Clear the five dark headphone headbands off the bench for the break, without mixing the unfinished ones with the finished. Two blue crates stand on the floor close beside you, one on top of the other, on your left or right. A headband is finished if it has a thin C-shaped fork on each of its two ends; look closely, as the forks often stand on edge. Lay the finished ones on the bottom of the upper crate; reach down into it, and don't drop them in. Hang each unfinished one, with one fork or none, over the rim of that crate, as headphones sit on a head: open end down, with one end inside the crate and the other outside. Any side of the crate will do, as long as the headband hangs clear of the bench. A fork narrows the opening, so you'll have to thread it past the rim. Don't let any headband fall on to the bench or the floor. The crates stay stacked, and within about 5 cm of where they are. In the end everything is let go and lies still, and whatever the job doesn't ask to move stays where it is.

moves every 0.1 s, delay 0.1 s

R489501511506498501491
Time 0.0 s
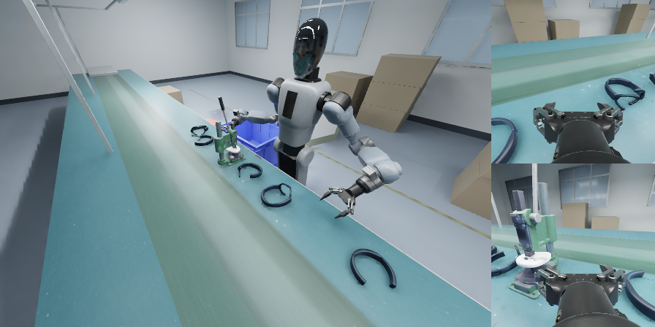C537 R454663557451528418415502552103e574644598 L588662380421557478472499596104e672638480

R479502522512497502491
R468500533517496503485e467474552
R464501539519494502489e462464559
R462503543521493501485
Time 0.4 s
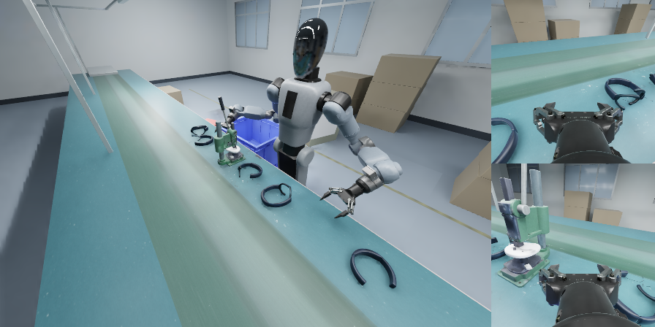C537 R444663567453542422412490547090e565639609 L588662380421557478472499596104e672638480

R460503545522493501489
R460500546522493501485e451453541
R459499547522493501489e452447537
R461500549523493500485
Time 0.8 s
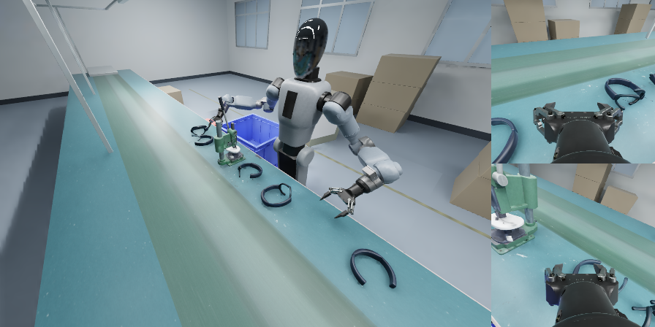C537 R427663585460564434408475531073e545622626 L588662380421557478472499596104e672638480

R462498550523494500490
R463496550522494500485
R465495550522494499489e455447508
R469497551522494497493e455444504
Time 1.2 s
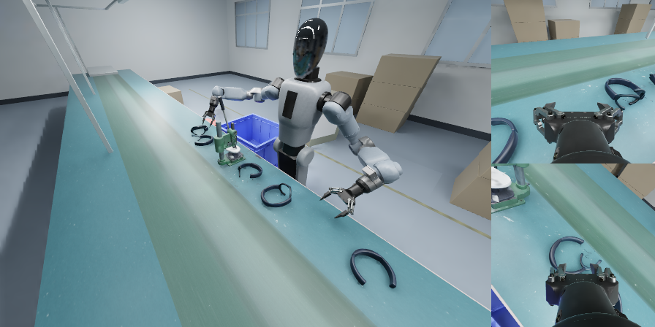C537 R409660607465584457406466509054e523601633 L588662380421557478472499596104e672638480

R473499552522493495500
R482504550522494493500
R489506547522494492500
R499509540520494490500
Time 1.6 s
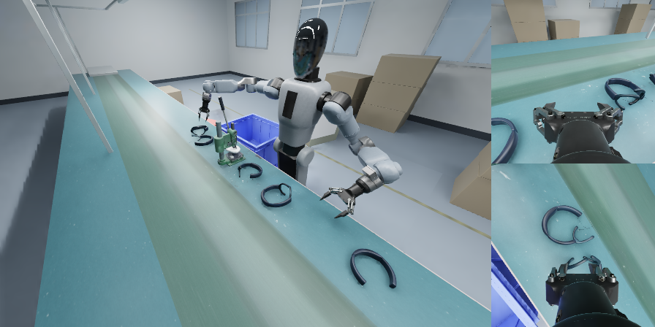C537 R400660626477596483404475488052e507583631 L588662380421557478472499596104e672638480

R505510537519495489500
R510507531516495489500
R512503525514496489500
R512500519511497491500
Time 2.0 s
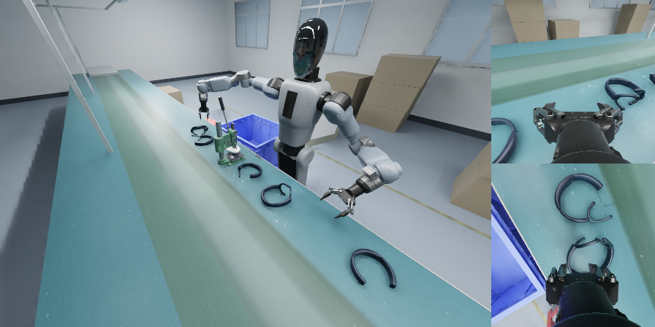C537 R403663638492600505403494477052e497572625 L588662380421557478472499596104e672638480

R510498514509497492500
R506499508505499496500
R501499503
hold
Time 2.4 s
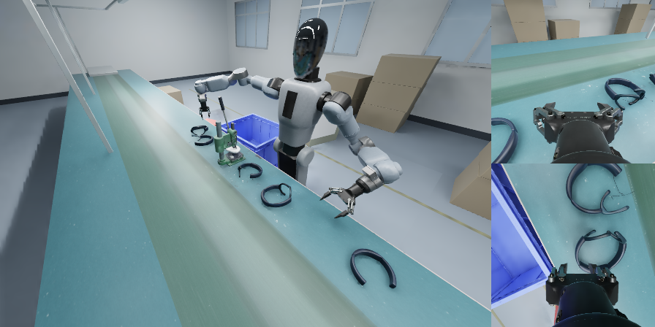C537 R405662642498599513403502475052e493569622 L588662380421557478472499596104e672638480

hold
hold
R500513498500499499500
R500526496
R503533501502499497500
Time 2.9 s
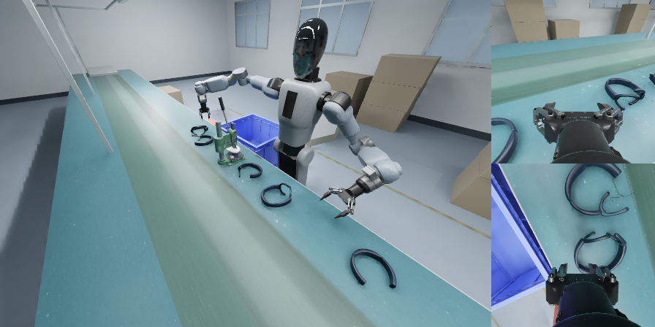C537 R405665640498599512403501474052e492568621 L588662380421557478472499596104e672638480

R504535504502499497500
R504531508502499498500
R504528510
R503522509
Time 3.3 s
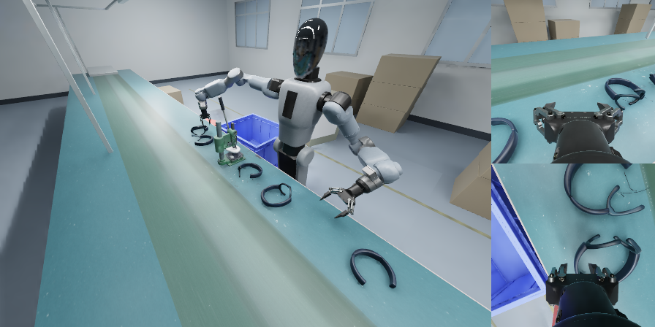C537 R405680640500599512404503473052e484568614 L588662380421557478472499596104e672638480

R502516507
R501508505501500499460
R500502503501500500460
R499499502501500500460
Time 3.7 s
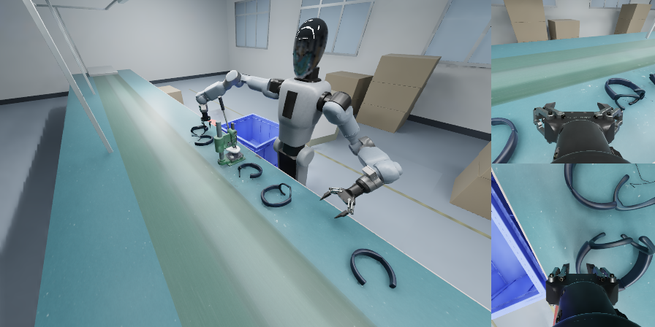C537 R406684641501599513404505473023e482569611 L588662380421557478472499596104e672638480

R500500500500500500477
R500500500500500500489
R500500500500500500489
R500500500500500500489
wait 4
R502483501
R503466502500501501490
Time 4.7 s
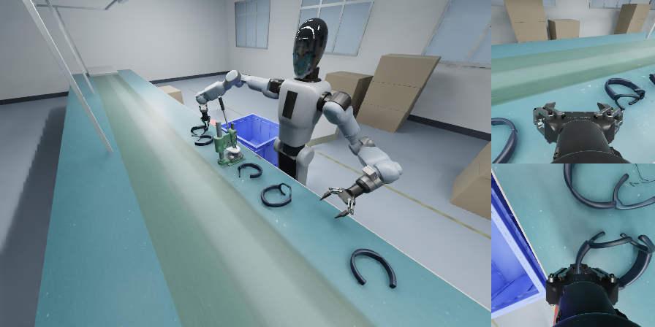C537 R407681642502599514404506473012e487571615 L588662380421557478472499596104e672638480

R513472507496508508490
R524484510493513514490
R541500512491515515490
R542500511493514516490
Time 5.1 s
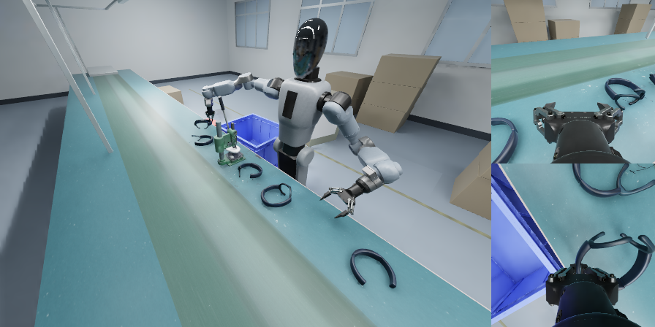C537 R419675652491599512401492490011e512583632 L588662380421557478472499596104e672638480

R551498516496512511490
R559498516498510507490e574510514
R560498515499509505490e570497510
R564500517499508502490
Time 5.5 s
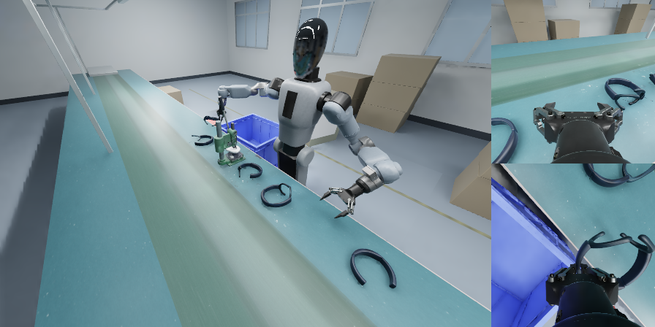C537 R443675659481598511402480507011e544597639 L588662380421557478472499596104e672638480

R563503516499509502490
R562505517499510501490
R561509516499509500490e551485495
R560512517499510499490e546481494
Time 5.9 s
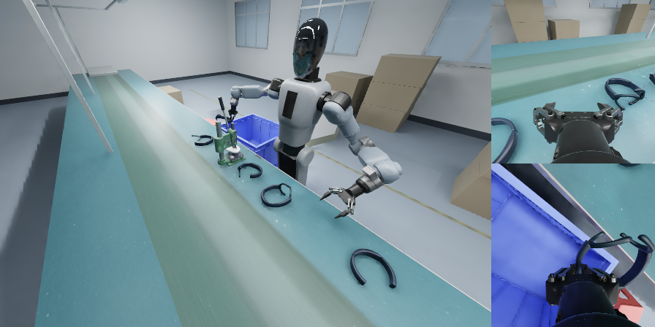C537 R468678666480597511405478521011e568597637 L588662380421557478472499596104e672638480

R562522516500510496490
R559531511500510496490
R548544504499508496490
R540552501498507495490
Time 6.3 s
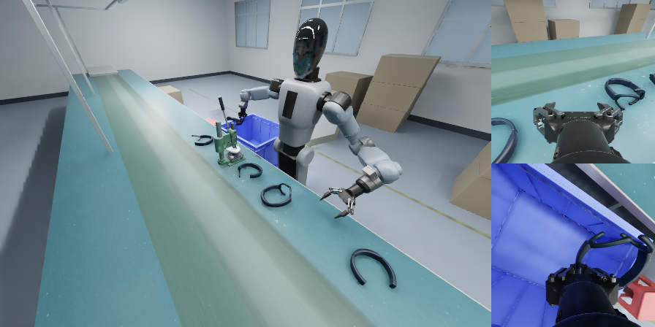C537 R492691671487598513407484534011e581596634 L588662380421557478472499596104e672638480

R526560498498506495490
R518565499499506495490
R509567497499504495490
R504567497499503494490
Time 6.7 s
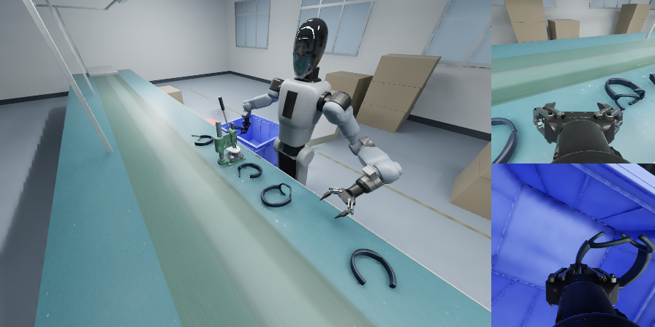C537 R500716670495599512409491540011e578606631 L588662380421557478472499596104e672638480

R504567496499503494490
R506567495499504494490
R510567492499504494490
R510566491500503495490
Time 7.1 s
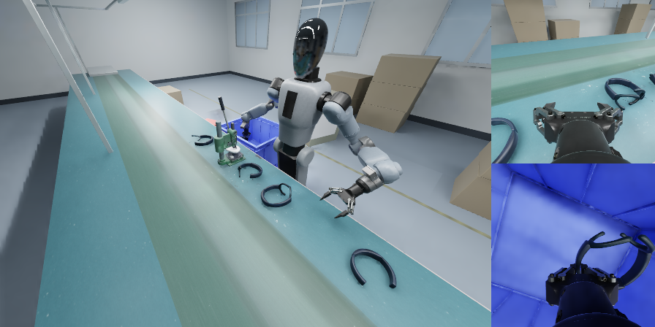C537 R502744667504599511410499544011e565620627 L588662380421557478472499596104e672638480

R508561493500502496490
R507557495499502497490
R504547500
R505540501
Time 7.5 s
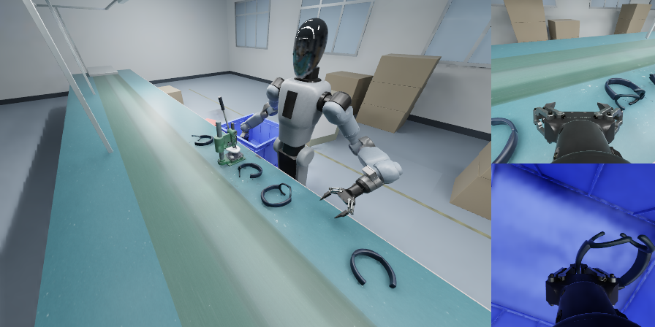C537 R503767664507599510410502545011e552632619 L588662380421557478472499596104e672638480

R504528503
R504520502
R503509503
R502503501
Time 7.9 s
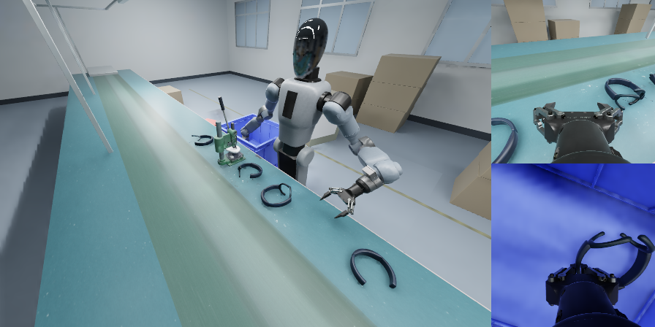C537 R504776665508599510411502545011e543637614 L588662380421557478472499596104e672638480

hold
hold
R499499502
R499499502
hold
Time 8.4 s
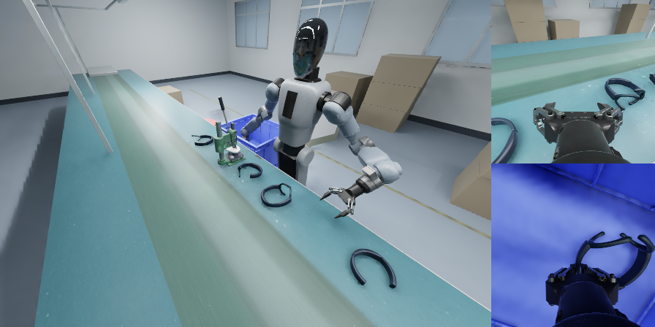C537 R504776665508599510411503546011e542637614 L588662380421557478472499596104e672638480

hold
hold
R500499500501500500531
R500499500501500500531
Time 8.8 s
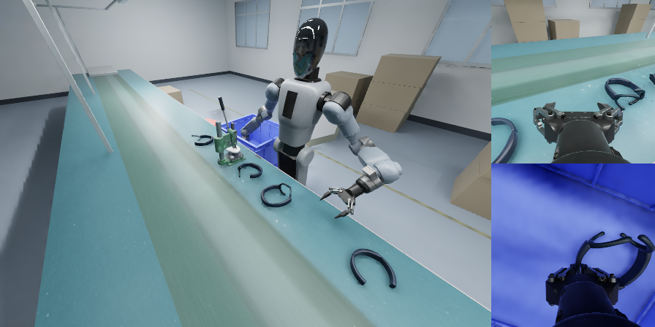C537 R504775665508599511411502546016e542637614 L588662380421557478472499596104e672638480

R501499499500500500525
R502498499500500500508
R500483497
R498469496
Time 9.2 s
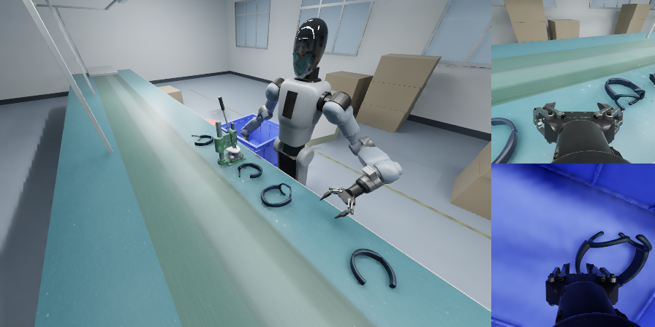C537 R505773665509599511411503546040e547634617 L588662380421557478472499596104e672638480

R490452496500496502500
R486441495501493503500
R481435496503487504500
R477434496504481506500
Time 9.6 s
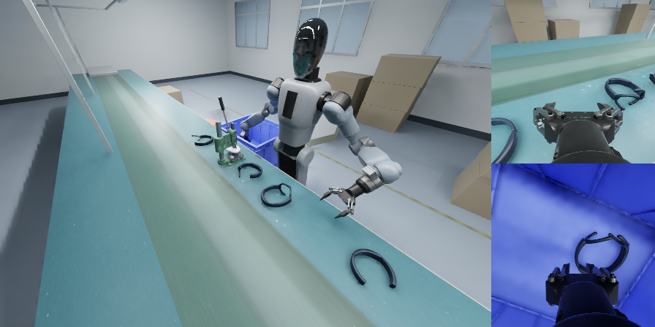C537 R501751665505599513407500538040e561623625 L588662380421557478472499596104e672638480

R475434495505479507500
R476435493506479506500
R476435489506479506500
R476434488506478507500
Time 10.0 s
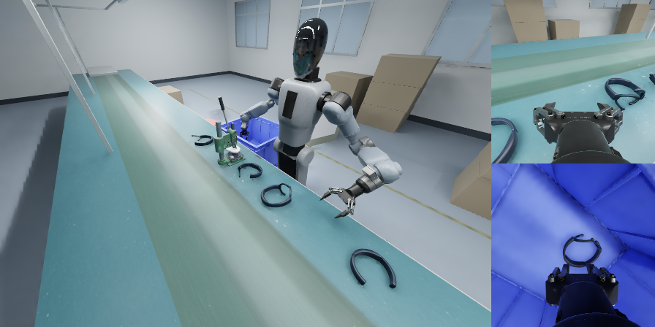C537 R491725664491597521401490508040e572606632 L588662380421557478472499596104e672638480

R477434487506478507506
R478435486507479506506
R476438483507478506507
R474440480507477507500
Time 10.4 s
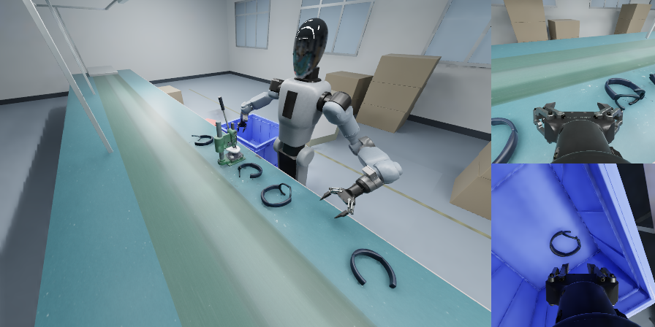C537 R483703660477594525404482480046e579592636 L588662380421557478472499596104e672638480

R472449477508478506505
R470457474508478506500
R463468467507476506500
R461476466507477505500
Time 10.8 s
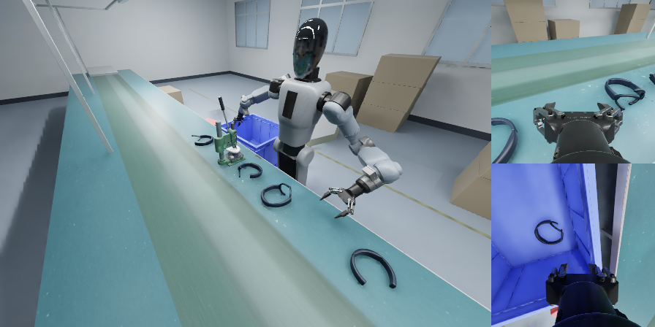C537 R469682650459588525420478444051e580581637 L588662380421557478472499596104e672638480

R458484462507477505500
R457488462507477506500
R459490461507477505500
R460490462507478505500
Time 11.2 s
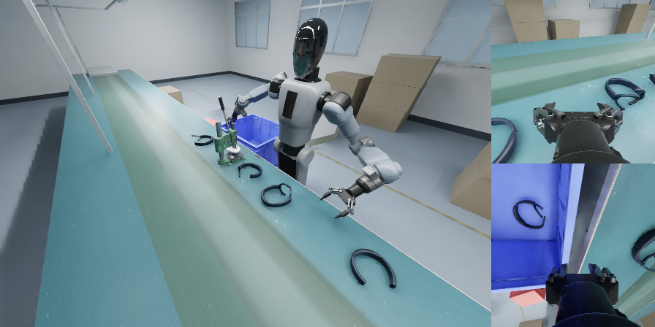C537 R450676636445582518445481419051e571578640 L588662380421557478472499596104e672638480

R460489461507478506500
R461488462508478506500
R462489463508478506500
R463490463507478506500
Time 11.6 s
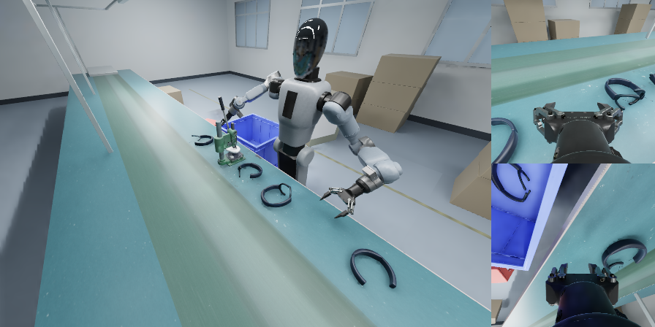C537 R432671620434574506477488404051e559576642 L588662380421557478472499596104e672638480

R468494468507481505500
R472497472506484505500
R478500476505487504500e479502500
R483501481504490503500
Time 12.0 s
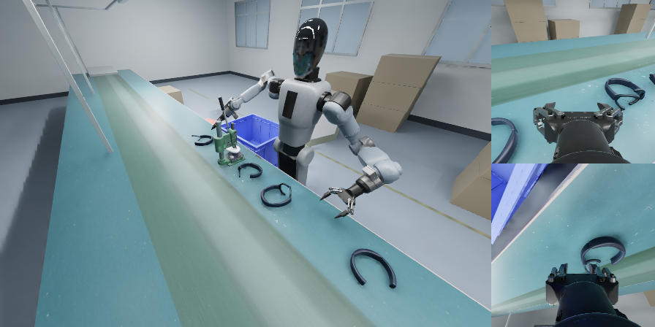C537 R420669608428570496502496400051e548575643 L588662380421557478472499596104e672638480

R491500489502495502500
R498499496
hold
R500499498
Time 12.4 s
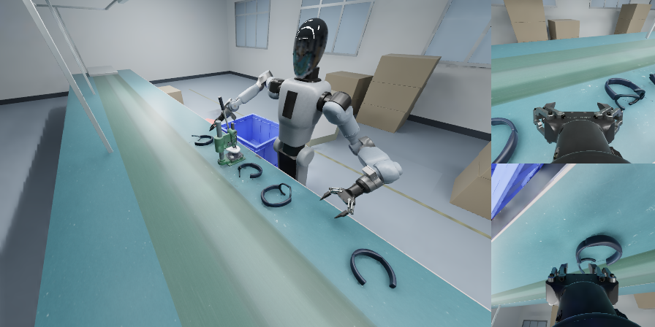C537 R418669606428569494506498400051e545576643 L588662380421557478472499596104e672638480

R500499498
R501499498
R501500498
hold
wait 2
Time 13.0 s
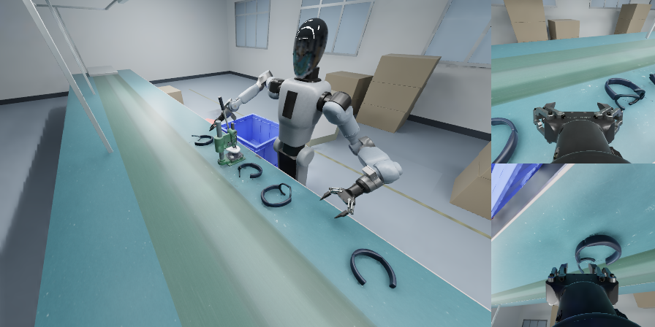C537 R418669605427568494506498400051e543576643 L588662380421557478472499596104e672638480

hold
R493510500500499500500
R485521500500498499500
R479527500501497499500
R476528502
R477525502
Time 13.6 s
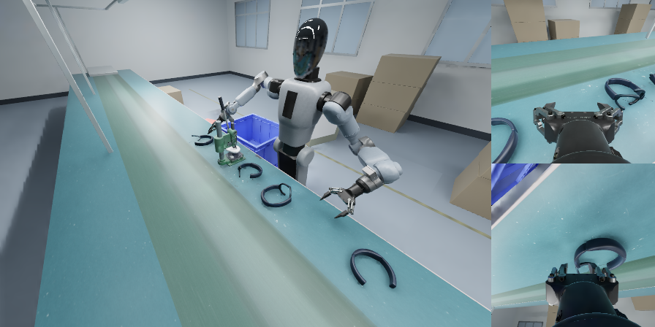C537 R411679604428569492510498401051e533577641 L588662380421557478472499596104e672638480

R479520502
R483515501
R486512501
R492506501500500500460
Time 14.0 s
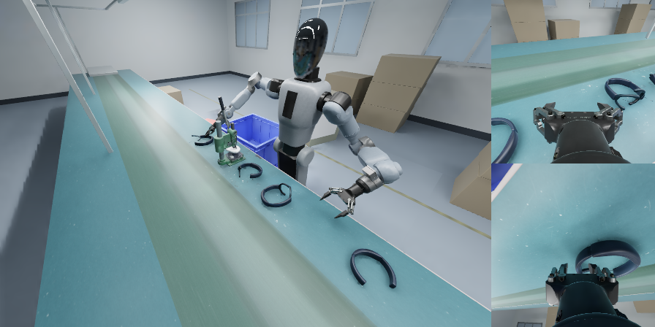C537 R404686604428569492510499400051e523578639 L588662380421557478472499596104e672638480

R496501501500499500460
R499499500500500500460
R499499501500500500478
R499500499500500500486
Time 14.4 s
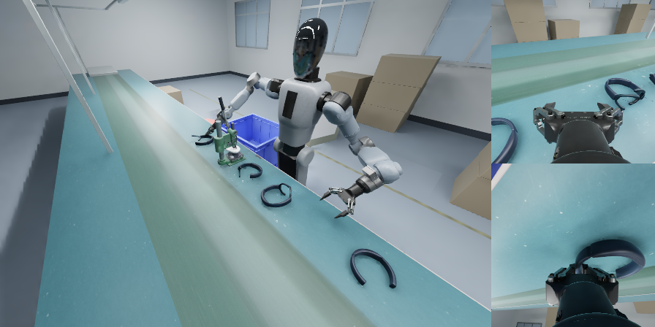C537 R404687604428569492510499401014e522578638 L588662380421557478472499596104e672638480

R499499500500500500486
R499499500500500500486
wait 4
R501482501 L497498503498505497491
R502464502498501500490 L494495505496511495491
R512464509489505500490 L489492507495516492485e529471467
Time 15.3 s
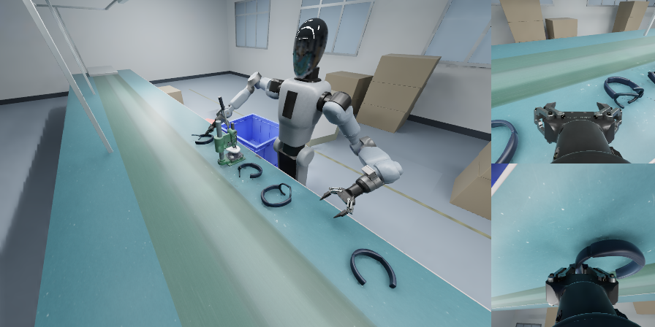C537 R404680606429570492509498400014e528579640 L587661381422559482480503598097e675635475

R523474517482508498490 L486493508495518490489e533463460
R531489527480511497490 L483495510494519488485
R530494526479512498490 L479495510495519488489
R534498527478512497490 L476495510495520487485e514457440
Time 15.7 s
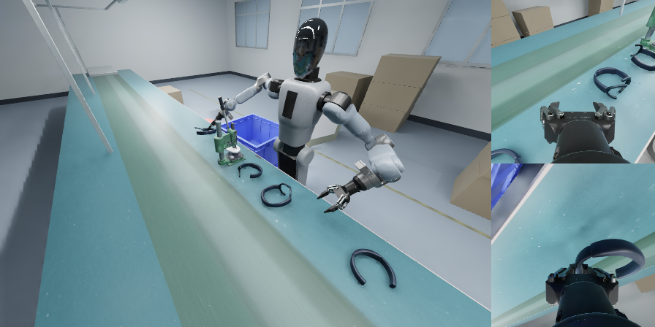C537 R415673614429568481495469405014e547581642 L581658385429571497507512599080e683622457

R533497529478512498490 L475496508495520487489e510449434
R533497530478513498490 L475499510497521487485
R534496529479513498490 L472499510499521488489
R534495529479514500490 L470498510500520487485
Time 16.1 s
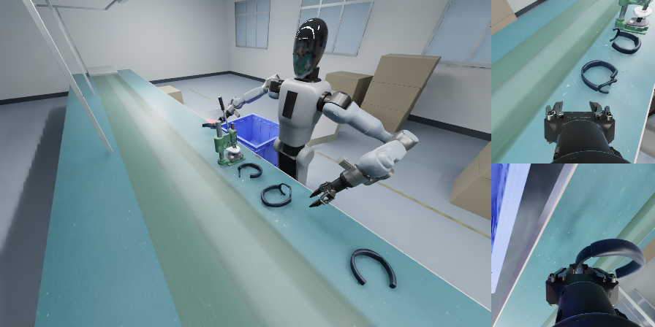C537 R429672625427563472478440423014e564584641 L569656388445582513539512591063e682601429

R536496528479515500490 L469499510500520487489e466426427
R537498528480515500490 L466503512499520487493e451404430
R536498526480515500490 L465509515499520486500
R536499526481516501490 L459518520500519487500
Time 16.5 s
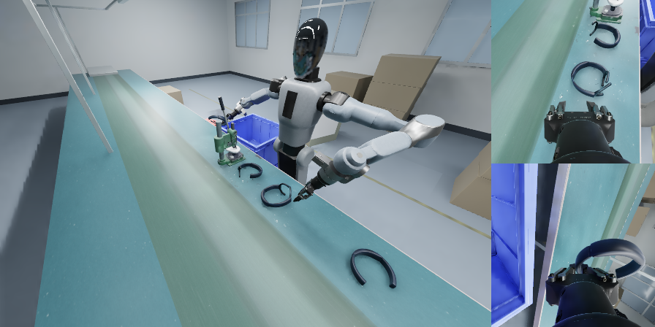C537 R444670636421553471465420451014e580586636 L554656395466590526566503575053e661571403

R536500527481517501490 L454523518500518488500e390425464
R535501525481517500490e526495488 L458525516501515490500e397451478
R534500526482517501490e523491489 L463522508500512492500
R534502526483518500490 L470519506501508494500
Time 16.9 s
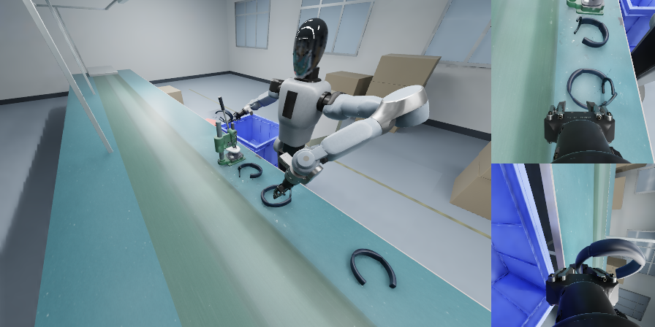C537 R458669646413544478459410485014e592587631 L536664402486593533581492558053e625548390

R533503527483519499490 L473514506501507496500
R529502524483518499490 L486508502500503498500
R527502523483518500490e514488493 L495502500
R526503524484518499490e510485495
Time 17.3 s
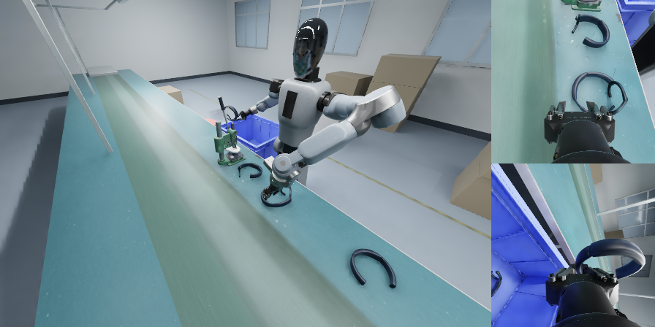C537 R470669657409540492460411521014e600585626 L530668404492594534584488553053e610548389

R526504526485519498490
R524503527485519499490
R523503526484519499490
R521504527485520498490e504485498
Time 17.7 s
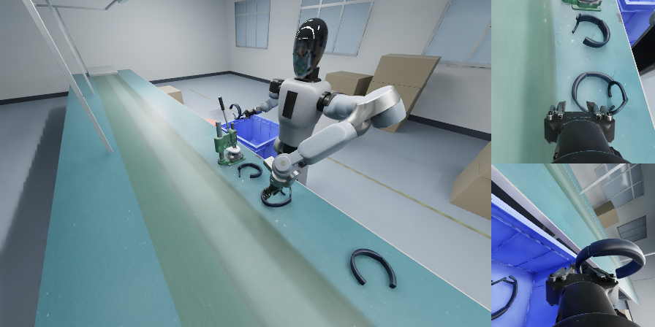C537 R480671669409541509469420551014e604581623 L530668404491594534584488553053e610548389

R521504527486520498490e501482501
R519505526487520498490
R519506527487520497490
R519504526487520498490
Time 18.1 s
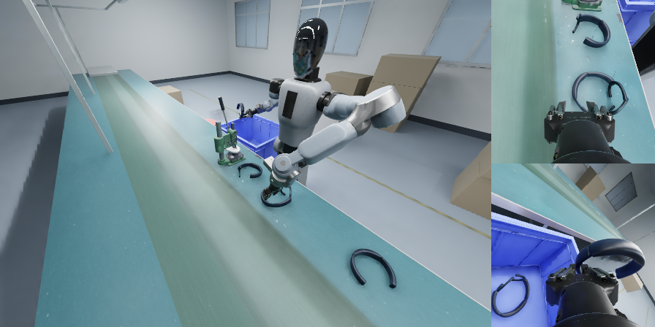C537 R489673681417548528487434574014e606576623 L529668404491594534584488553053e610548389

R519502527487521498490e498485502
R519503526487521497490e495482504
R519503525489520496490
R520500524489521497490
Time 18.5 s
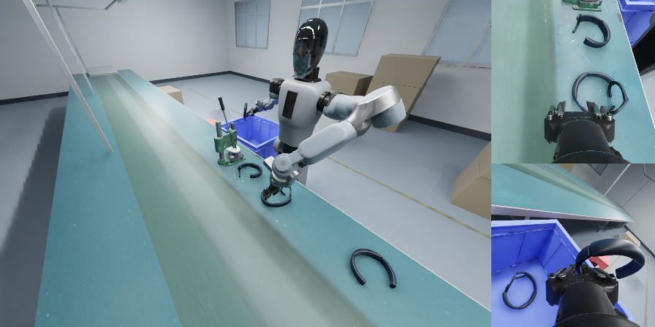C537 R497674693430558543511449585014e606572623 L529668404491594534584488553053e610548389

R521497524489522497490
R524494524490522496490e498487501
R526492523491522496490e497487502
R530489521491521496490
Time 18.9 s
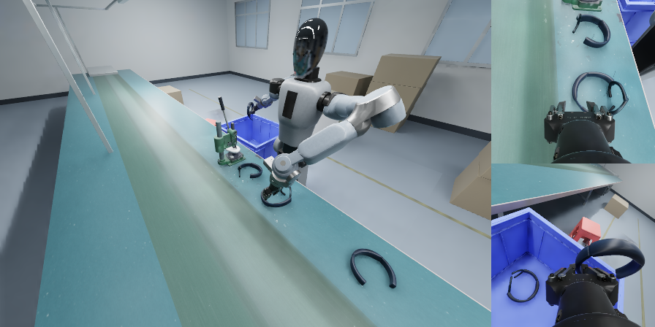C537 R508673704451569554538462584014e606569623 L529668404491594534584488553053e610548389

R532487518491521496490
R535484517493520497490
R534483515494517498490
R532485512495514498490e499479498
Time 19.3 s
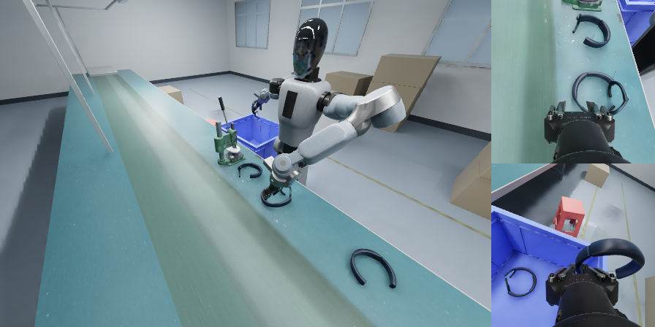C537 R522667710470577556560470574014e606564622 L529668404491594534584488553053e610548389

R528486512496512499490e496476500
R516492507498506499490
R505498503
hold
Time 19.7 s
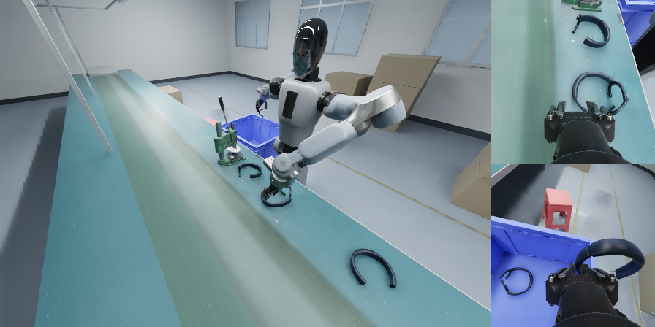C537 R528664713476579556567472569014e606560621 L529668404491594534584488553053e609549389

hold
R501511498501500500490 L496515508
R502521497 L491530516501500500500
R503528494 L495540522
R503527496e495507505 L496540518
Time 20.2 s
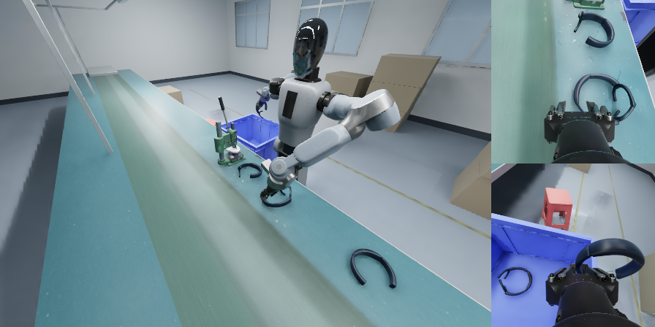C537 R529670712476579557567471568014e606563622 L526677409491593534584489554053e605552389

R503527496e494506506 L498532514
R504527496 L499524511
R505527496 L500512506501501500460
R504527496 L501504503501501499460
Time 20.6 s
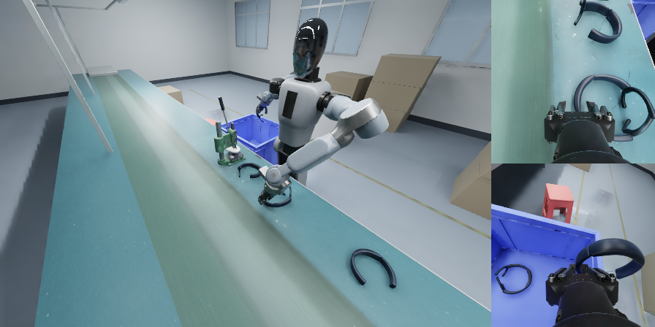C537 R530679711476579557567471568014e604566623 L525687413491593535584488553047e600557388

R505526498498501503490 L500500500500500500460
R506525499496501505490 L500500501500500500477
R509521501495502506490e497505502 L501501501500500500482
R509517502494502506490e496501503 L501501501500500500482
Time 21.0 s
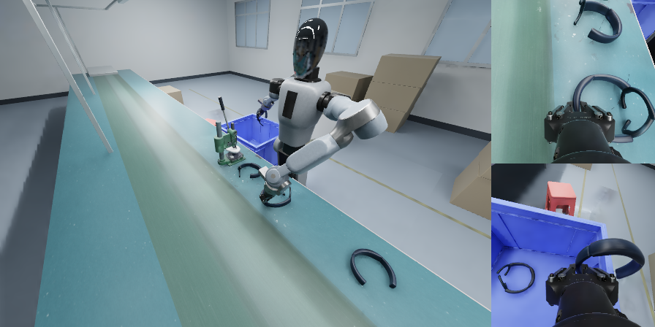C537 R531690710471580553570479569014e604573624 L525687413491593535584488553019e599558388

R507514502494501505490 L501500501500500500482
R506514502495502506490
R505515500494502507490
R508515500494503507490e497507502
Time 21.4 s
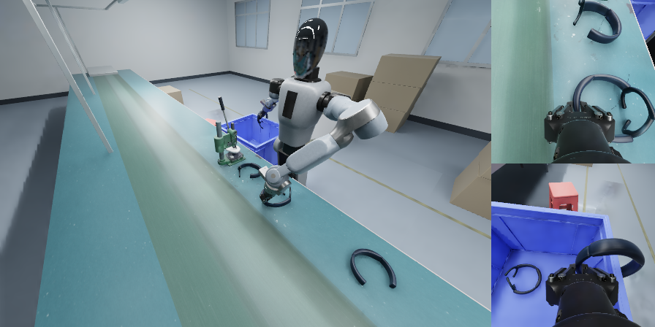C537 R532696710464581546572492569014e603575624 L525687413491593535584488553019e599558388

R509514503494503506490e496505503
R508515502494501506490
R507514503494502507490
R509513503494503506490
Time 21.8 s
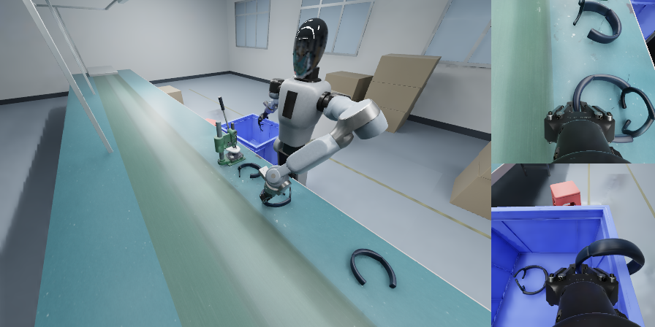C537 R534701710457581540574506567014e602579625 L525687413491593535584488553019e599558388

R510511504494503506490e494509503
R509511504494502506490e493509504
R508510504495501505490
R507508503495502505490
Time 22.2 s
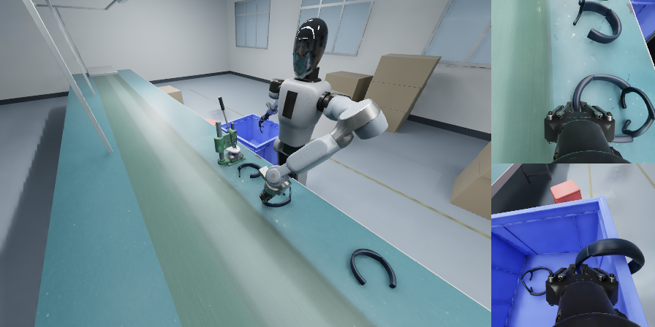C537 R537705711451580534574519564014e601584626 L526687413491593535584488553019e599558388

R505505502497501502490
R503502501
R499501499
hold
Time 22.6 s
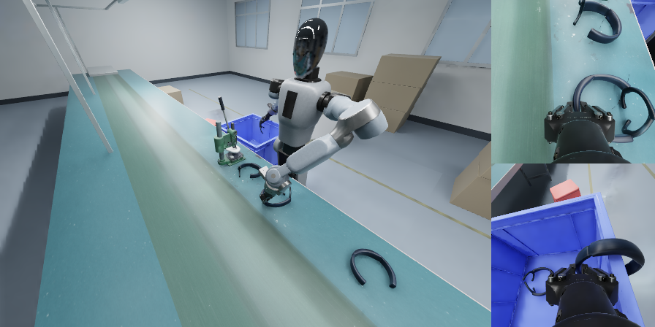C537 R538706712450580533575522563014e600586626 L526687413491593535584488553019e600556388

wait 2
R500500499500500500528 L499483501
R500500499500500500528 L498465503501500500490
R501499499500500500524 L489451514505501503490
R502498499500500500508 L483447525509502505490
R511485494 L476449536513502506490
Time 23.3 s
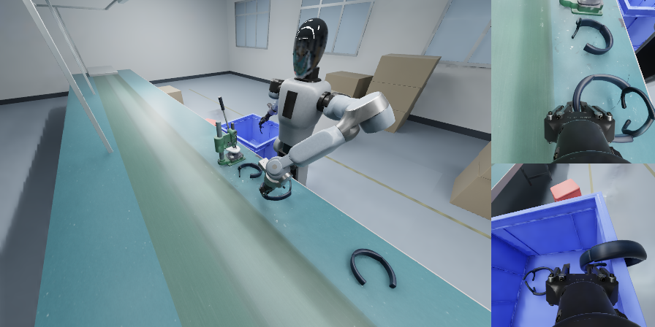C537 R538706711449580532574522563041e601583625 L523670418489591541584487552019e603552389

R518473489 L471452542515502507490
R516463475496497502500e517457491 L470454543515502508490
R506460460491494504500e512452492 L470454543515502508490e498508498
R492471447486490505500 L472455543516503508490e496510498
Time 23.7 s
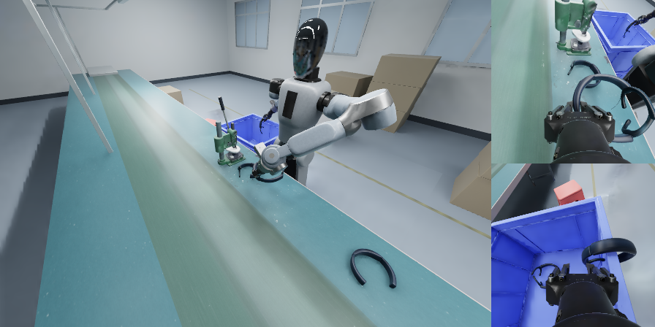C537 R543692701446580525571528565041e606573623 L510650436481578560587485547019e604551389

R479483439483487506500 L472454543516503508490
R471488435482487508500 L472454542515502507490
R473487436483488509500 L472453543516503508490
R477486436484489509500 L473454542516503508490
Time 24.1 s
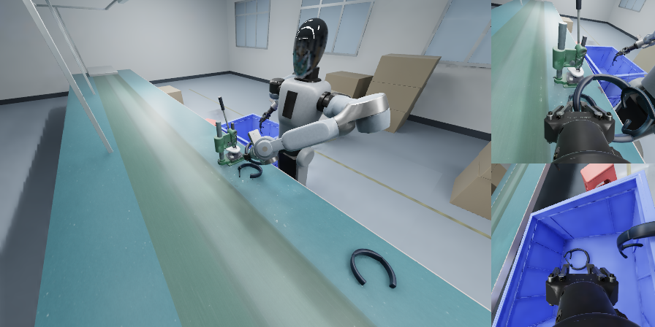C537 R535686679436577498556549566041e606565622 L500633451476561575590485541019e601554389

R478485435484490509500 L473454542516502507490
R480484435484491509506 L474453543516502508490
R481483434484491509506e495494503 L474454542515503508490
R482481434485491509506e494493504 L477460537513502506490
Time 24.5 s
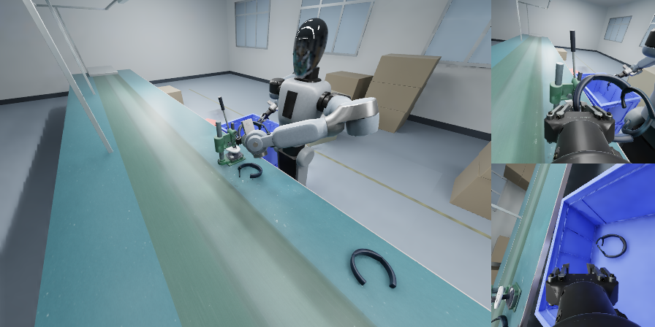C537 R525678649428561468537573557045e606564622 L488611471473537589593486534019e593558390

R483480434485491509500 L479464534512502506490e481515503
R484477434485492509505 L483472527510501505490e484515502
R484476434485492508500 L486477523508501504490
R484474434484492507500e494496504 L492488512504500502490
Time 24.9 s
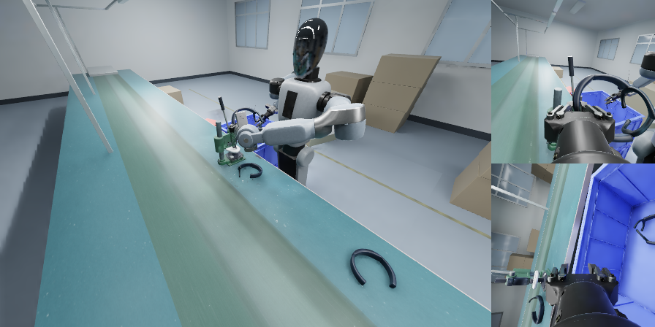C537 R518669623427543448520587544050e604563623 L481599482473522594595488530019e587561391

R485472435484492507500e492496506 L497496504
R486471435485491507500
R487469436485492506500
R487468435485492506500
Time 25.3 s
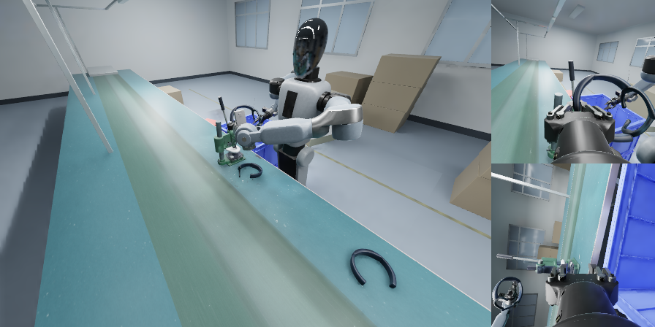C537 R513657597431524432508596525051e602563625 L480598483472521594594489531019e585562391

R488466435484492506500
R489464436484491506500e488506510
R490463437484491507500e485509511
R491462438484490507500
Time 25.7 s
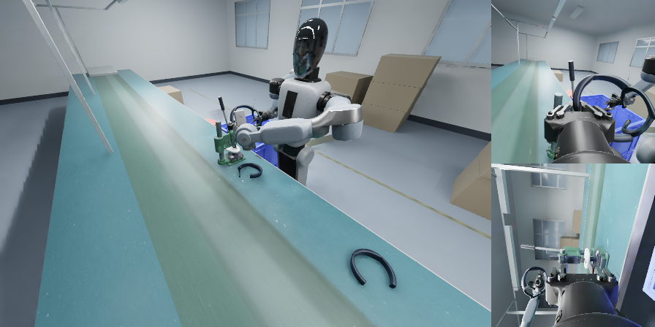C537 R508644572438502421498600504051e599567627 L480598483472521594594488531019e585562391

R492460439483490507500
R494458441483490507500
R495456441483490507500
R496455442482489507500
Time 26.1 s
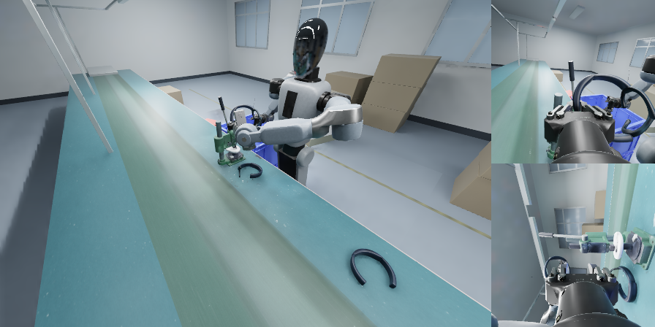C537 R506630551449480416490598483051e594575631 L480598483472521594594488531019e585562391

R498453443481488508500e471539511
R499452446482488508500e466542510
R500451448482488508500
R502454454484489507500
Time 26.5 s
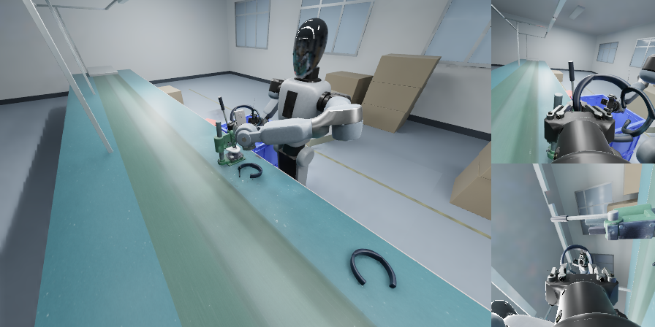C537 R505610526469451418486587453051e581593634 L480598483472521594594488531019e585562391

R502458460486490506500
R502466469488492505500e464533498
R502471476490493505500e464526498
R501486487496496502500
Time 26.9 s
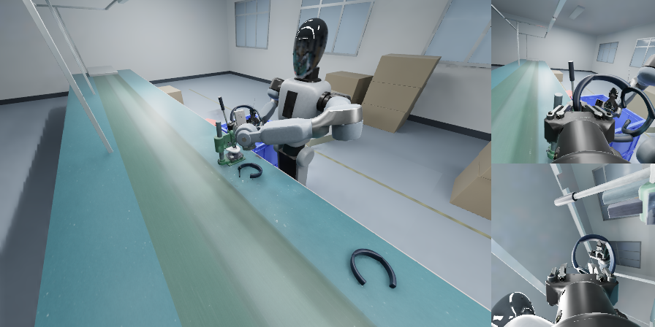C537 R505597513482437424486578439051e571606633 L480598483472521594594488531019e585562391

R500495496
hold
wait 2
R495491492
R490482484499500501500
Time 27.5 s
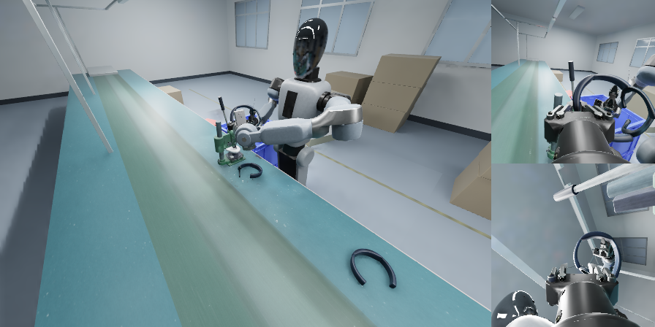C537 R504594510483436425487577438051e565611633 L480598483472521594594488531019e585562391

R491474479
R491474477
R494475478e479515495
R496478480e481514494
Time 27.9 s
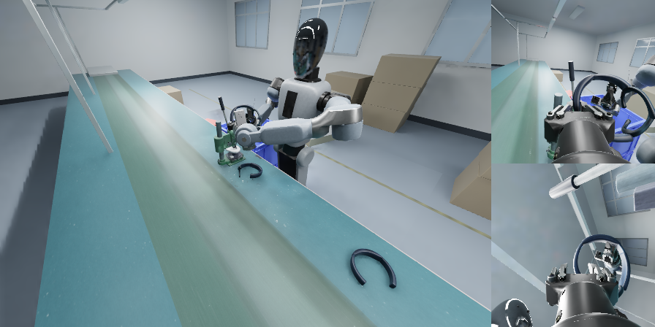C537 R500585501484435425486576437051e560616630 L480598483472521594594488531019e585562391

R499483484
R499486489
R500493494499500500460
R501497498499500500460
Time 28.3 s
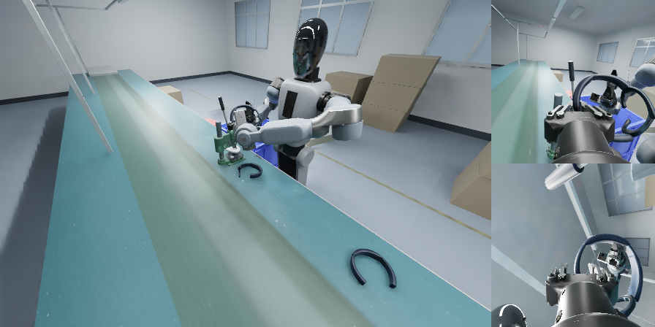C537 R500580496485435426486576436041e555620629 L480598483472521594594488531019e585562391

R500500500500500500460
R499499500500500500478
R499500500500500500487
R500500500500500500487
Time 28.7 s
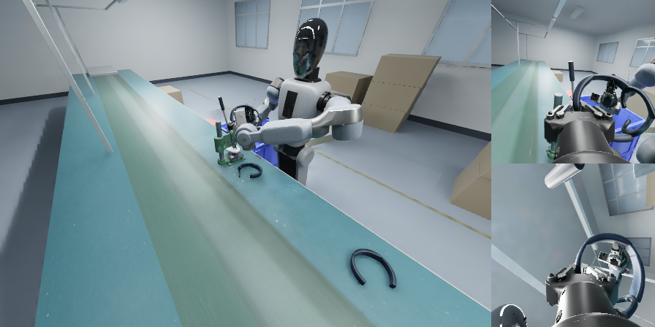C537 R500579496485435426486576436014e555620628 L480598483472521594594488531019e585562391

R500500500500500500487
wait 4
L500500500500500500524
L500500499500500500524
L501500498500500500521
L500500497500500500507
L504497483
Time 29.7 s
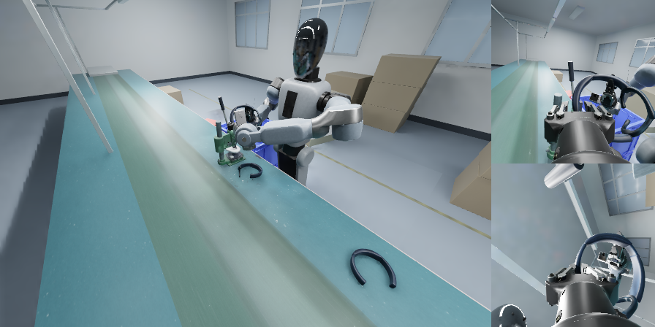C537 R500580496485435426486576436014e555620628 L480598483473520594595488530041e587562391

L508494469
L513497452497500502500
L519502445493501502500
R508509505504497504490 L523520453486502505500
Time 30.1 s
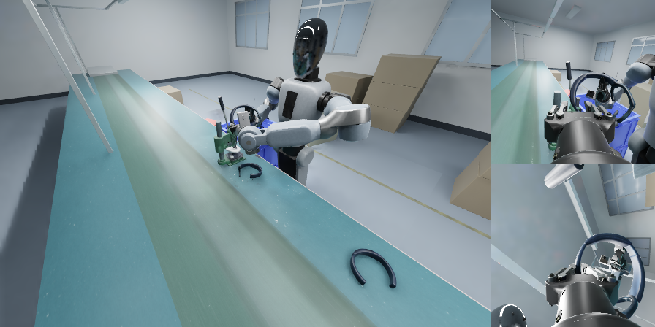C537 R500579496485435426486576436014e555618630 L487597467475524594596491528041e592561389

R516517510508495509490 L526536465481505507500
R519528513513493512490 L527547486480510506500
R522531515515492514490 L523550496481513505500
R523534517516491515490e486451521 L520551504483515503500
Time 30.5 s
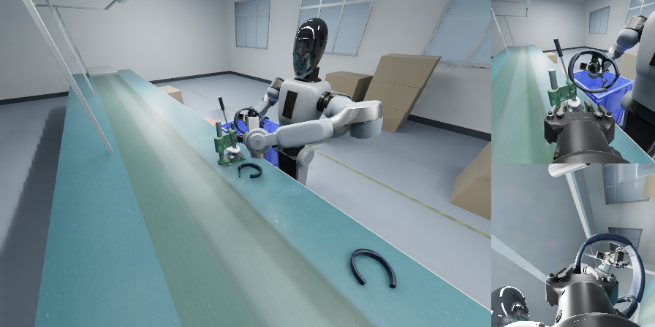C537 R508588501503446416478582446014e553607635 L497615458483548586598508515041e596558389

R523534519516490515490e483449518 L518551506483516502500
R524536521517490516490 L518549506483517502505
R524536522517490516490 L518548505484518502505
R526537526517491515490e502457508 L516547503485518501507
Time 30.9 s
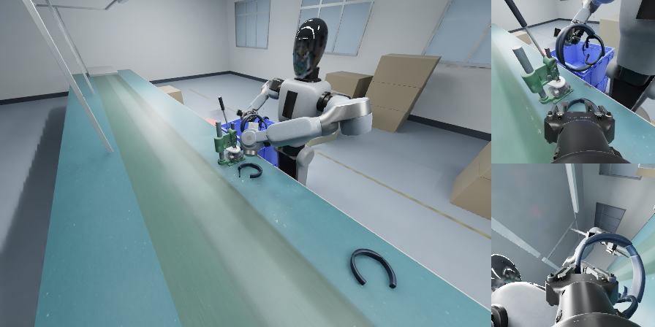C537 R519603510527470408465586462014e552590641 L505636459501568573598512488045e588557391

R528539530517491515490e505454507 L516547502485518501505
R529542534519494514490 L516546501485518501505
R528543537520497514490 L516545501486518500500
R521542541520501513490e543454494 L514540502488516500500e471495515
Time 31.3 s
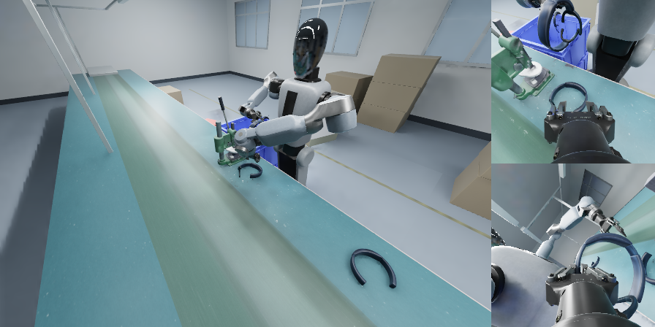C537 R531620524539504408449584482014e561573642 L511655459517582554591508459051e577556396

R513541543520504512490e546457489 L512536501489514500500e474495515
R500541547520509511490 L510528498491512500500
R490539548518512511490 L508522500493509500500
R483539553516514510490 L505513499496504500500
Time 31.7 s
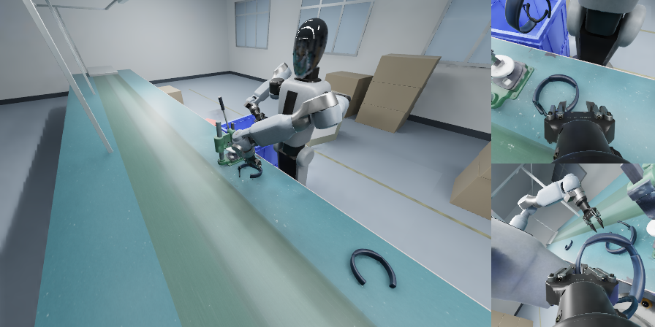C537 R532638543526535410434575511014e580561636 L515667459525589539582502443051e568555400

R480537555514515509490e546504479 L502504501
R483536558514515508490e544511479 L500501498
R485533558512515507490 L499501498
R493532560511512505490 L499501498
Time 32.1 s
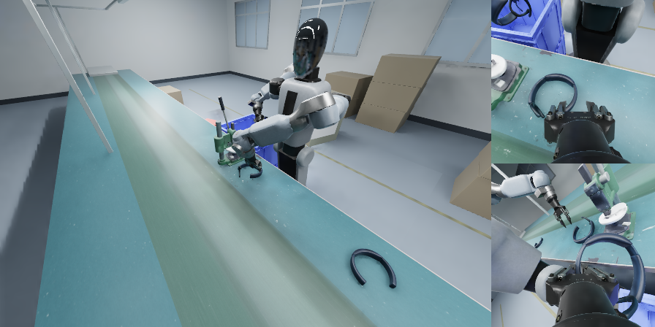C537 R527650563505552415431563535014e595560629 L516668460526589538582501442051e567556401

R500532561511511504490 L499501498
R508533561511510502490e517502488
R514535560511508501490
R517539555511507500490
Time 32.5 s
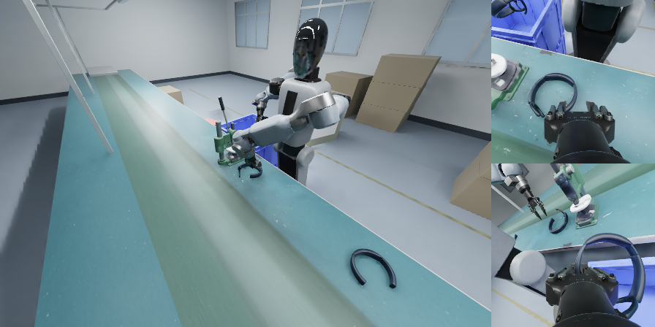C537 R529666590490567426435551556014e602561625 L516668459525589538582501442051e567556401

R518542551511507498490
R518549544510506496490
R517554539510506496490
R515558532510505496490
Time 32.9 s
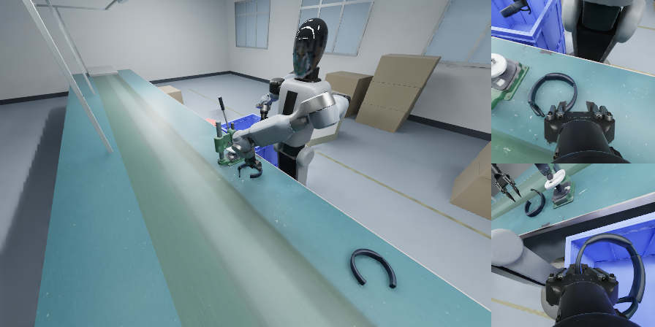C537 R536685609487578439442544569014e603567624 L516668459525589538582501443051e567556401

R514560528510504495490
R512562524510504495490
R512563523511504495490e487528508
R513563523511504495490e487529506
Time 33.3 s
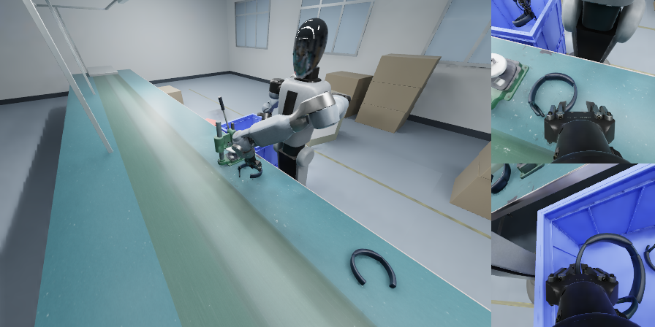C537 R541711619489588453450535579014e601578626 L516668459525589538582501443051e567556401

R515562524511504495490
R517561525511505496490
R518560526512505496490
R519561526512505496490
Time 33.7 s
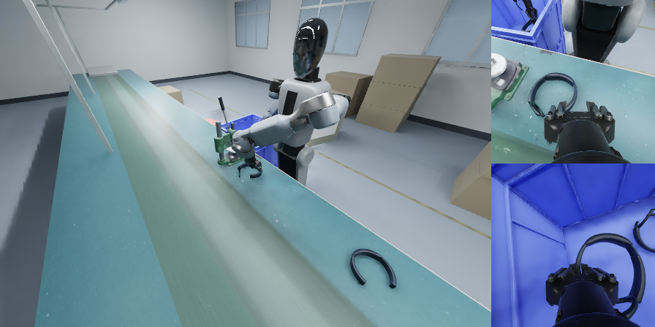C537 R547736630492595470456524587014e597592626 L516668459525589538582501443051e567556401

R520561525511505496490
R516559519509504496490
R511556513507503497490
R505548507503501498490
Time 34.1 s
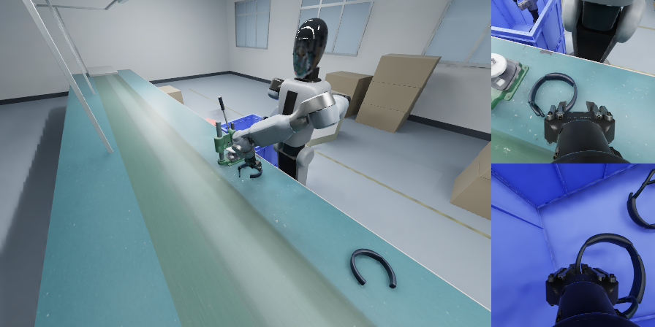C537 R553760637495598483462514592014e592608623 L516668459525589538582501443051e567556401

R502540504
R501529505
R503521503
R501510504
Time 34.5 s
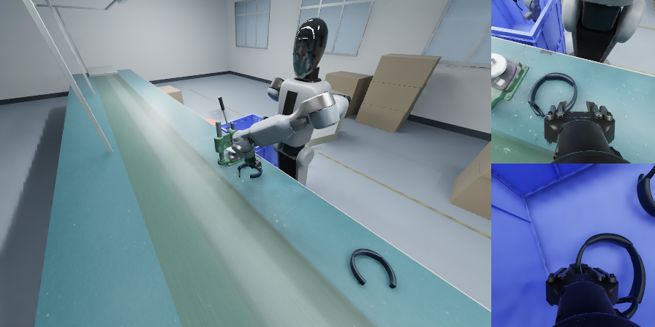C537 R554773638496599483462514592014e586619620 L516668459525589538582501443051e567556401

R500503502
R499500502
hold
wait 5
R500499501501500500529 L505510507
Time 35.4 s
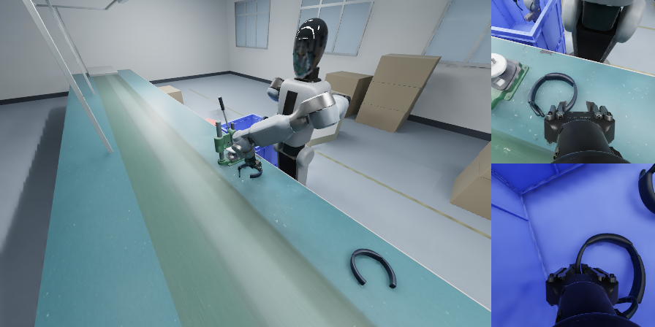C537 R554774638496599484462514592014e585621619 L516668459525589538582501443051e567556401

R500499501501500500529 L510519514500501500500
R501498499500500500524 L516526519
R501498500500500500507 L516528520500502500500
R502483502 L514527516
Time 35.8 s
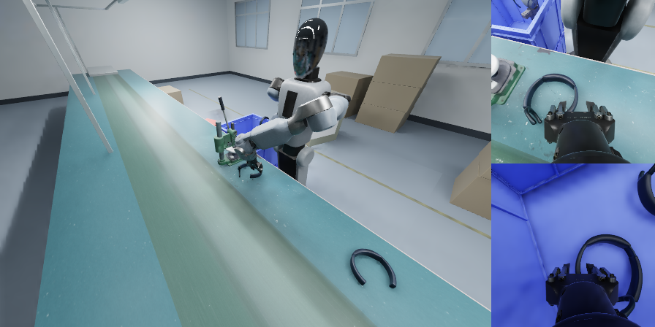C537 R554773639496599484462513592041e586618620 L519678465525590537582501442051e565560401

R501469504 L512524514e497521499
R498452503498501501500 L507519510e499520498
R493443497496502502500 L506514509
R485440487492503503500 L502506505500500500460
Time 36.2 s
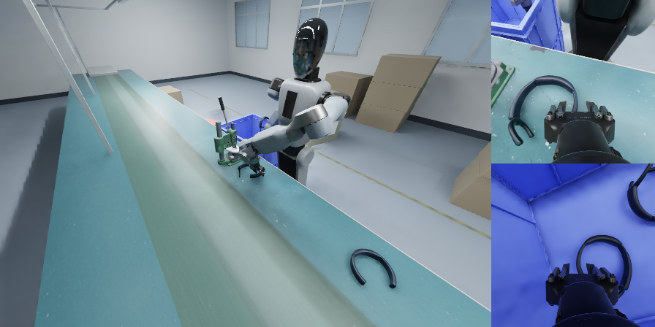C537 R554756640495598482464515592041e592607623 L523687469525590537581501442051e564566401

R478441475488504504500 L501501502500500500460
R474443472487504505500 L500499501500501500460
R475444472487504504500e507466506 L500499501500501500478
R474444473487505503508e504468506 L500499501500500500489e504507497
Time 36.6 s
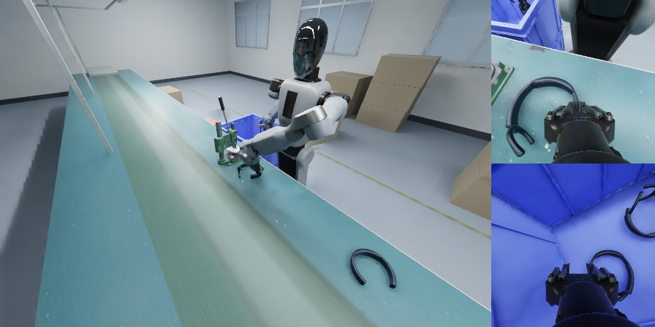C537 R544733629488592464469531590041e597593626 L523687469525590537581501441012e564568401

R473444474487504503508 L501499501500500500489e505508496
R473445473487504504514 L501500502501500500489
R474445472486504504510
R478447467486504503514
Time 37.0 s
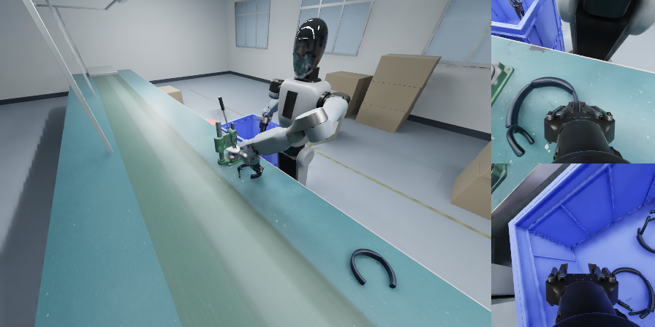C537 R535712619481584449473546585052e599583627 L523687469525589537581501441012e565569401

R480449463486504503509
R485451456485503503513
R488454453485503502509e505481497
R492458448485502501506e503482498
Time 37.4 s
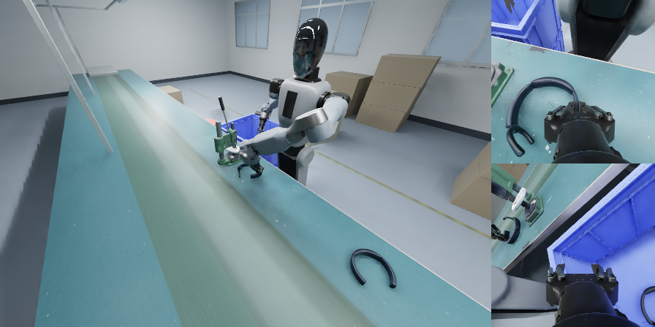C537 R526689601473568431476564573069e603577625 L523687470525589537581501441012e565569401

R496462444484501500500
R497464441483502500500 Le504506497
R498467440484502500500e501491499 Le504507497
R498469437484502500500e496491503
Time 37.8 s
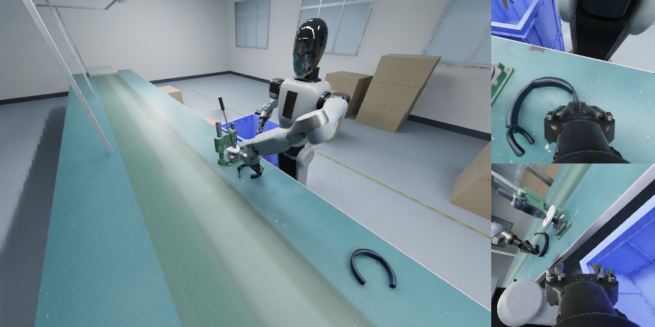C537 R524675578470550418477579556071e605574624 L523687469525589537581501441012e566570400

R501472436484501499500
R501474435483501498500
R499475435483502498500e495507504
R499475435484503498500e491507507
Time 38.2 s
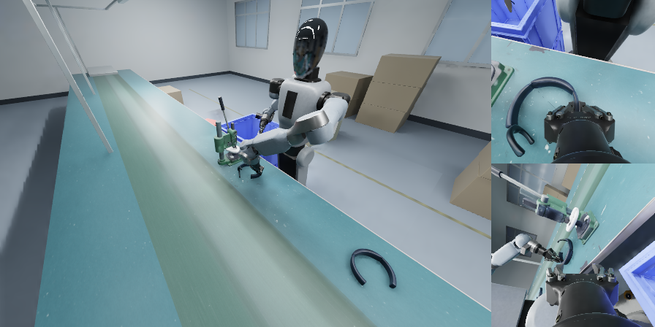C537 R523664553468530410481591537071e605575623 L523687469525589537581501441012e566571400

R502475435484502497500
R500474436483502497500
R499473437483502498500e495526501
R499475444486502498500e490522505
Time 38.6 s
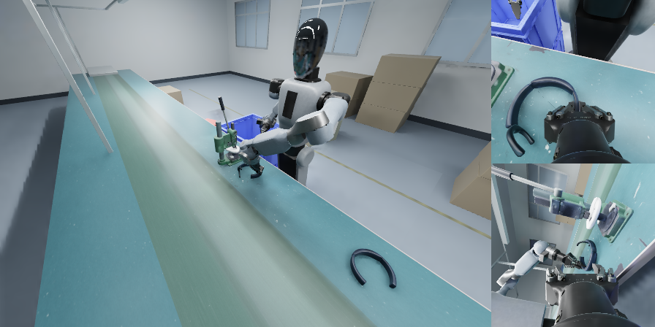C537 R523655527465510407485598516071e603582624 L523687469525589537581501441012e566571400

R501477450488501498500 Le503505498
R500480461490501498500 Le503506498
R498483469491501498500e491519502
R499490483495500499500e489509506
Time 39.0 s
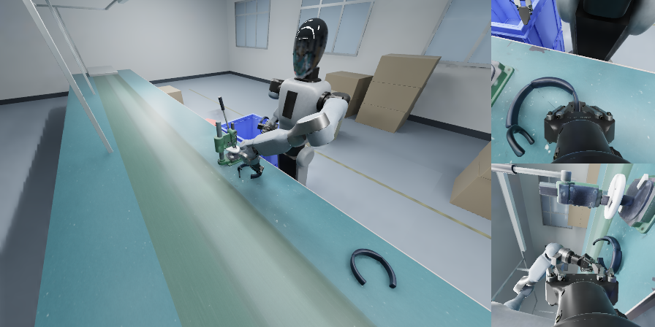C537 R523648511463498407489599502071e601590624 L523687469525589537581501441012e567572400

R501496493
hold
hold
hold
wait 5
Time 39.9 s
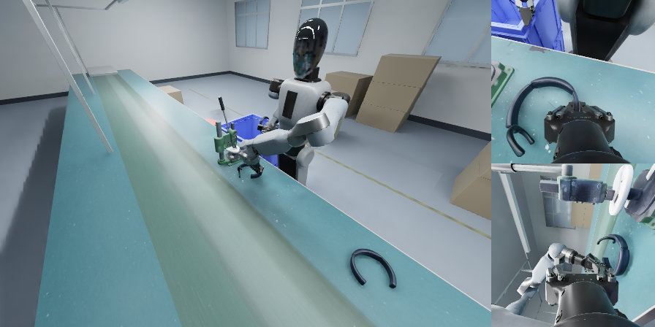C537 R523647509464496407489599501071e599591625 L523687469525589537581501441012e568571399

L500484500
L500468501500499500490
L498456507502493502490
L500454512504487502490
L502461516505483502490
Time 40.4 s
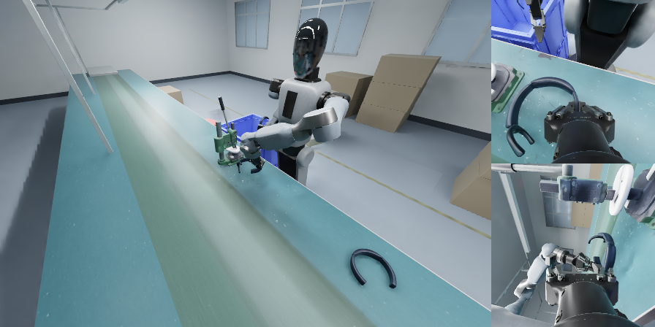C537 R523647509464496407489599501071e599591625 L523672471520589542587503451012e574566396

L501469520506481503490
L501475520506480502490
L498477519506480502490
L499478516506480502490
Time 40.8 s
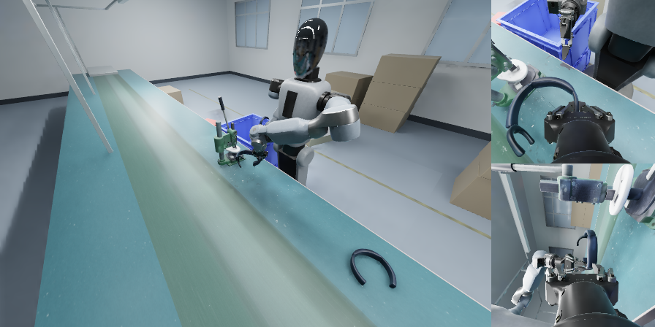C537 R523647509464496407489599501071e599591625 L521661479502585552598509481012e587563391

L502479514506480501490
L505481511505483500490
L506483510504486500490
L505486507503488501490
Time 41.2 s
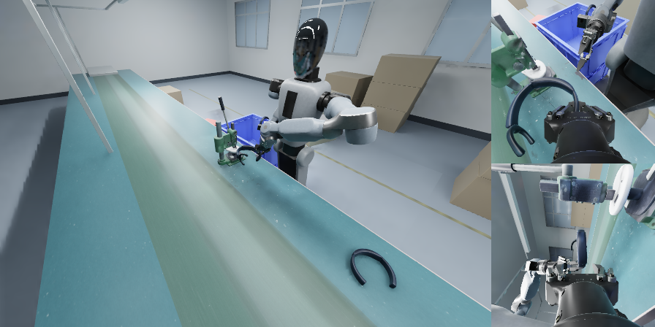C537 R523647509464496407489599501071e599591625 L522653483487581557599510509012e598564388

L505488506503491501490
L504494504502496500490
L502498503
hold
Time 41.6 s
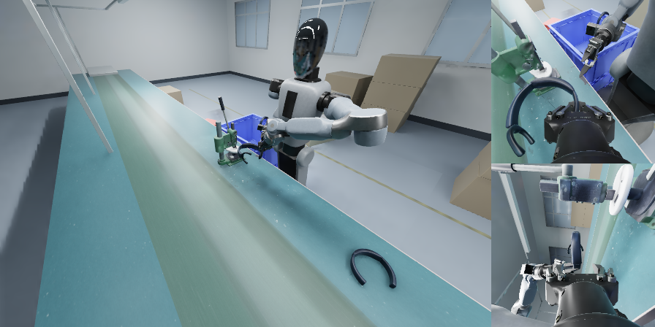C537 R523647509464496407489599501071e599592625 L523650484482580558598510517012e604564387

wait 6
R493499490
R486497479501499500500
R482493471e485525502
R482493468501499501500e482528501
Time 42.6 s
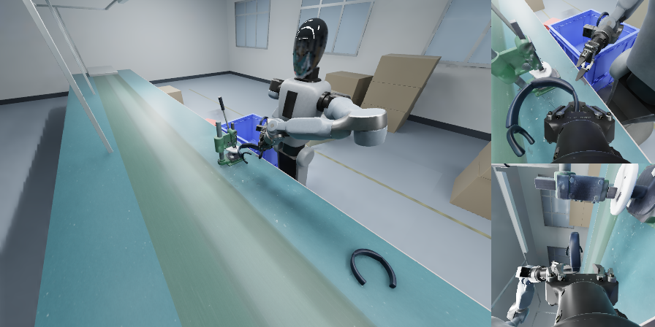C537 R519647502465498406489599502071e597598624 L523650485482580558598510517012e603564387

R486495470
R489495473
R492497479
R493497483e489516498
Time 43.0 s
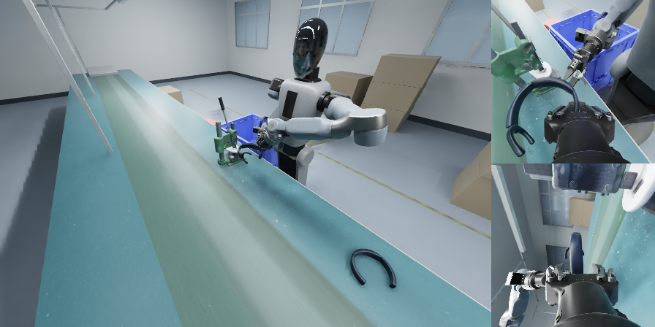C537 R514646491466499406489599503071e592607623 L523650485482580558598510517012e603564387

R496498491499501500460e490508502
R499499497500500500460
R500500500500500500460
R500499500500500501460
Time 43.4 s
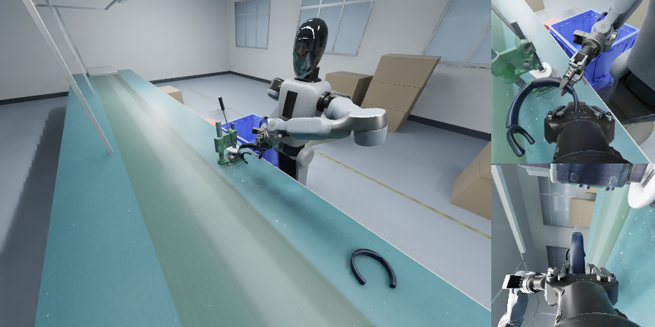C537 R513646489465499406489599503033e590611623 L523650485482580558598510517012e603564387

R500500501500500500467
R500500501500500500467
R500499500500500500468
R499499500
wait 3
L500500499500500500531
L500500499500500500531
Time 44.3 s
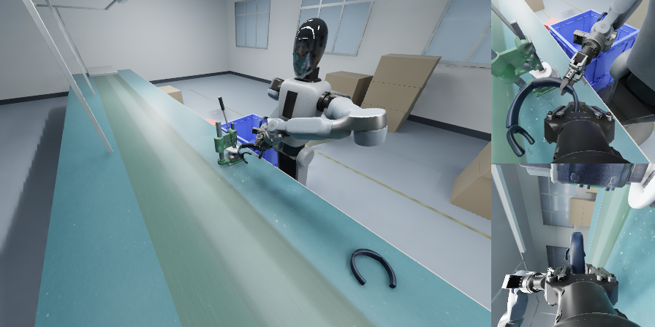C537 R513645489465499406489599503033e590610623 L523650485482580558598510517016e603564387

L501499499500500500526
L501498498500500500509
L503486489
Re494499504 L506474481
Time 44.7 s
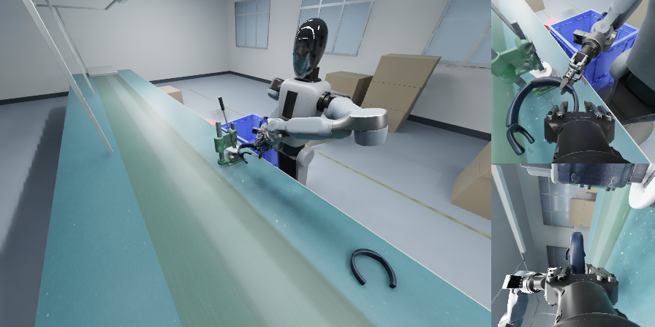C537 R513645489465499406489599503033e589610624 L524648483483580558598509516042e607563387

Re493499505 L509464468496499499500
L515460460493500498500
R509500511502498506490 L522472451487501494500
R518499522504496512490 L528488444481502490500e516467508
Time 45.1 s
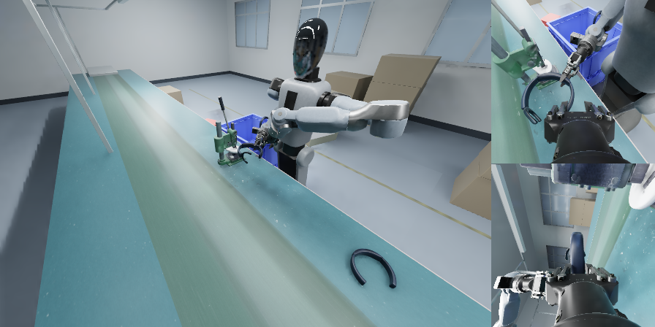C537 R514645490467498406485599503033e588606626 L531635467488586549599506515042e617555388

R523502539508495516490 L532505444480502490500e511469509
R525503550509495518490 L532515444480502490500
R522505560509495518490 L538523449482501490500
R518508565510496516490 L537524451484501491500
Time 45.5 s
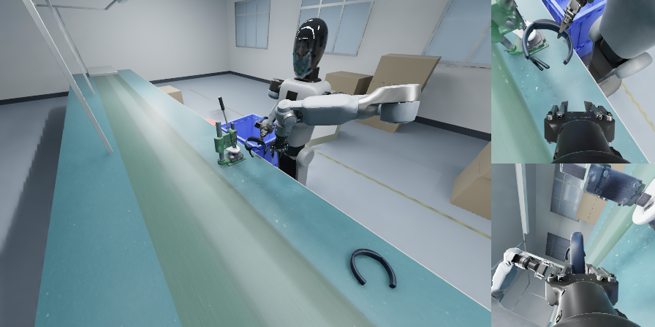C537 R523644506473499404462592510033e589591631 L543639446501597525599496511042e622546390

R512511568511497513490 L541525453485501492505e516487507
R508510569510498511490e510458496 L541524453486501494505e518485508
R501511569510500508490e513468493 L542521453487501495507
R495511570510502505490 L542519453488501496500
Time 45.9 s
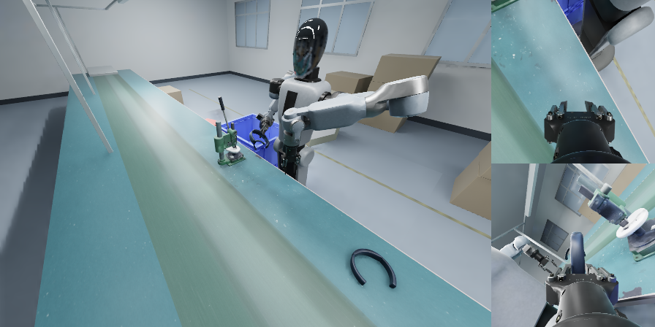C537 R528647537477509403445581521033e592570632 L562650422512599500599488512047e630542393

R487510569510505503490 L542517453489501496505
R482511568510507501490 L542515453490500497500e535502510
R475510565508510499490e508493494 L542515452491501498500e538503512
R470510563508513497490e510500494 L542515451492502498500
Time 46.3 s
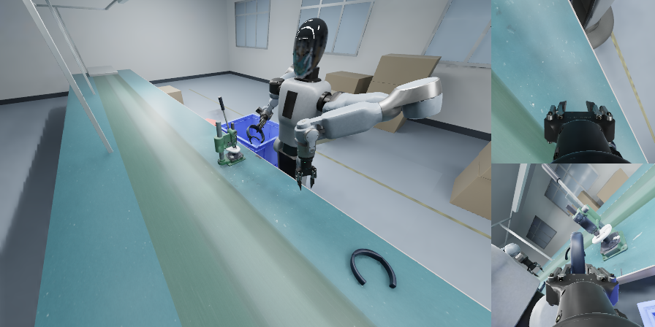C537 R521651564468520408447577536033e595562630 L579657400516597483598486512051e645545397

R464508560508515497490 L540517452493502498500
R461507558508516497490 L539518451494502498500e537517515
R459506556508516497490 L538516450495502499500e529501518
R458504555508517497490e508507496 L538513446494502500500
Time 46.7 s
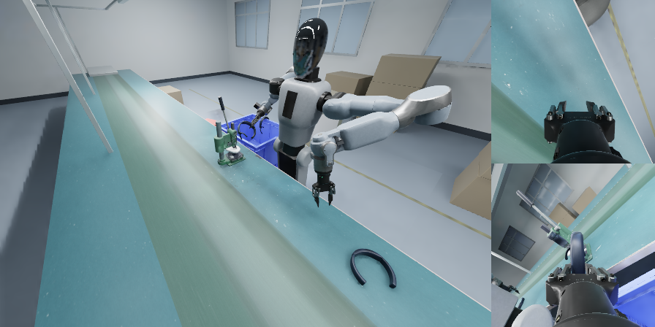C537 R505654587449532420461574555033e598562628 L595664380517595473598484508051e659548403

R457502554510517498490e511508494 L540510446495502501500
R455499554510518498490 L543506446495502501500
R456498554511518497490 L547503446495502503500
R459498554512518497490 L549502449496502504500
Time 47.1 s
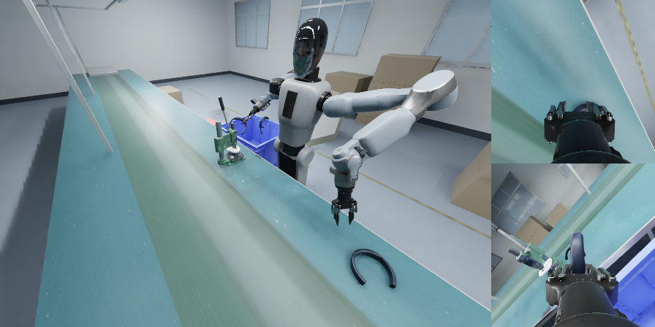C537 R487655610432546443483566573033e601563626 L611668358511593466599489503051e663538410

R461496553512518496490e506506496 L553499450495502504500
R463494553513519495490e506510497 L553499453496502505500
R465491553513520496490 L550498460497502505500
R468493551512519496490 L545496463497502505500
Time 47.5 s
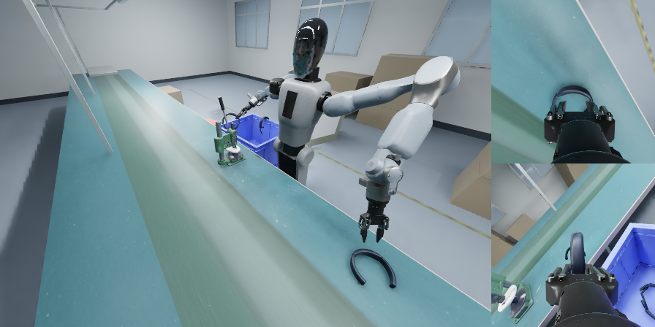C537 R473654635424560475512551585033e601564626 L630668340502592461600497499051e663530415

R471495551513518495490 L537496471497502503500
R472496550513517494490 L531496476497501502500
R472497548513517493490e479511515 L516498488
R472498548513518493490e473515517 L507499495
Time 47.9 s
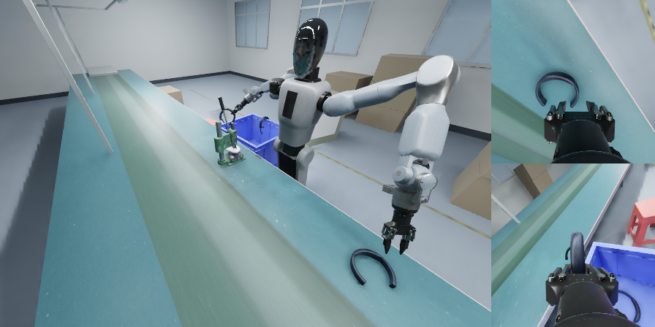C537 R463653658429570510541530586033e595565630 L642667331498591458600501496051e664529417

R471498545512518494490
R472500545512518493490
R476502540511516493490
R479503534509514494490
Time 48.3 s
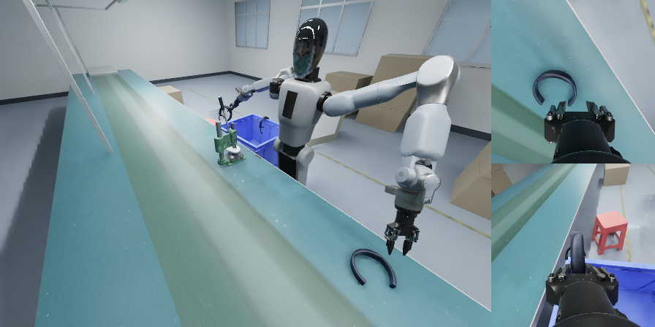C537 R453654677444573540565509575033e581570637 L642667331497591458600501496051e664529417

R485504527507511495490e466513511
R487504521506509496490e471512508
R492503511503505498490
R494501502
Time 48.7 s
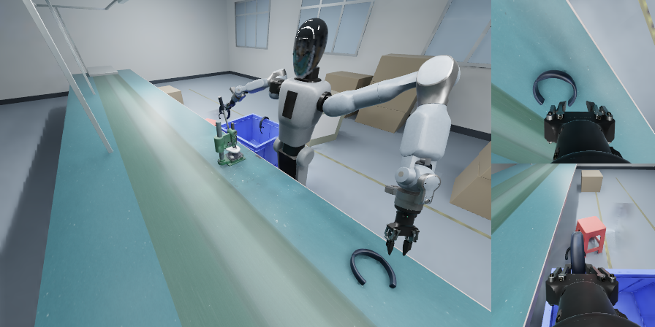C537 R449655685454572552574499567033e570573641 L642667331497591458600501496051e664529417

R498501500
R498501499
R497501499
R497501499
R498500499
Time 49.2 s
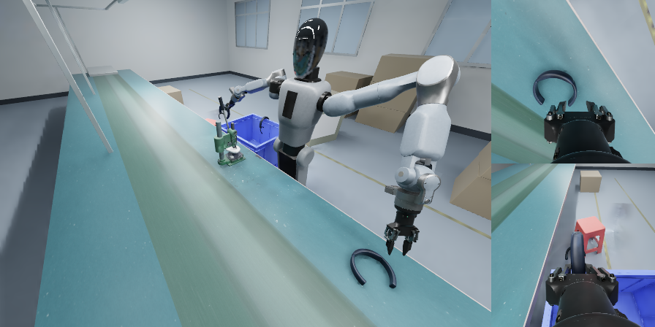C537 R449656686454572552574499567033e569573641 L642667331497591458600501496051e664529416

hold
hold
R499510499 L500512497
R500521499 L500525494501501500500
R502526499 L501534493
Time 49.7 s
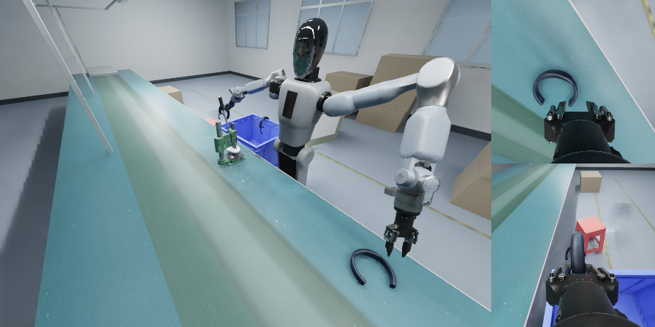C537 R448660685454572552574499567033e568574641 L641672330497591459600502495051e664533414

R502526500 L502534489501500500500
R501526499 L502530488
R502526499 L503525488
R502525500 L502518489
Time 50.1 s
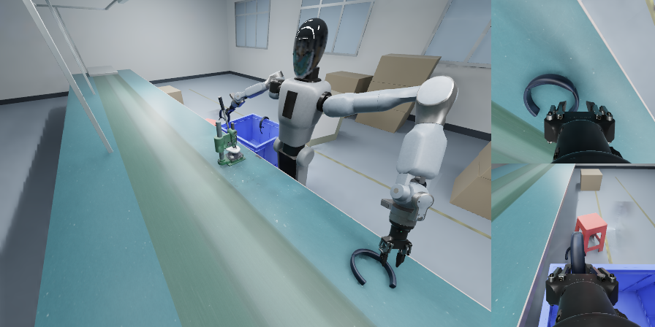C537 R449670685454572552574499567033e565578641 L641685326496591460600502495051e666544409

R501525501 L502515493
R500525501 L502507495500500500460
R501526501 L502502499500500500460
R500526501500500499490 L501499499500500500460
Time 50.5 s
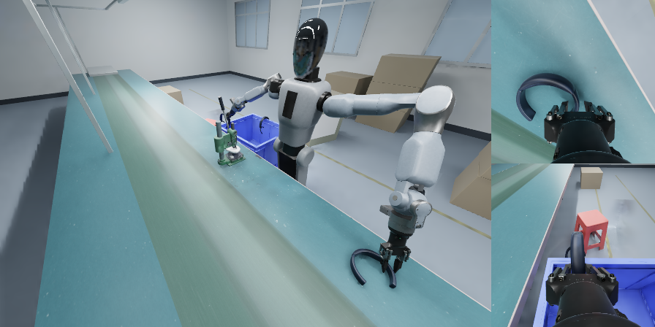C537 R449681684454572552574499567033e562582642 L641689324496592460600502495022e666549407

R500526501 L501499500500500500478
R498524503498500497490e491516499 L501500500500500500489
R498525505496500495490e488515499 L501500499500500499489
R495520507494500495490 L501500499500500499489
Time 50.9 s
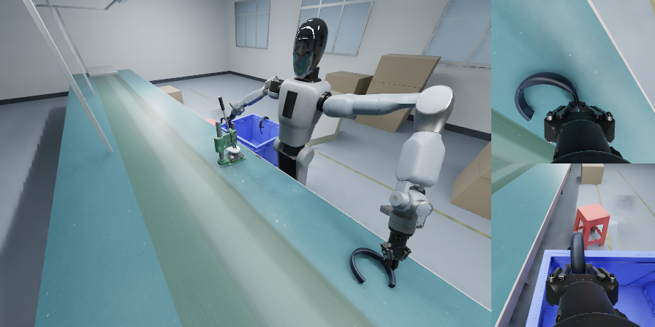C537 R448691685457575549574498567033e558587641 L641689324496592460600502495011e666549407

R496518508493501494490
R497513510495501495490
R497511508496500496490
R500506506498500497490
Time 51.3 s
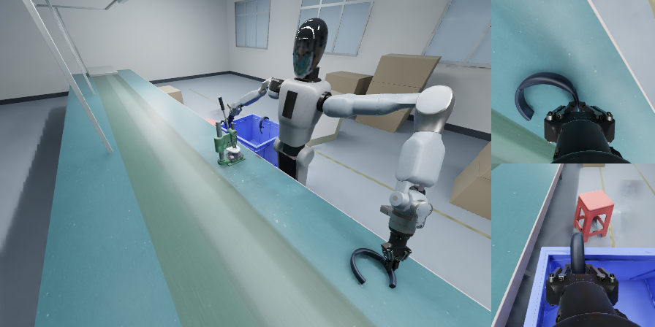C537 R447697687462582542574499567033e552589641 L641689324497592460600502495011e666549407

R500501504
hold
hold
hold
R500500500500500500528 L499483502
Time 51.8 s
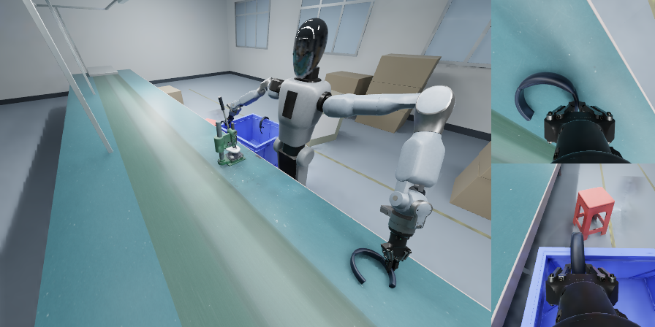C537 R447698688463583542574498567033e550589641 L641689324497592460600502495011e666547408

R500500499500500500528 L498466503
R501499499500500500524 L485457514503503500490
R501498499500500500508 L472461529507505501490
R507485492 L460470540509506501490
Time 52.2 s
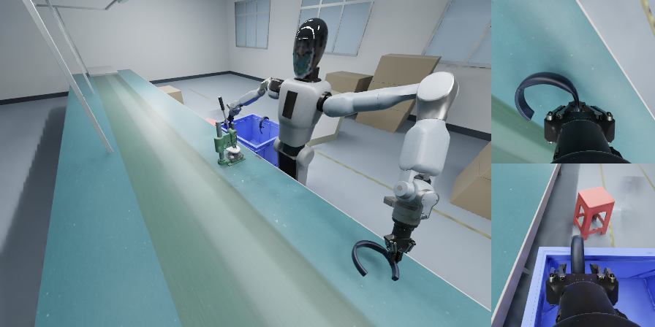C537 R446697687463583542574498567058e551588642 L638676328496593464600501493011e664538411

R514472486 L456477546509507500490
R518464469499496503500 L452482551510508501490
R520462456498492505500 L453483551509508501490
R520474441497486508500 L454484549508508500490e489482506
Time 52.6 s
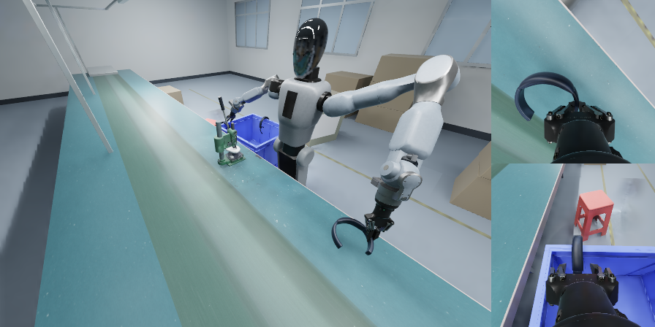C537 R454685678459582540571501570059e565582640 L619665349493597478598503483011e662528416

R516484431496480511500 L454484551509508500490e487483503
R520491427495479511500e555494482 L455486552509508500490
R522492429496480511500e551496480 L456487551508507500490
R520491429495481511500 L457487552507507500490
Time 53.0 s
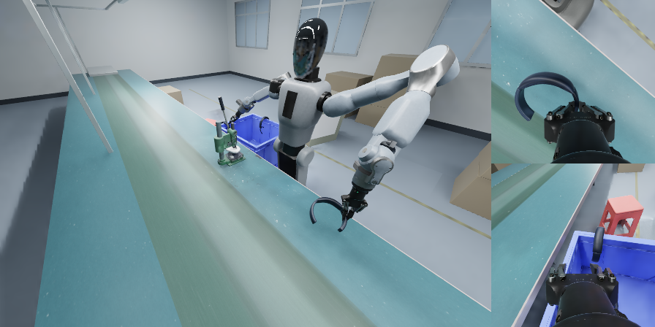C537 R461679651437575521546515587059e586577635 L600659369491599491596506474011e658523417

R521490430495481511500 L457487552507508500490
R523488432496481511500 L457487553508508501490
R525488432495481510500 L458487552507507501490
R524487433495481509495 L459488552507507500490
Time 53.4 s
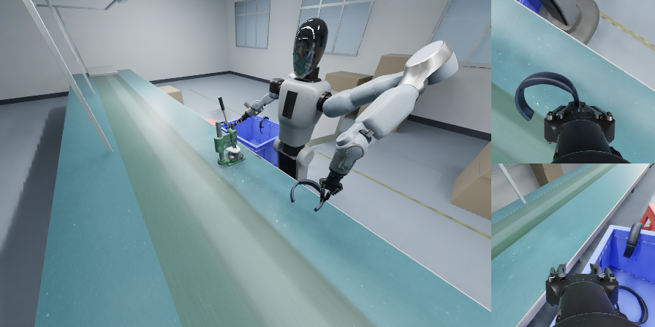C537 R470674622423563496516526595059e600573627 L582653389490599502593510466011e652520415

R524487435496482509495 L460488553507508501490
R524485435496482510494 L461488552507507501490
R524484435495481510500 L461488553507507501490
R525484437495481509500e500486499 L461488552507507501490e474502486
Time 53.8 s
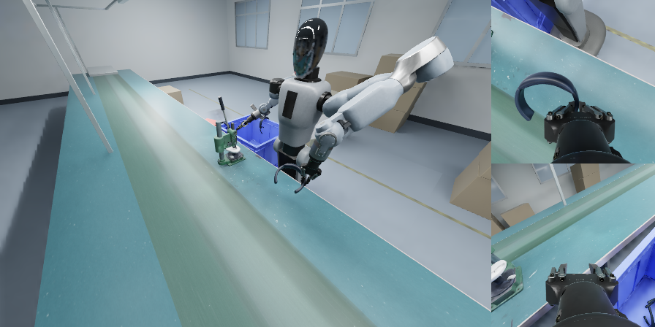C537 R480668595419551469484532594053e605569623 L565648411489598514589516458011e642518411

R525484438495482509500e496487503 L462488553507507500490e472504485
R527484436496481509500 L460489553507507501490
R527482436495481509500 L461489552507507501490
R528481438495482509500 L462490552507507501490
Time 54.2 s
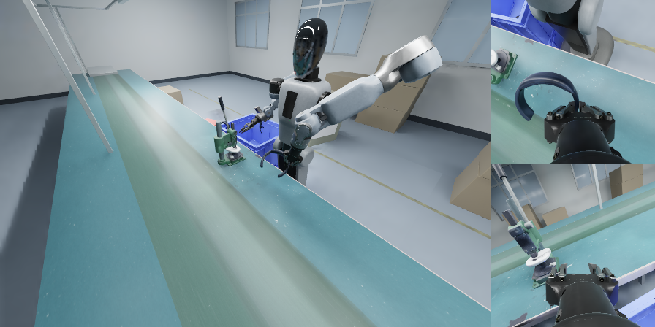C537 R491661569426537445455533583052e605567623 L548643433490596526585522452011e628517408

R528482439495483509500e492501506 L462490550506506502490e458500495
R528481438494483510500e491506508 L466491545505505501490e464503495
R529482436494482510500 L470492540505505501490
R526481437495484510500 L475494531504504501490
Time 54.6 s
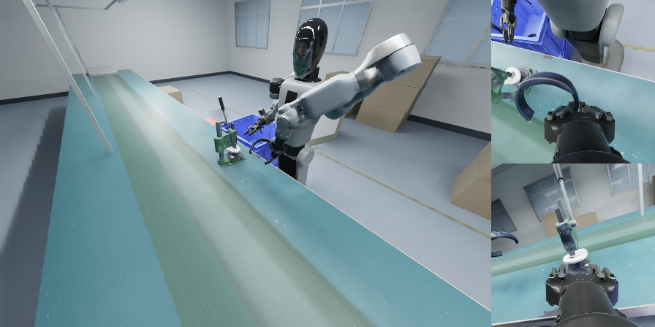C537 R503655544438523425431530566052e603570625 L534639453491593534580528447011e613516407

R525479436495484511500 L480495525503503501490
R520477435494486513500 L489498513
R516477434493487515500 L497499504
R506474435493490518500 L500500500
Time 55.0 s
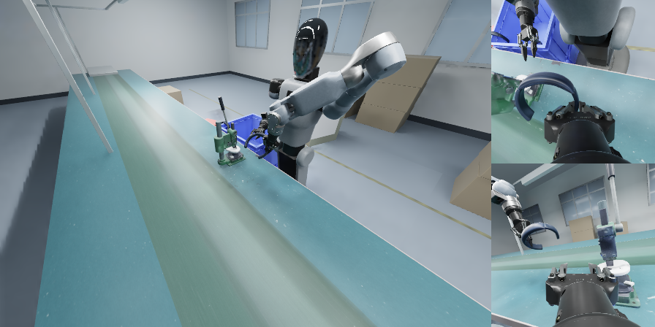C537 R513648518454508412414519547052e602585624 L529638459491592537578530445011e605515408

R499473437493492521500
R490473449492495520500e482560491
R485477461493497518500e475554493
R487485472495498515500
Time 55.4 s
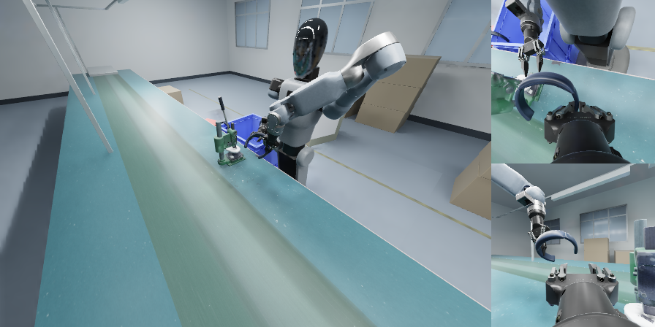C537 R510638496462488408408497538052e598606620 L529638459491592537578530445011e605515408

R486488480495499512500
R491495491498500506500e488518497
R497499498e493504502
hold
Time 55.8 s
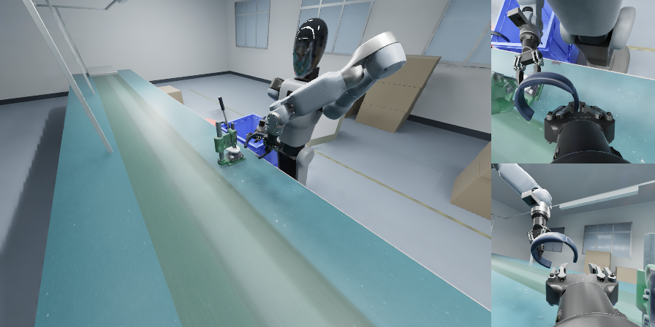C537 R506636491464481409408489538052e593617617 L529638459491592537578530446011e605515408

hold
hold
R498494488
R494489477499500501500
R490483470497501501500
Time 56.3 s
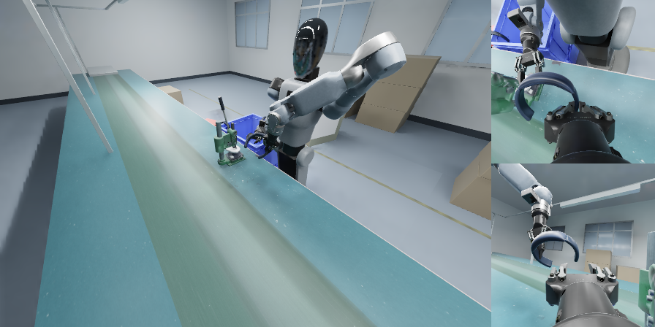C537 R505634487465481408408489538052e591620616 L529638459491592537578530446011e605515408

R488484468e476527493
R489486471e470523498
R493489474
R493493480
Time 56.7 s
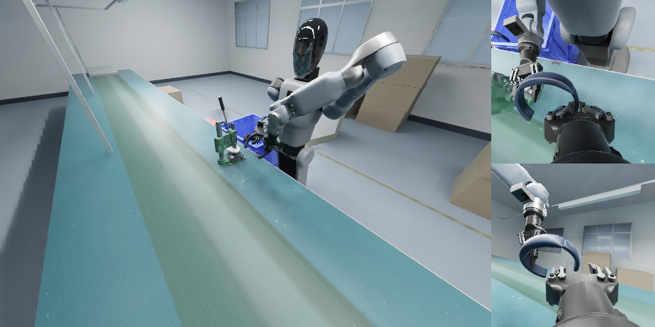C537 R501630475464480409408489539052e583629613 L529638459491592537578530446011e605515408

R493494484e481514497
R496497492499500500460e484506502
R501500497500499500460
R500501499500500500460
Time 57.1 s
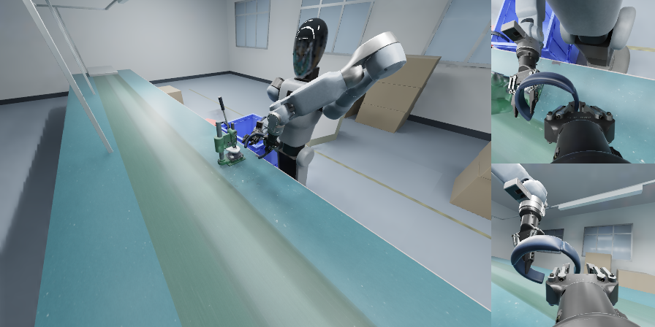C537 R499628471464479409408489539032e579633611 L529638459491592537578530446011e605515408

R500500499500500500477
R500500500500500500486
R500500500500500500486
R500500500500500500486
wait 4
L500500499500500500531
L500499499500500500531
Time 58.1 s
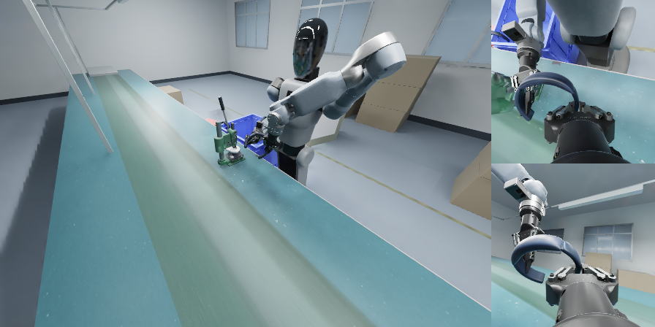C537 R499629471464479409408489538014e578633612 L529638459491592537579530446015e605515408

L500498499500500500526
Re490498507 L500498499500500500509
Re488498508 L501485494
L502472489
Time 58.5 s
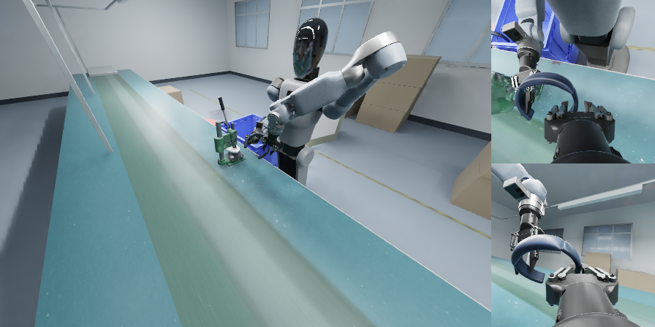C537 R499629471464479409408489539014e577633612 L530635458492592537578529445041e609515408

L498459478499498502500
L498453472498496502500e538502498
R506507515500500494490 L492458467496494504500e535507495
R513514529500500488490 L488466466496493506500
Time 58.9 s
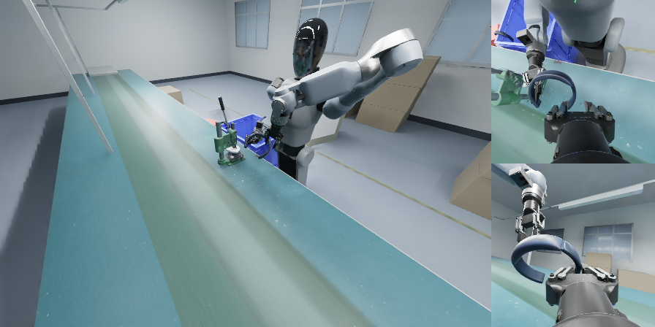C537 R500629473463479409408493539014e578628616 L530619447487593534580530448041e620514409

R517523544501500483490 L490475471496493505500
R518525553501500481490 L491481475497493504500
R516527559503502480490 L495491487499496502500e507506496
R512526562504503479490 L498497495e502508494
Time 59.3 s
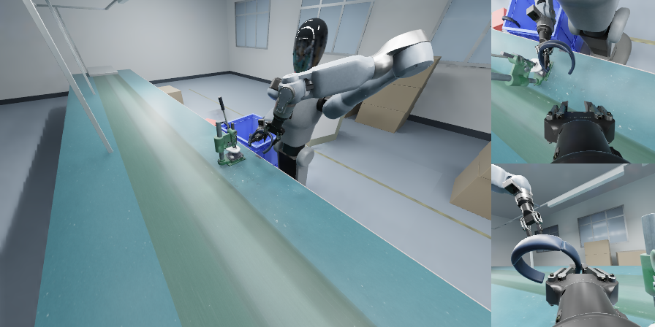C537 R506638494458490410410518540014e583606628 L526611438479594528583532454041e627515409

R508522564505504480490e514426518
R504520566507505482490e517428508
R500519567509506486490
R500521566510505489490
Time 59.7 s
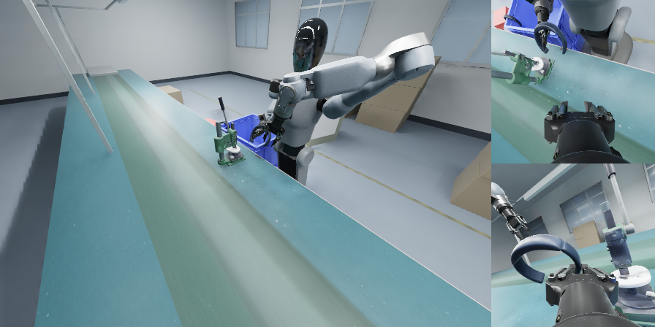C537 R508646521451509413421537549014e588579633 L526611438479594529582532454041e628516408

R503526564510502491490e515459492
R506530564511501493490e523475486 Le500506495
R507533565511500495490 Le500506494
R512536562511498496490
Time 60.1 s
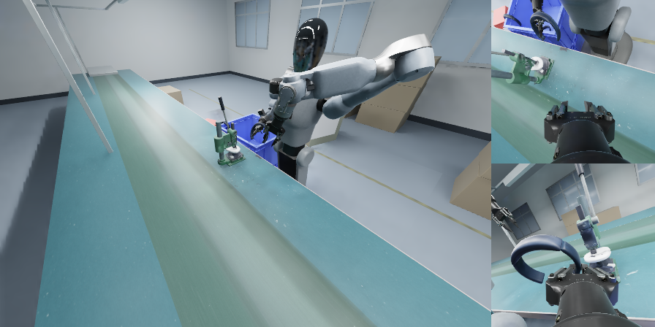C537 R510656546451525416425538555014e593565631 L526611438479593529583532454041e628517407

R515536562510497496490e515502491
R518535562510497495490e520508489
R515533564511499495490
R517530563511499494490
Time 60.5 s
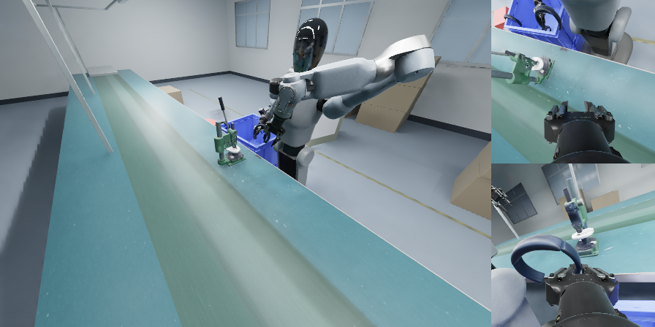C537 R517669570457539419425535556014e597564629 L526611438479594529583532454041e628518407

R517526557510498494490e504503498
R516524550510498495490e507508496
R510519539508500497490 Le500506495
R510516532506499496490 Le500506495
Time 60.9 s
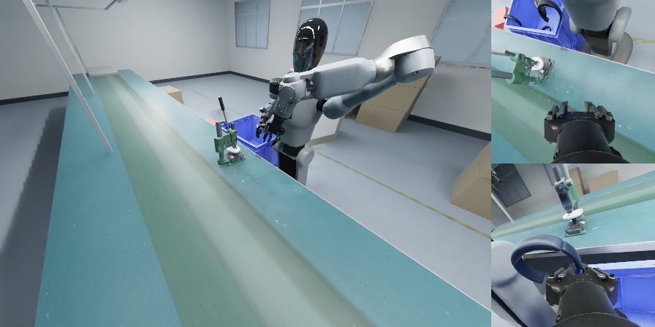C537 R524678590462552423426533559014e597564628 L526611438479594528583532454041e628518406

R506509517503499498490
R500503507e502504499
Re504504498
R498501501
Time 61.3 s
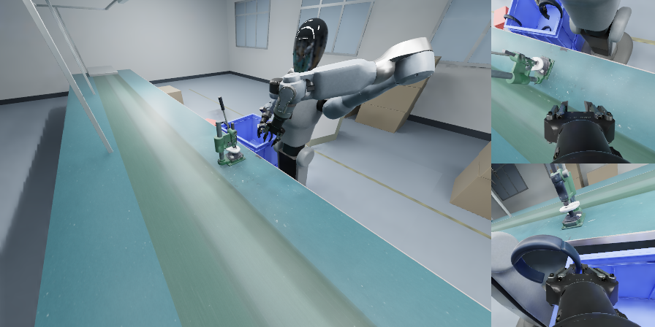C537 R526680594464555424426532559014e597565629 L526611438479594529583532454041e628519406

hold
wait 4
R501512500502500500490
R502524500504501500490
R501530498
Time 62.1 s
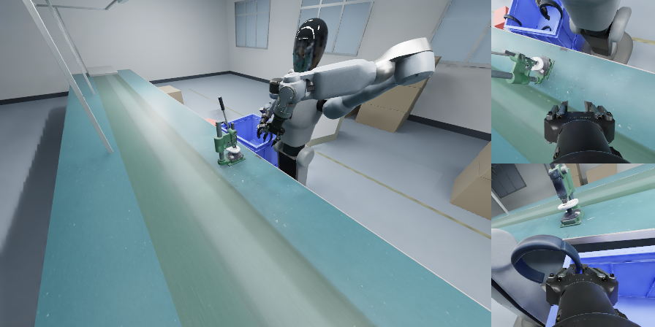C537 R526685595464557427426530560014e597568629 L526611438479594529583532454041e628519406

R500531499
R500532500
R500533500
R500533500
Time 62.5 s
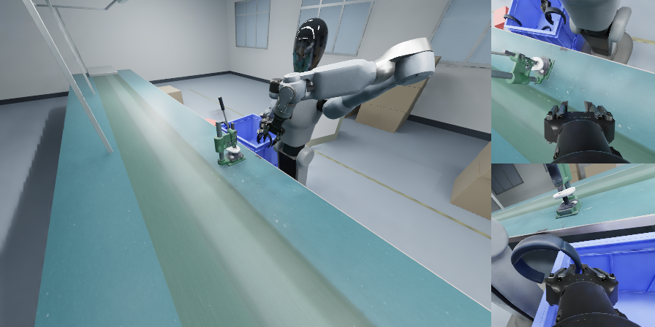C537 R526698595464558427426530560014e596579629 L526611438479594529583532454041e628519406

R500533501
R500533501e499532495
R499532501e499532493
R499526501
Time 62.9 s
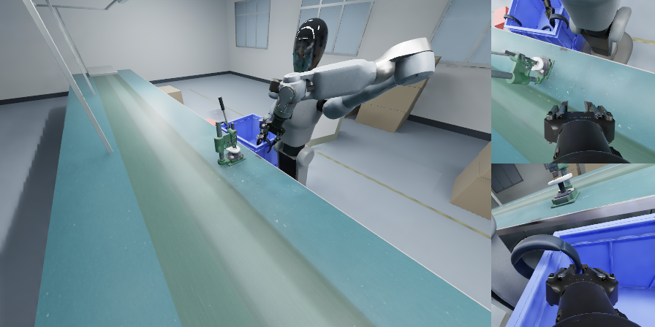C537 R526711595464558427426530560014e594590629 L526611438479594529583532454041e628519406

R500520501
R501511501
R500503500
hold
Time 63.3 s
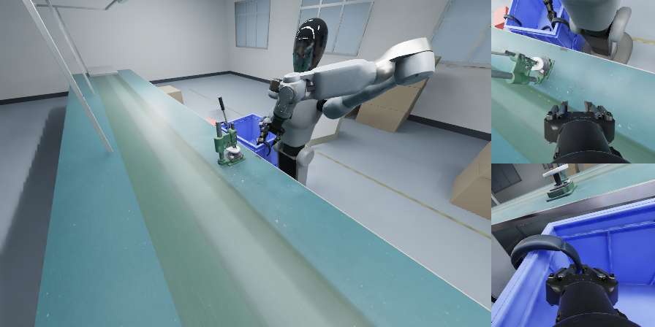C537 R526717595463558427427530561014e593596628 L526611438479594529583532454041e628519406

hold
hold
R501499500500500500529
R501499500500500500529
R501498501500500500524
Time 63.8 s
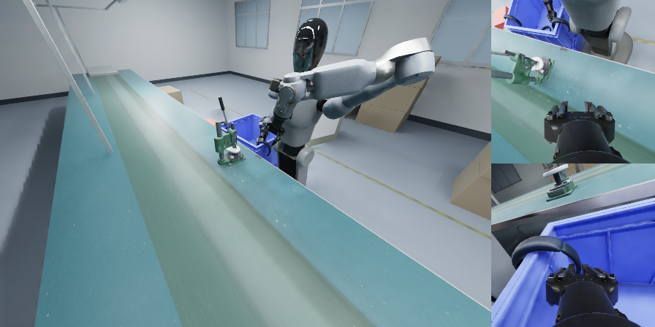C537 R526716595463558427427530561034e593596628 L526611438479594529583532454041e628519406

R501498501500500500507
R505491512
R509483522
R514475536e510482499
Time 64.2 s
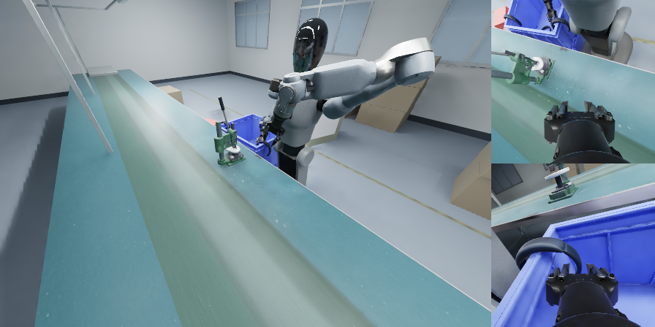C537 R528713599463557426426530560041e594593628 L526611438479594529583532454041e628519406

R517470543502500499500e510479499
R507462545503502501500
R497456541503502502500
R483450525502501505500
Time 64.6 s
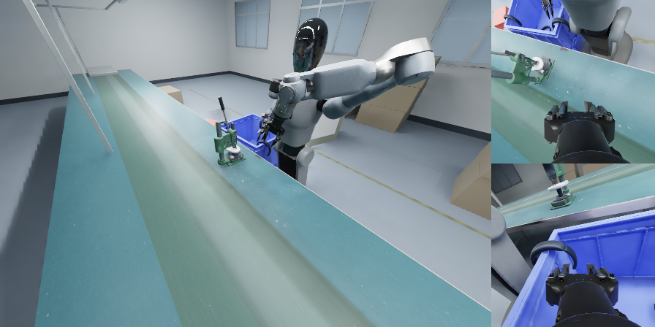C537 R531697615462558428427528562041e596583628 L526611438479594529583532454041e628519406

R472447512502500508500
R468448504501499510508
R469450504502499509508
R472456504502499508513
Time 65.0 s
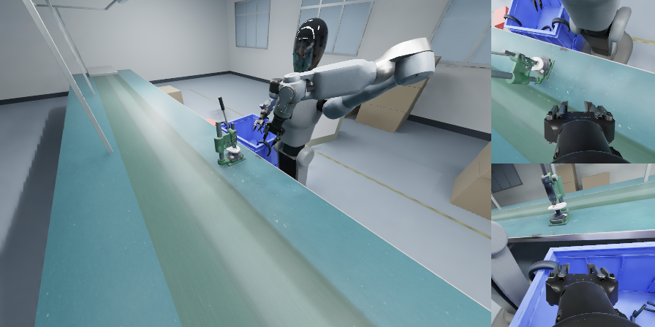C537 R518676619455555429424518562047e597573629 L526611438479594529583532454041e628519406

R474460503502499507510
R480469503502498505514
R484474503502498504510
R491487501501499502506e502499498
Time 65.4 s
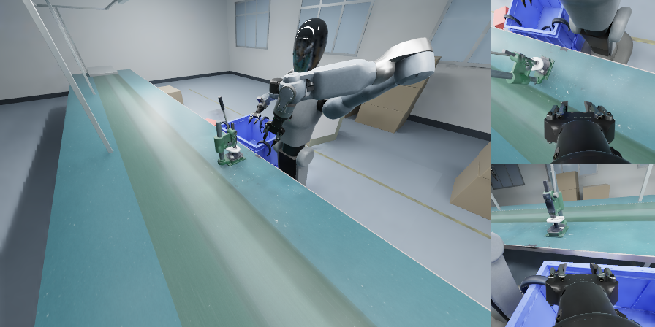C537 R509663621452552430421509561062e598567629 L526611438479594529583532454041e628519406

R498496500e503503498
hold
hold
hold
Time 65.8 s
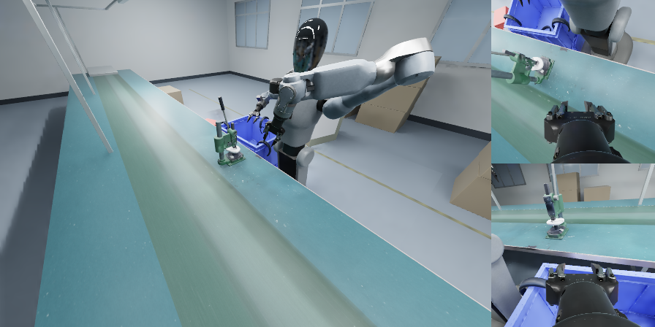C537 R509662621452552430421509560063e598567628 L526611438479594529583532454041e628519406

hold
hold
hold
hold
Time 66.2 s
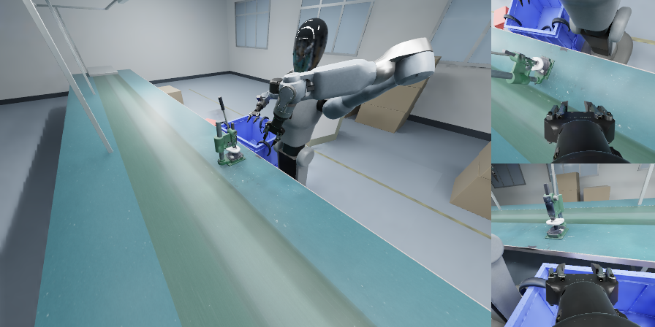C537 R509662621452553430421509561063e598567628 L526611438479594529583532454041e628519406

hold
hold
hold
hold
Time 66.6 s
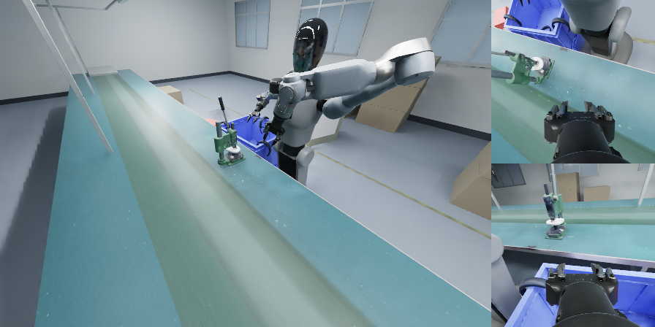C537 R509662621452553430421509561063e598567628 L526611438479594529583532454041e628519406

hold
hold
hold
hold
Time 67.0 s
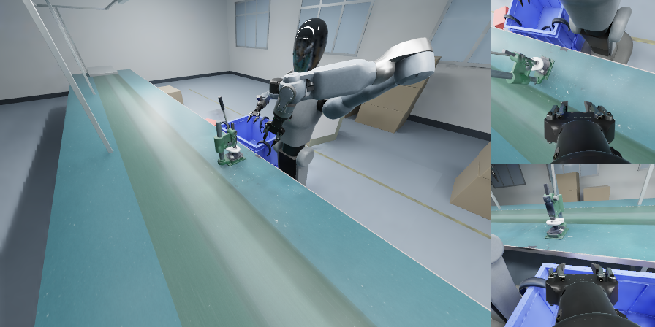C537 R509662621452553430421509561063e598567628 L526611438479594529583532454041e628519406

done
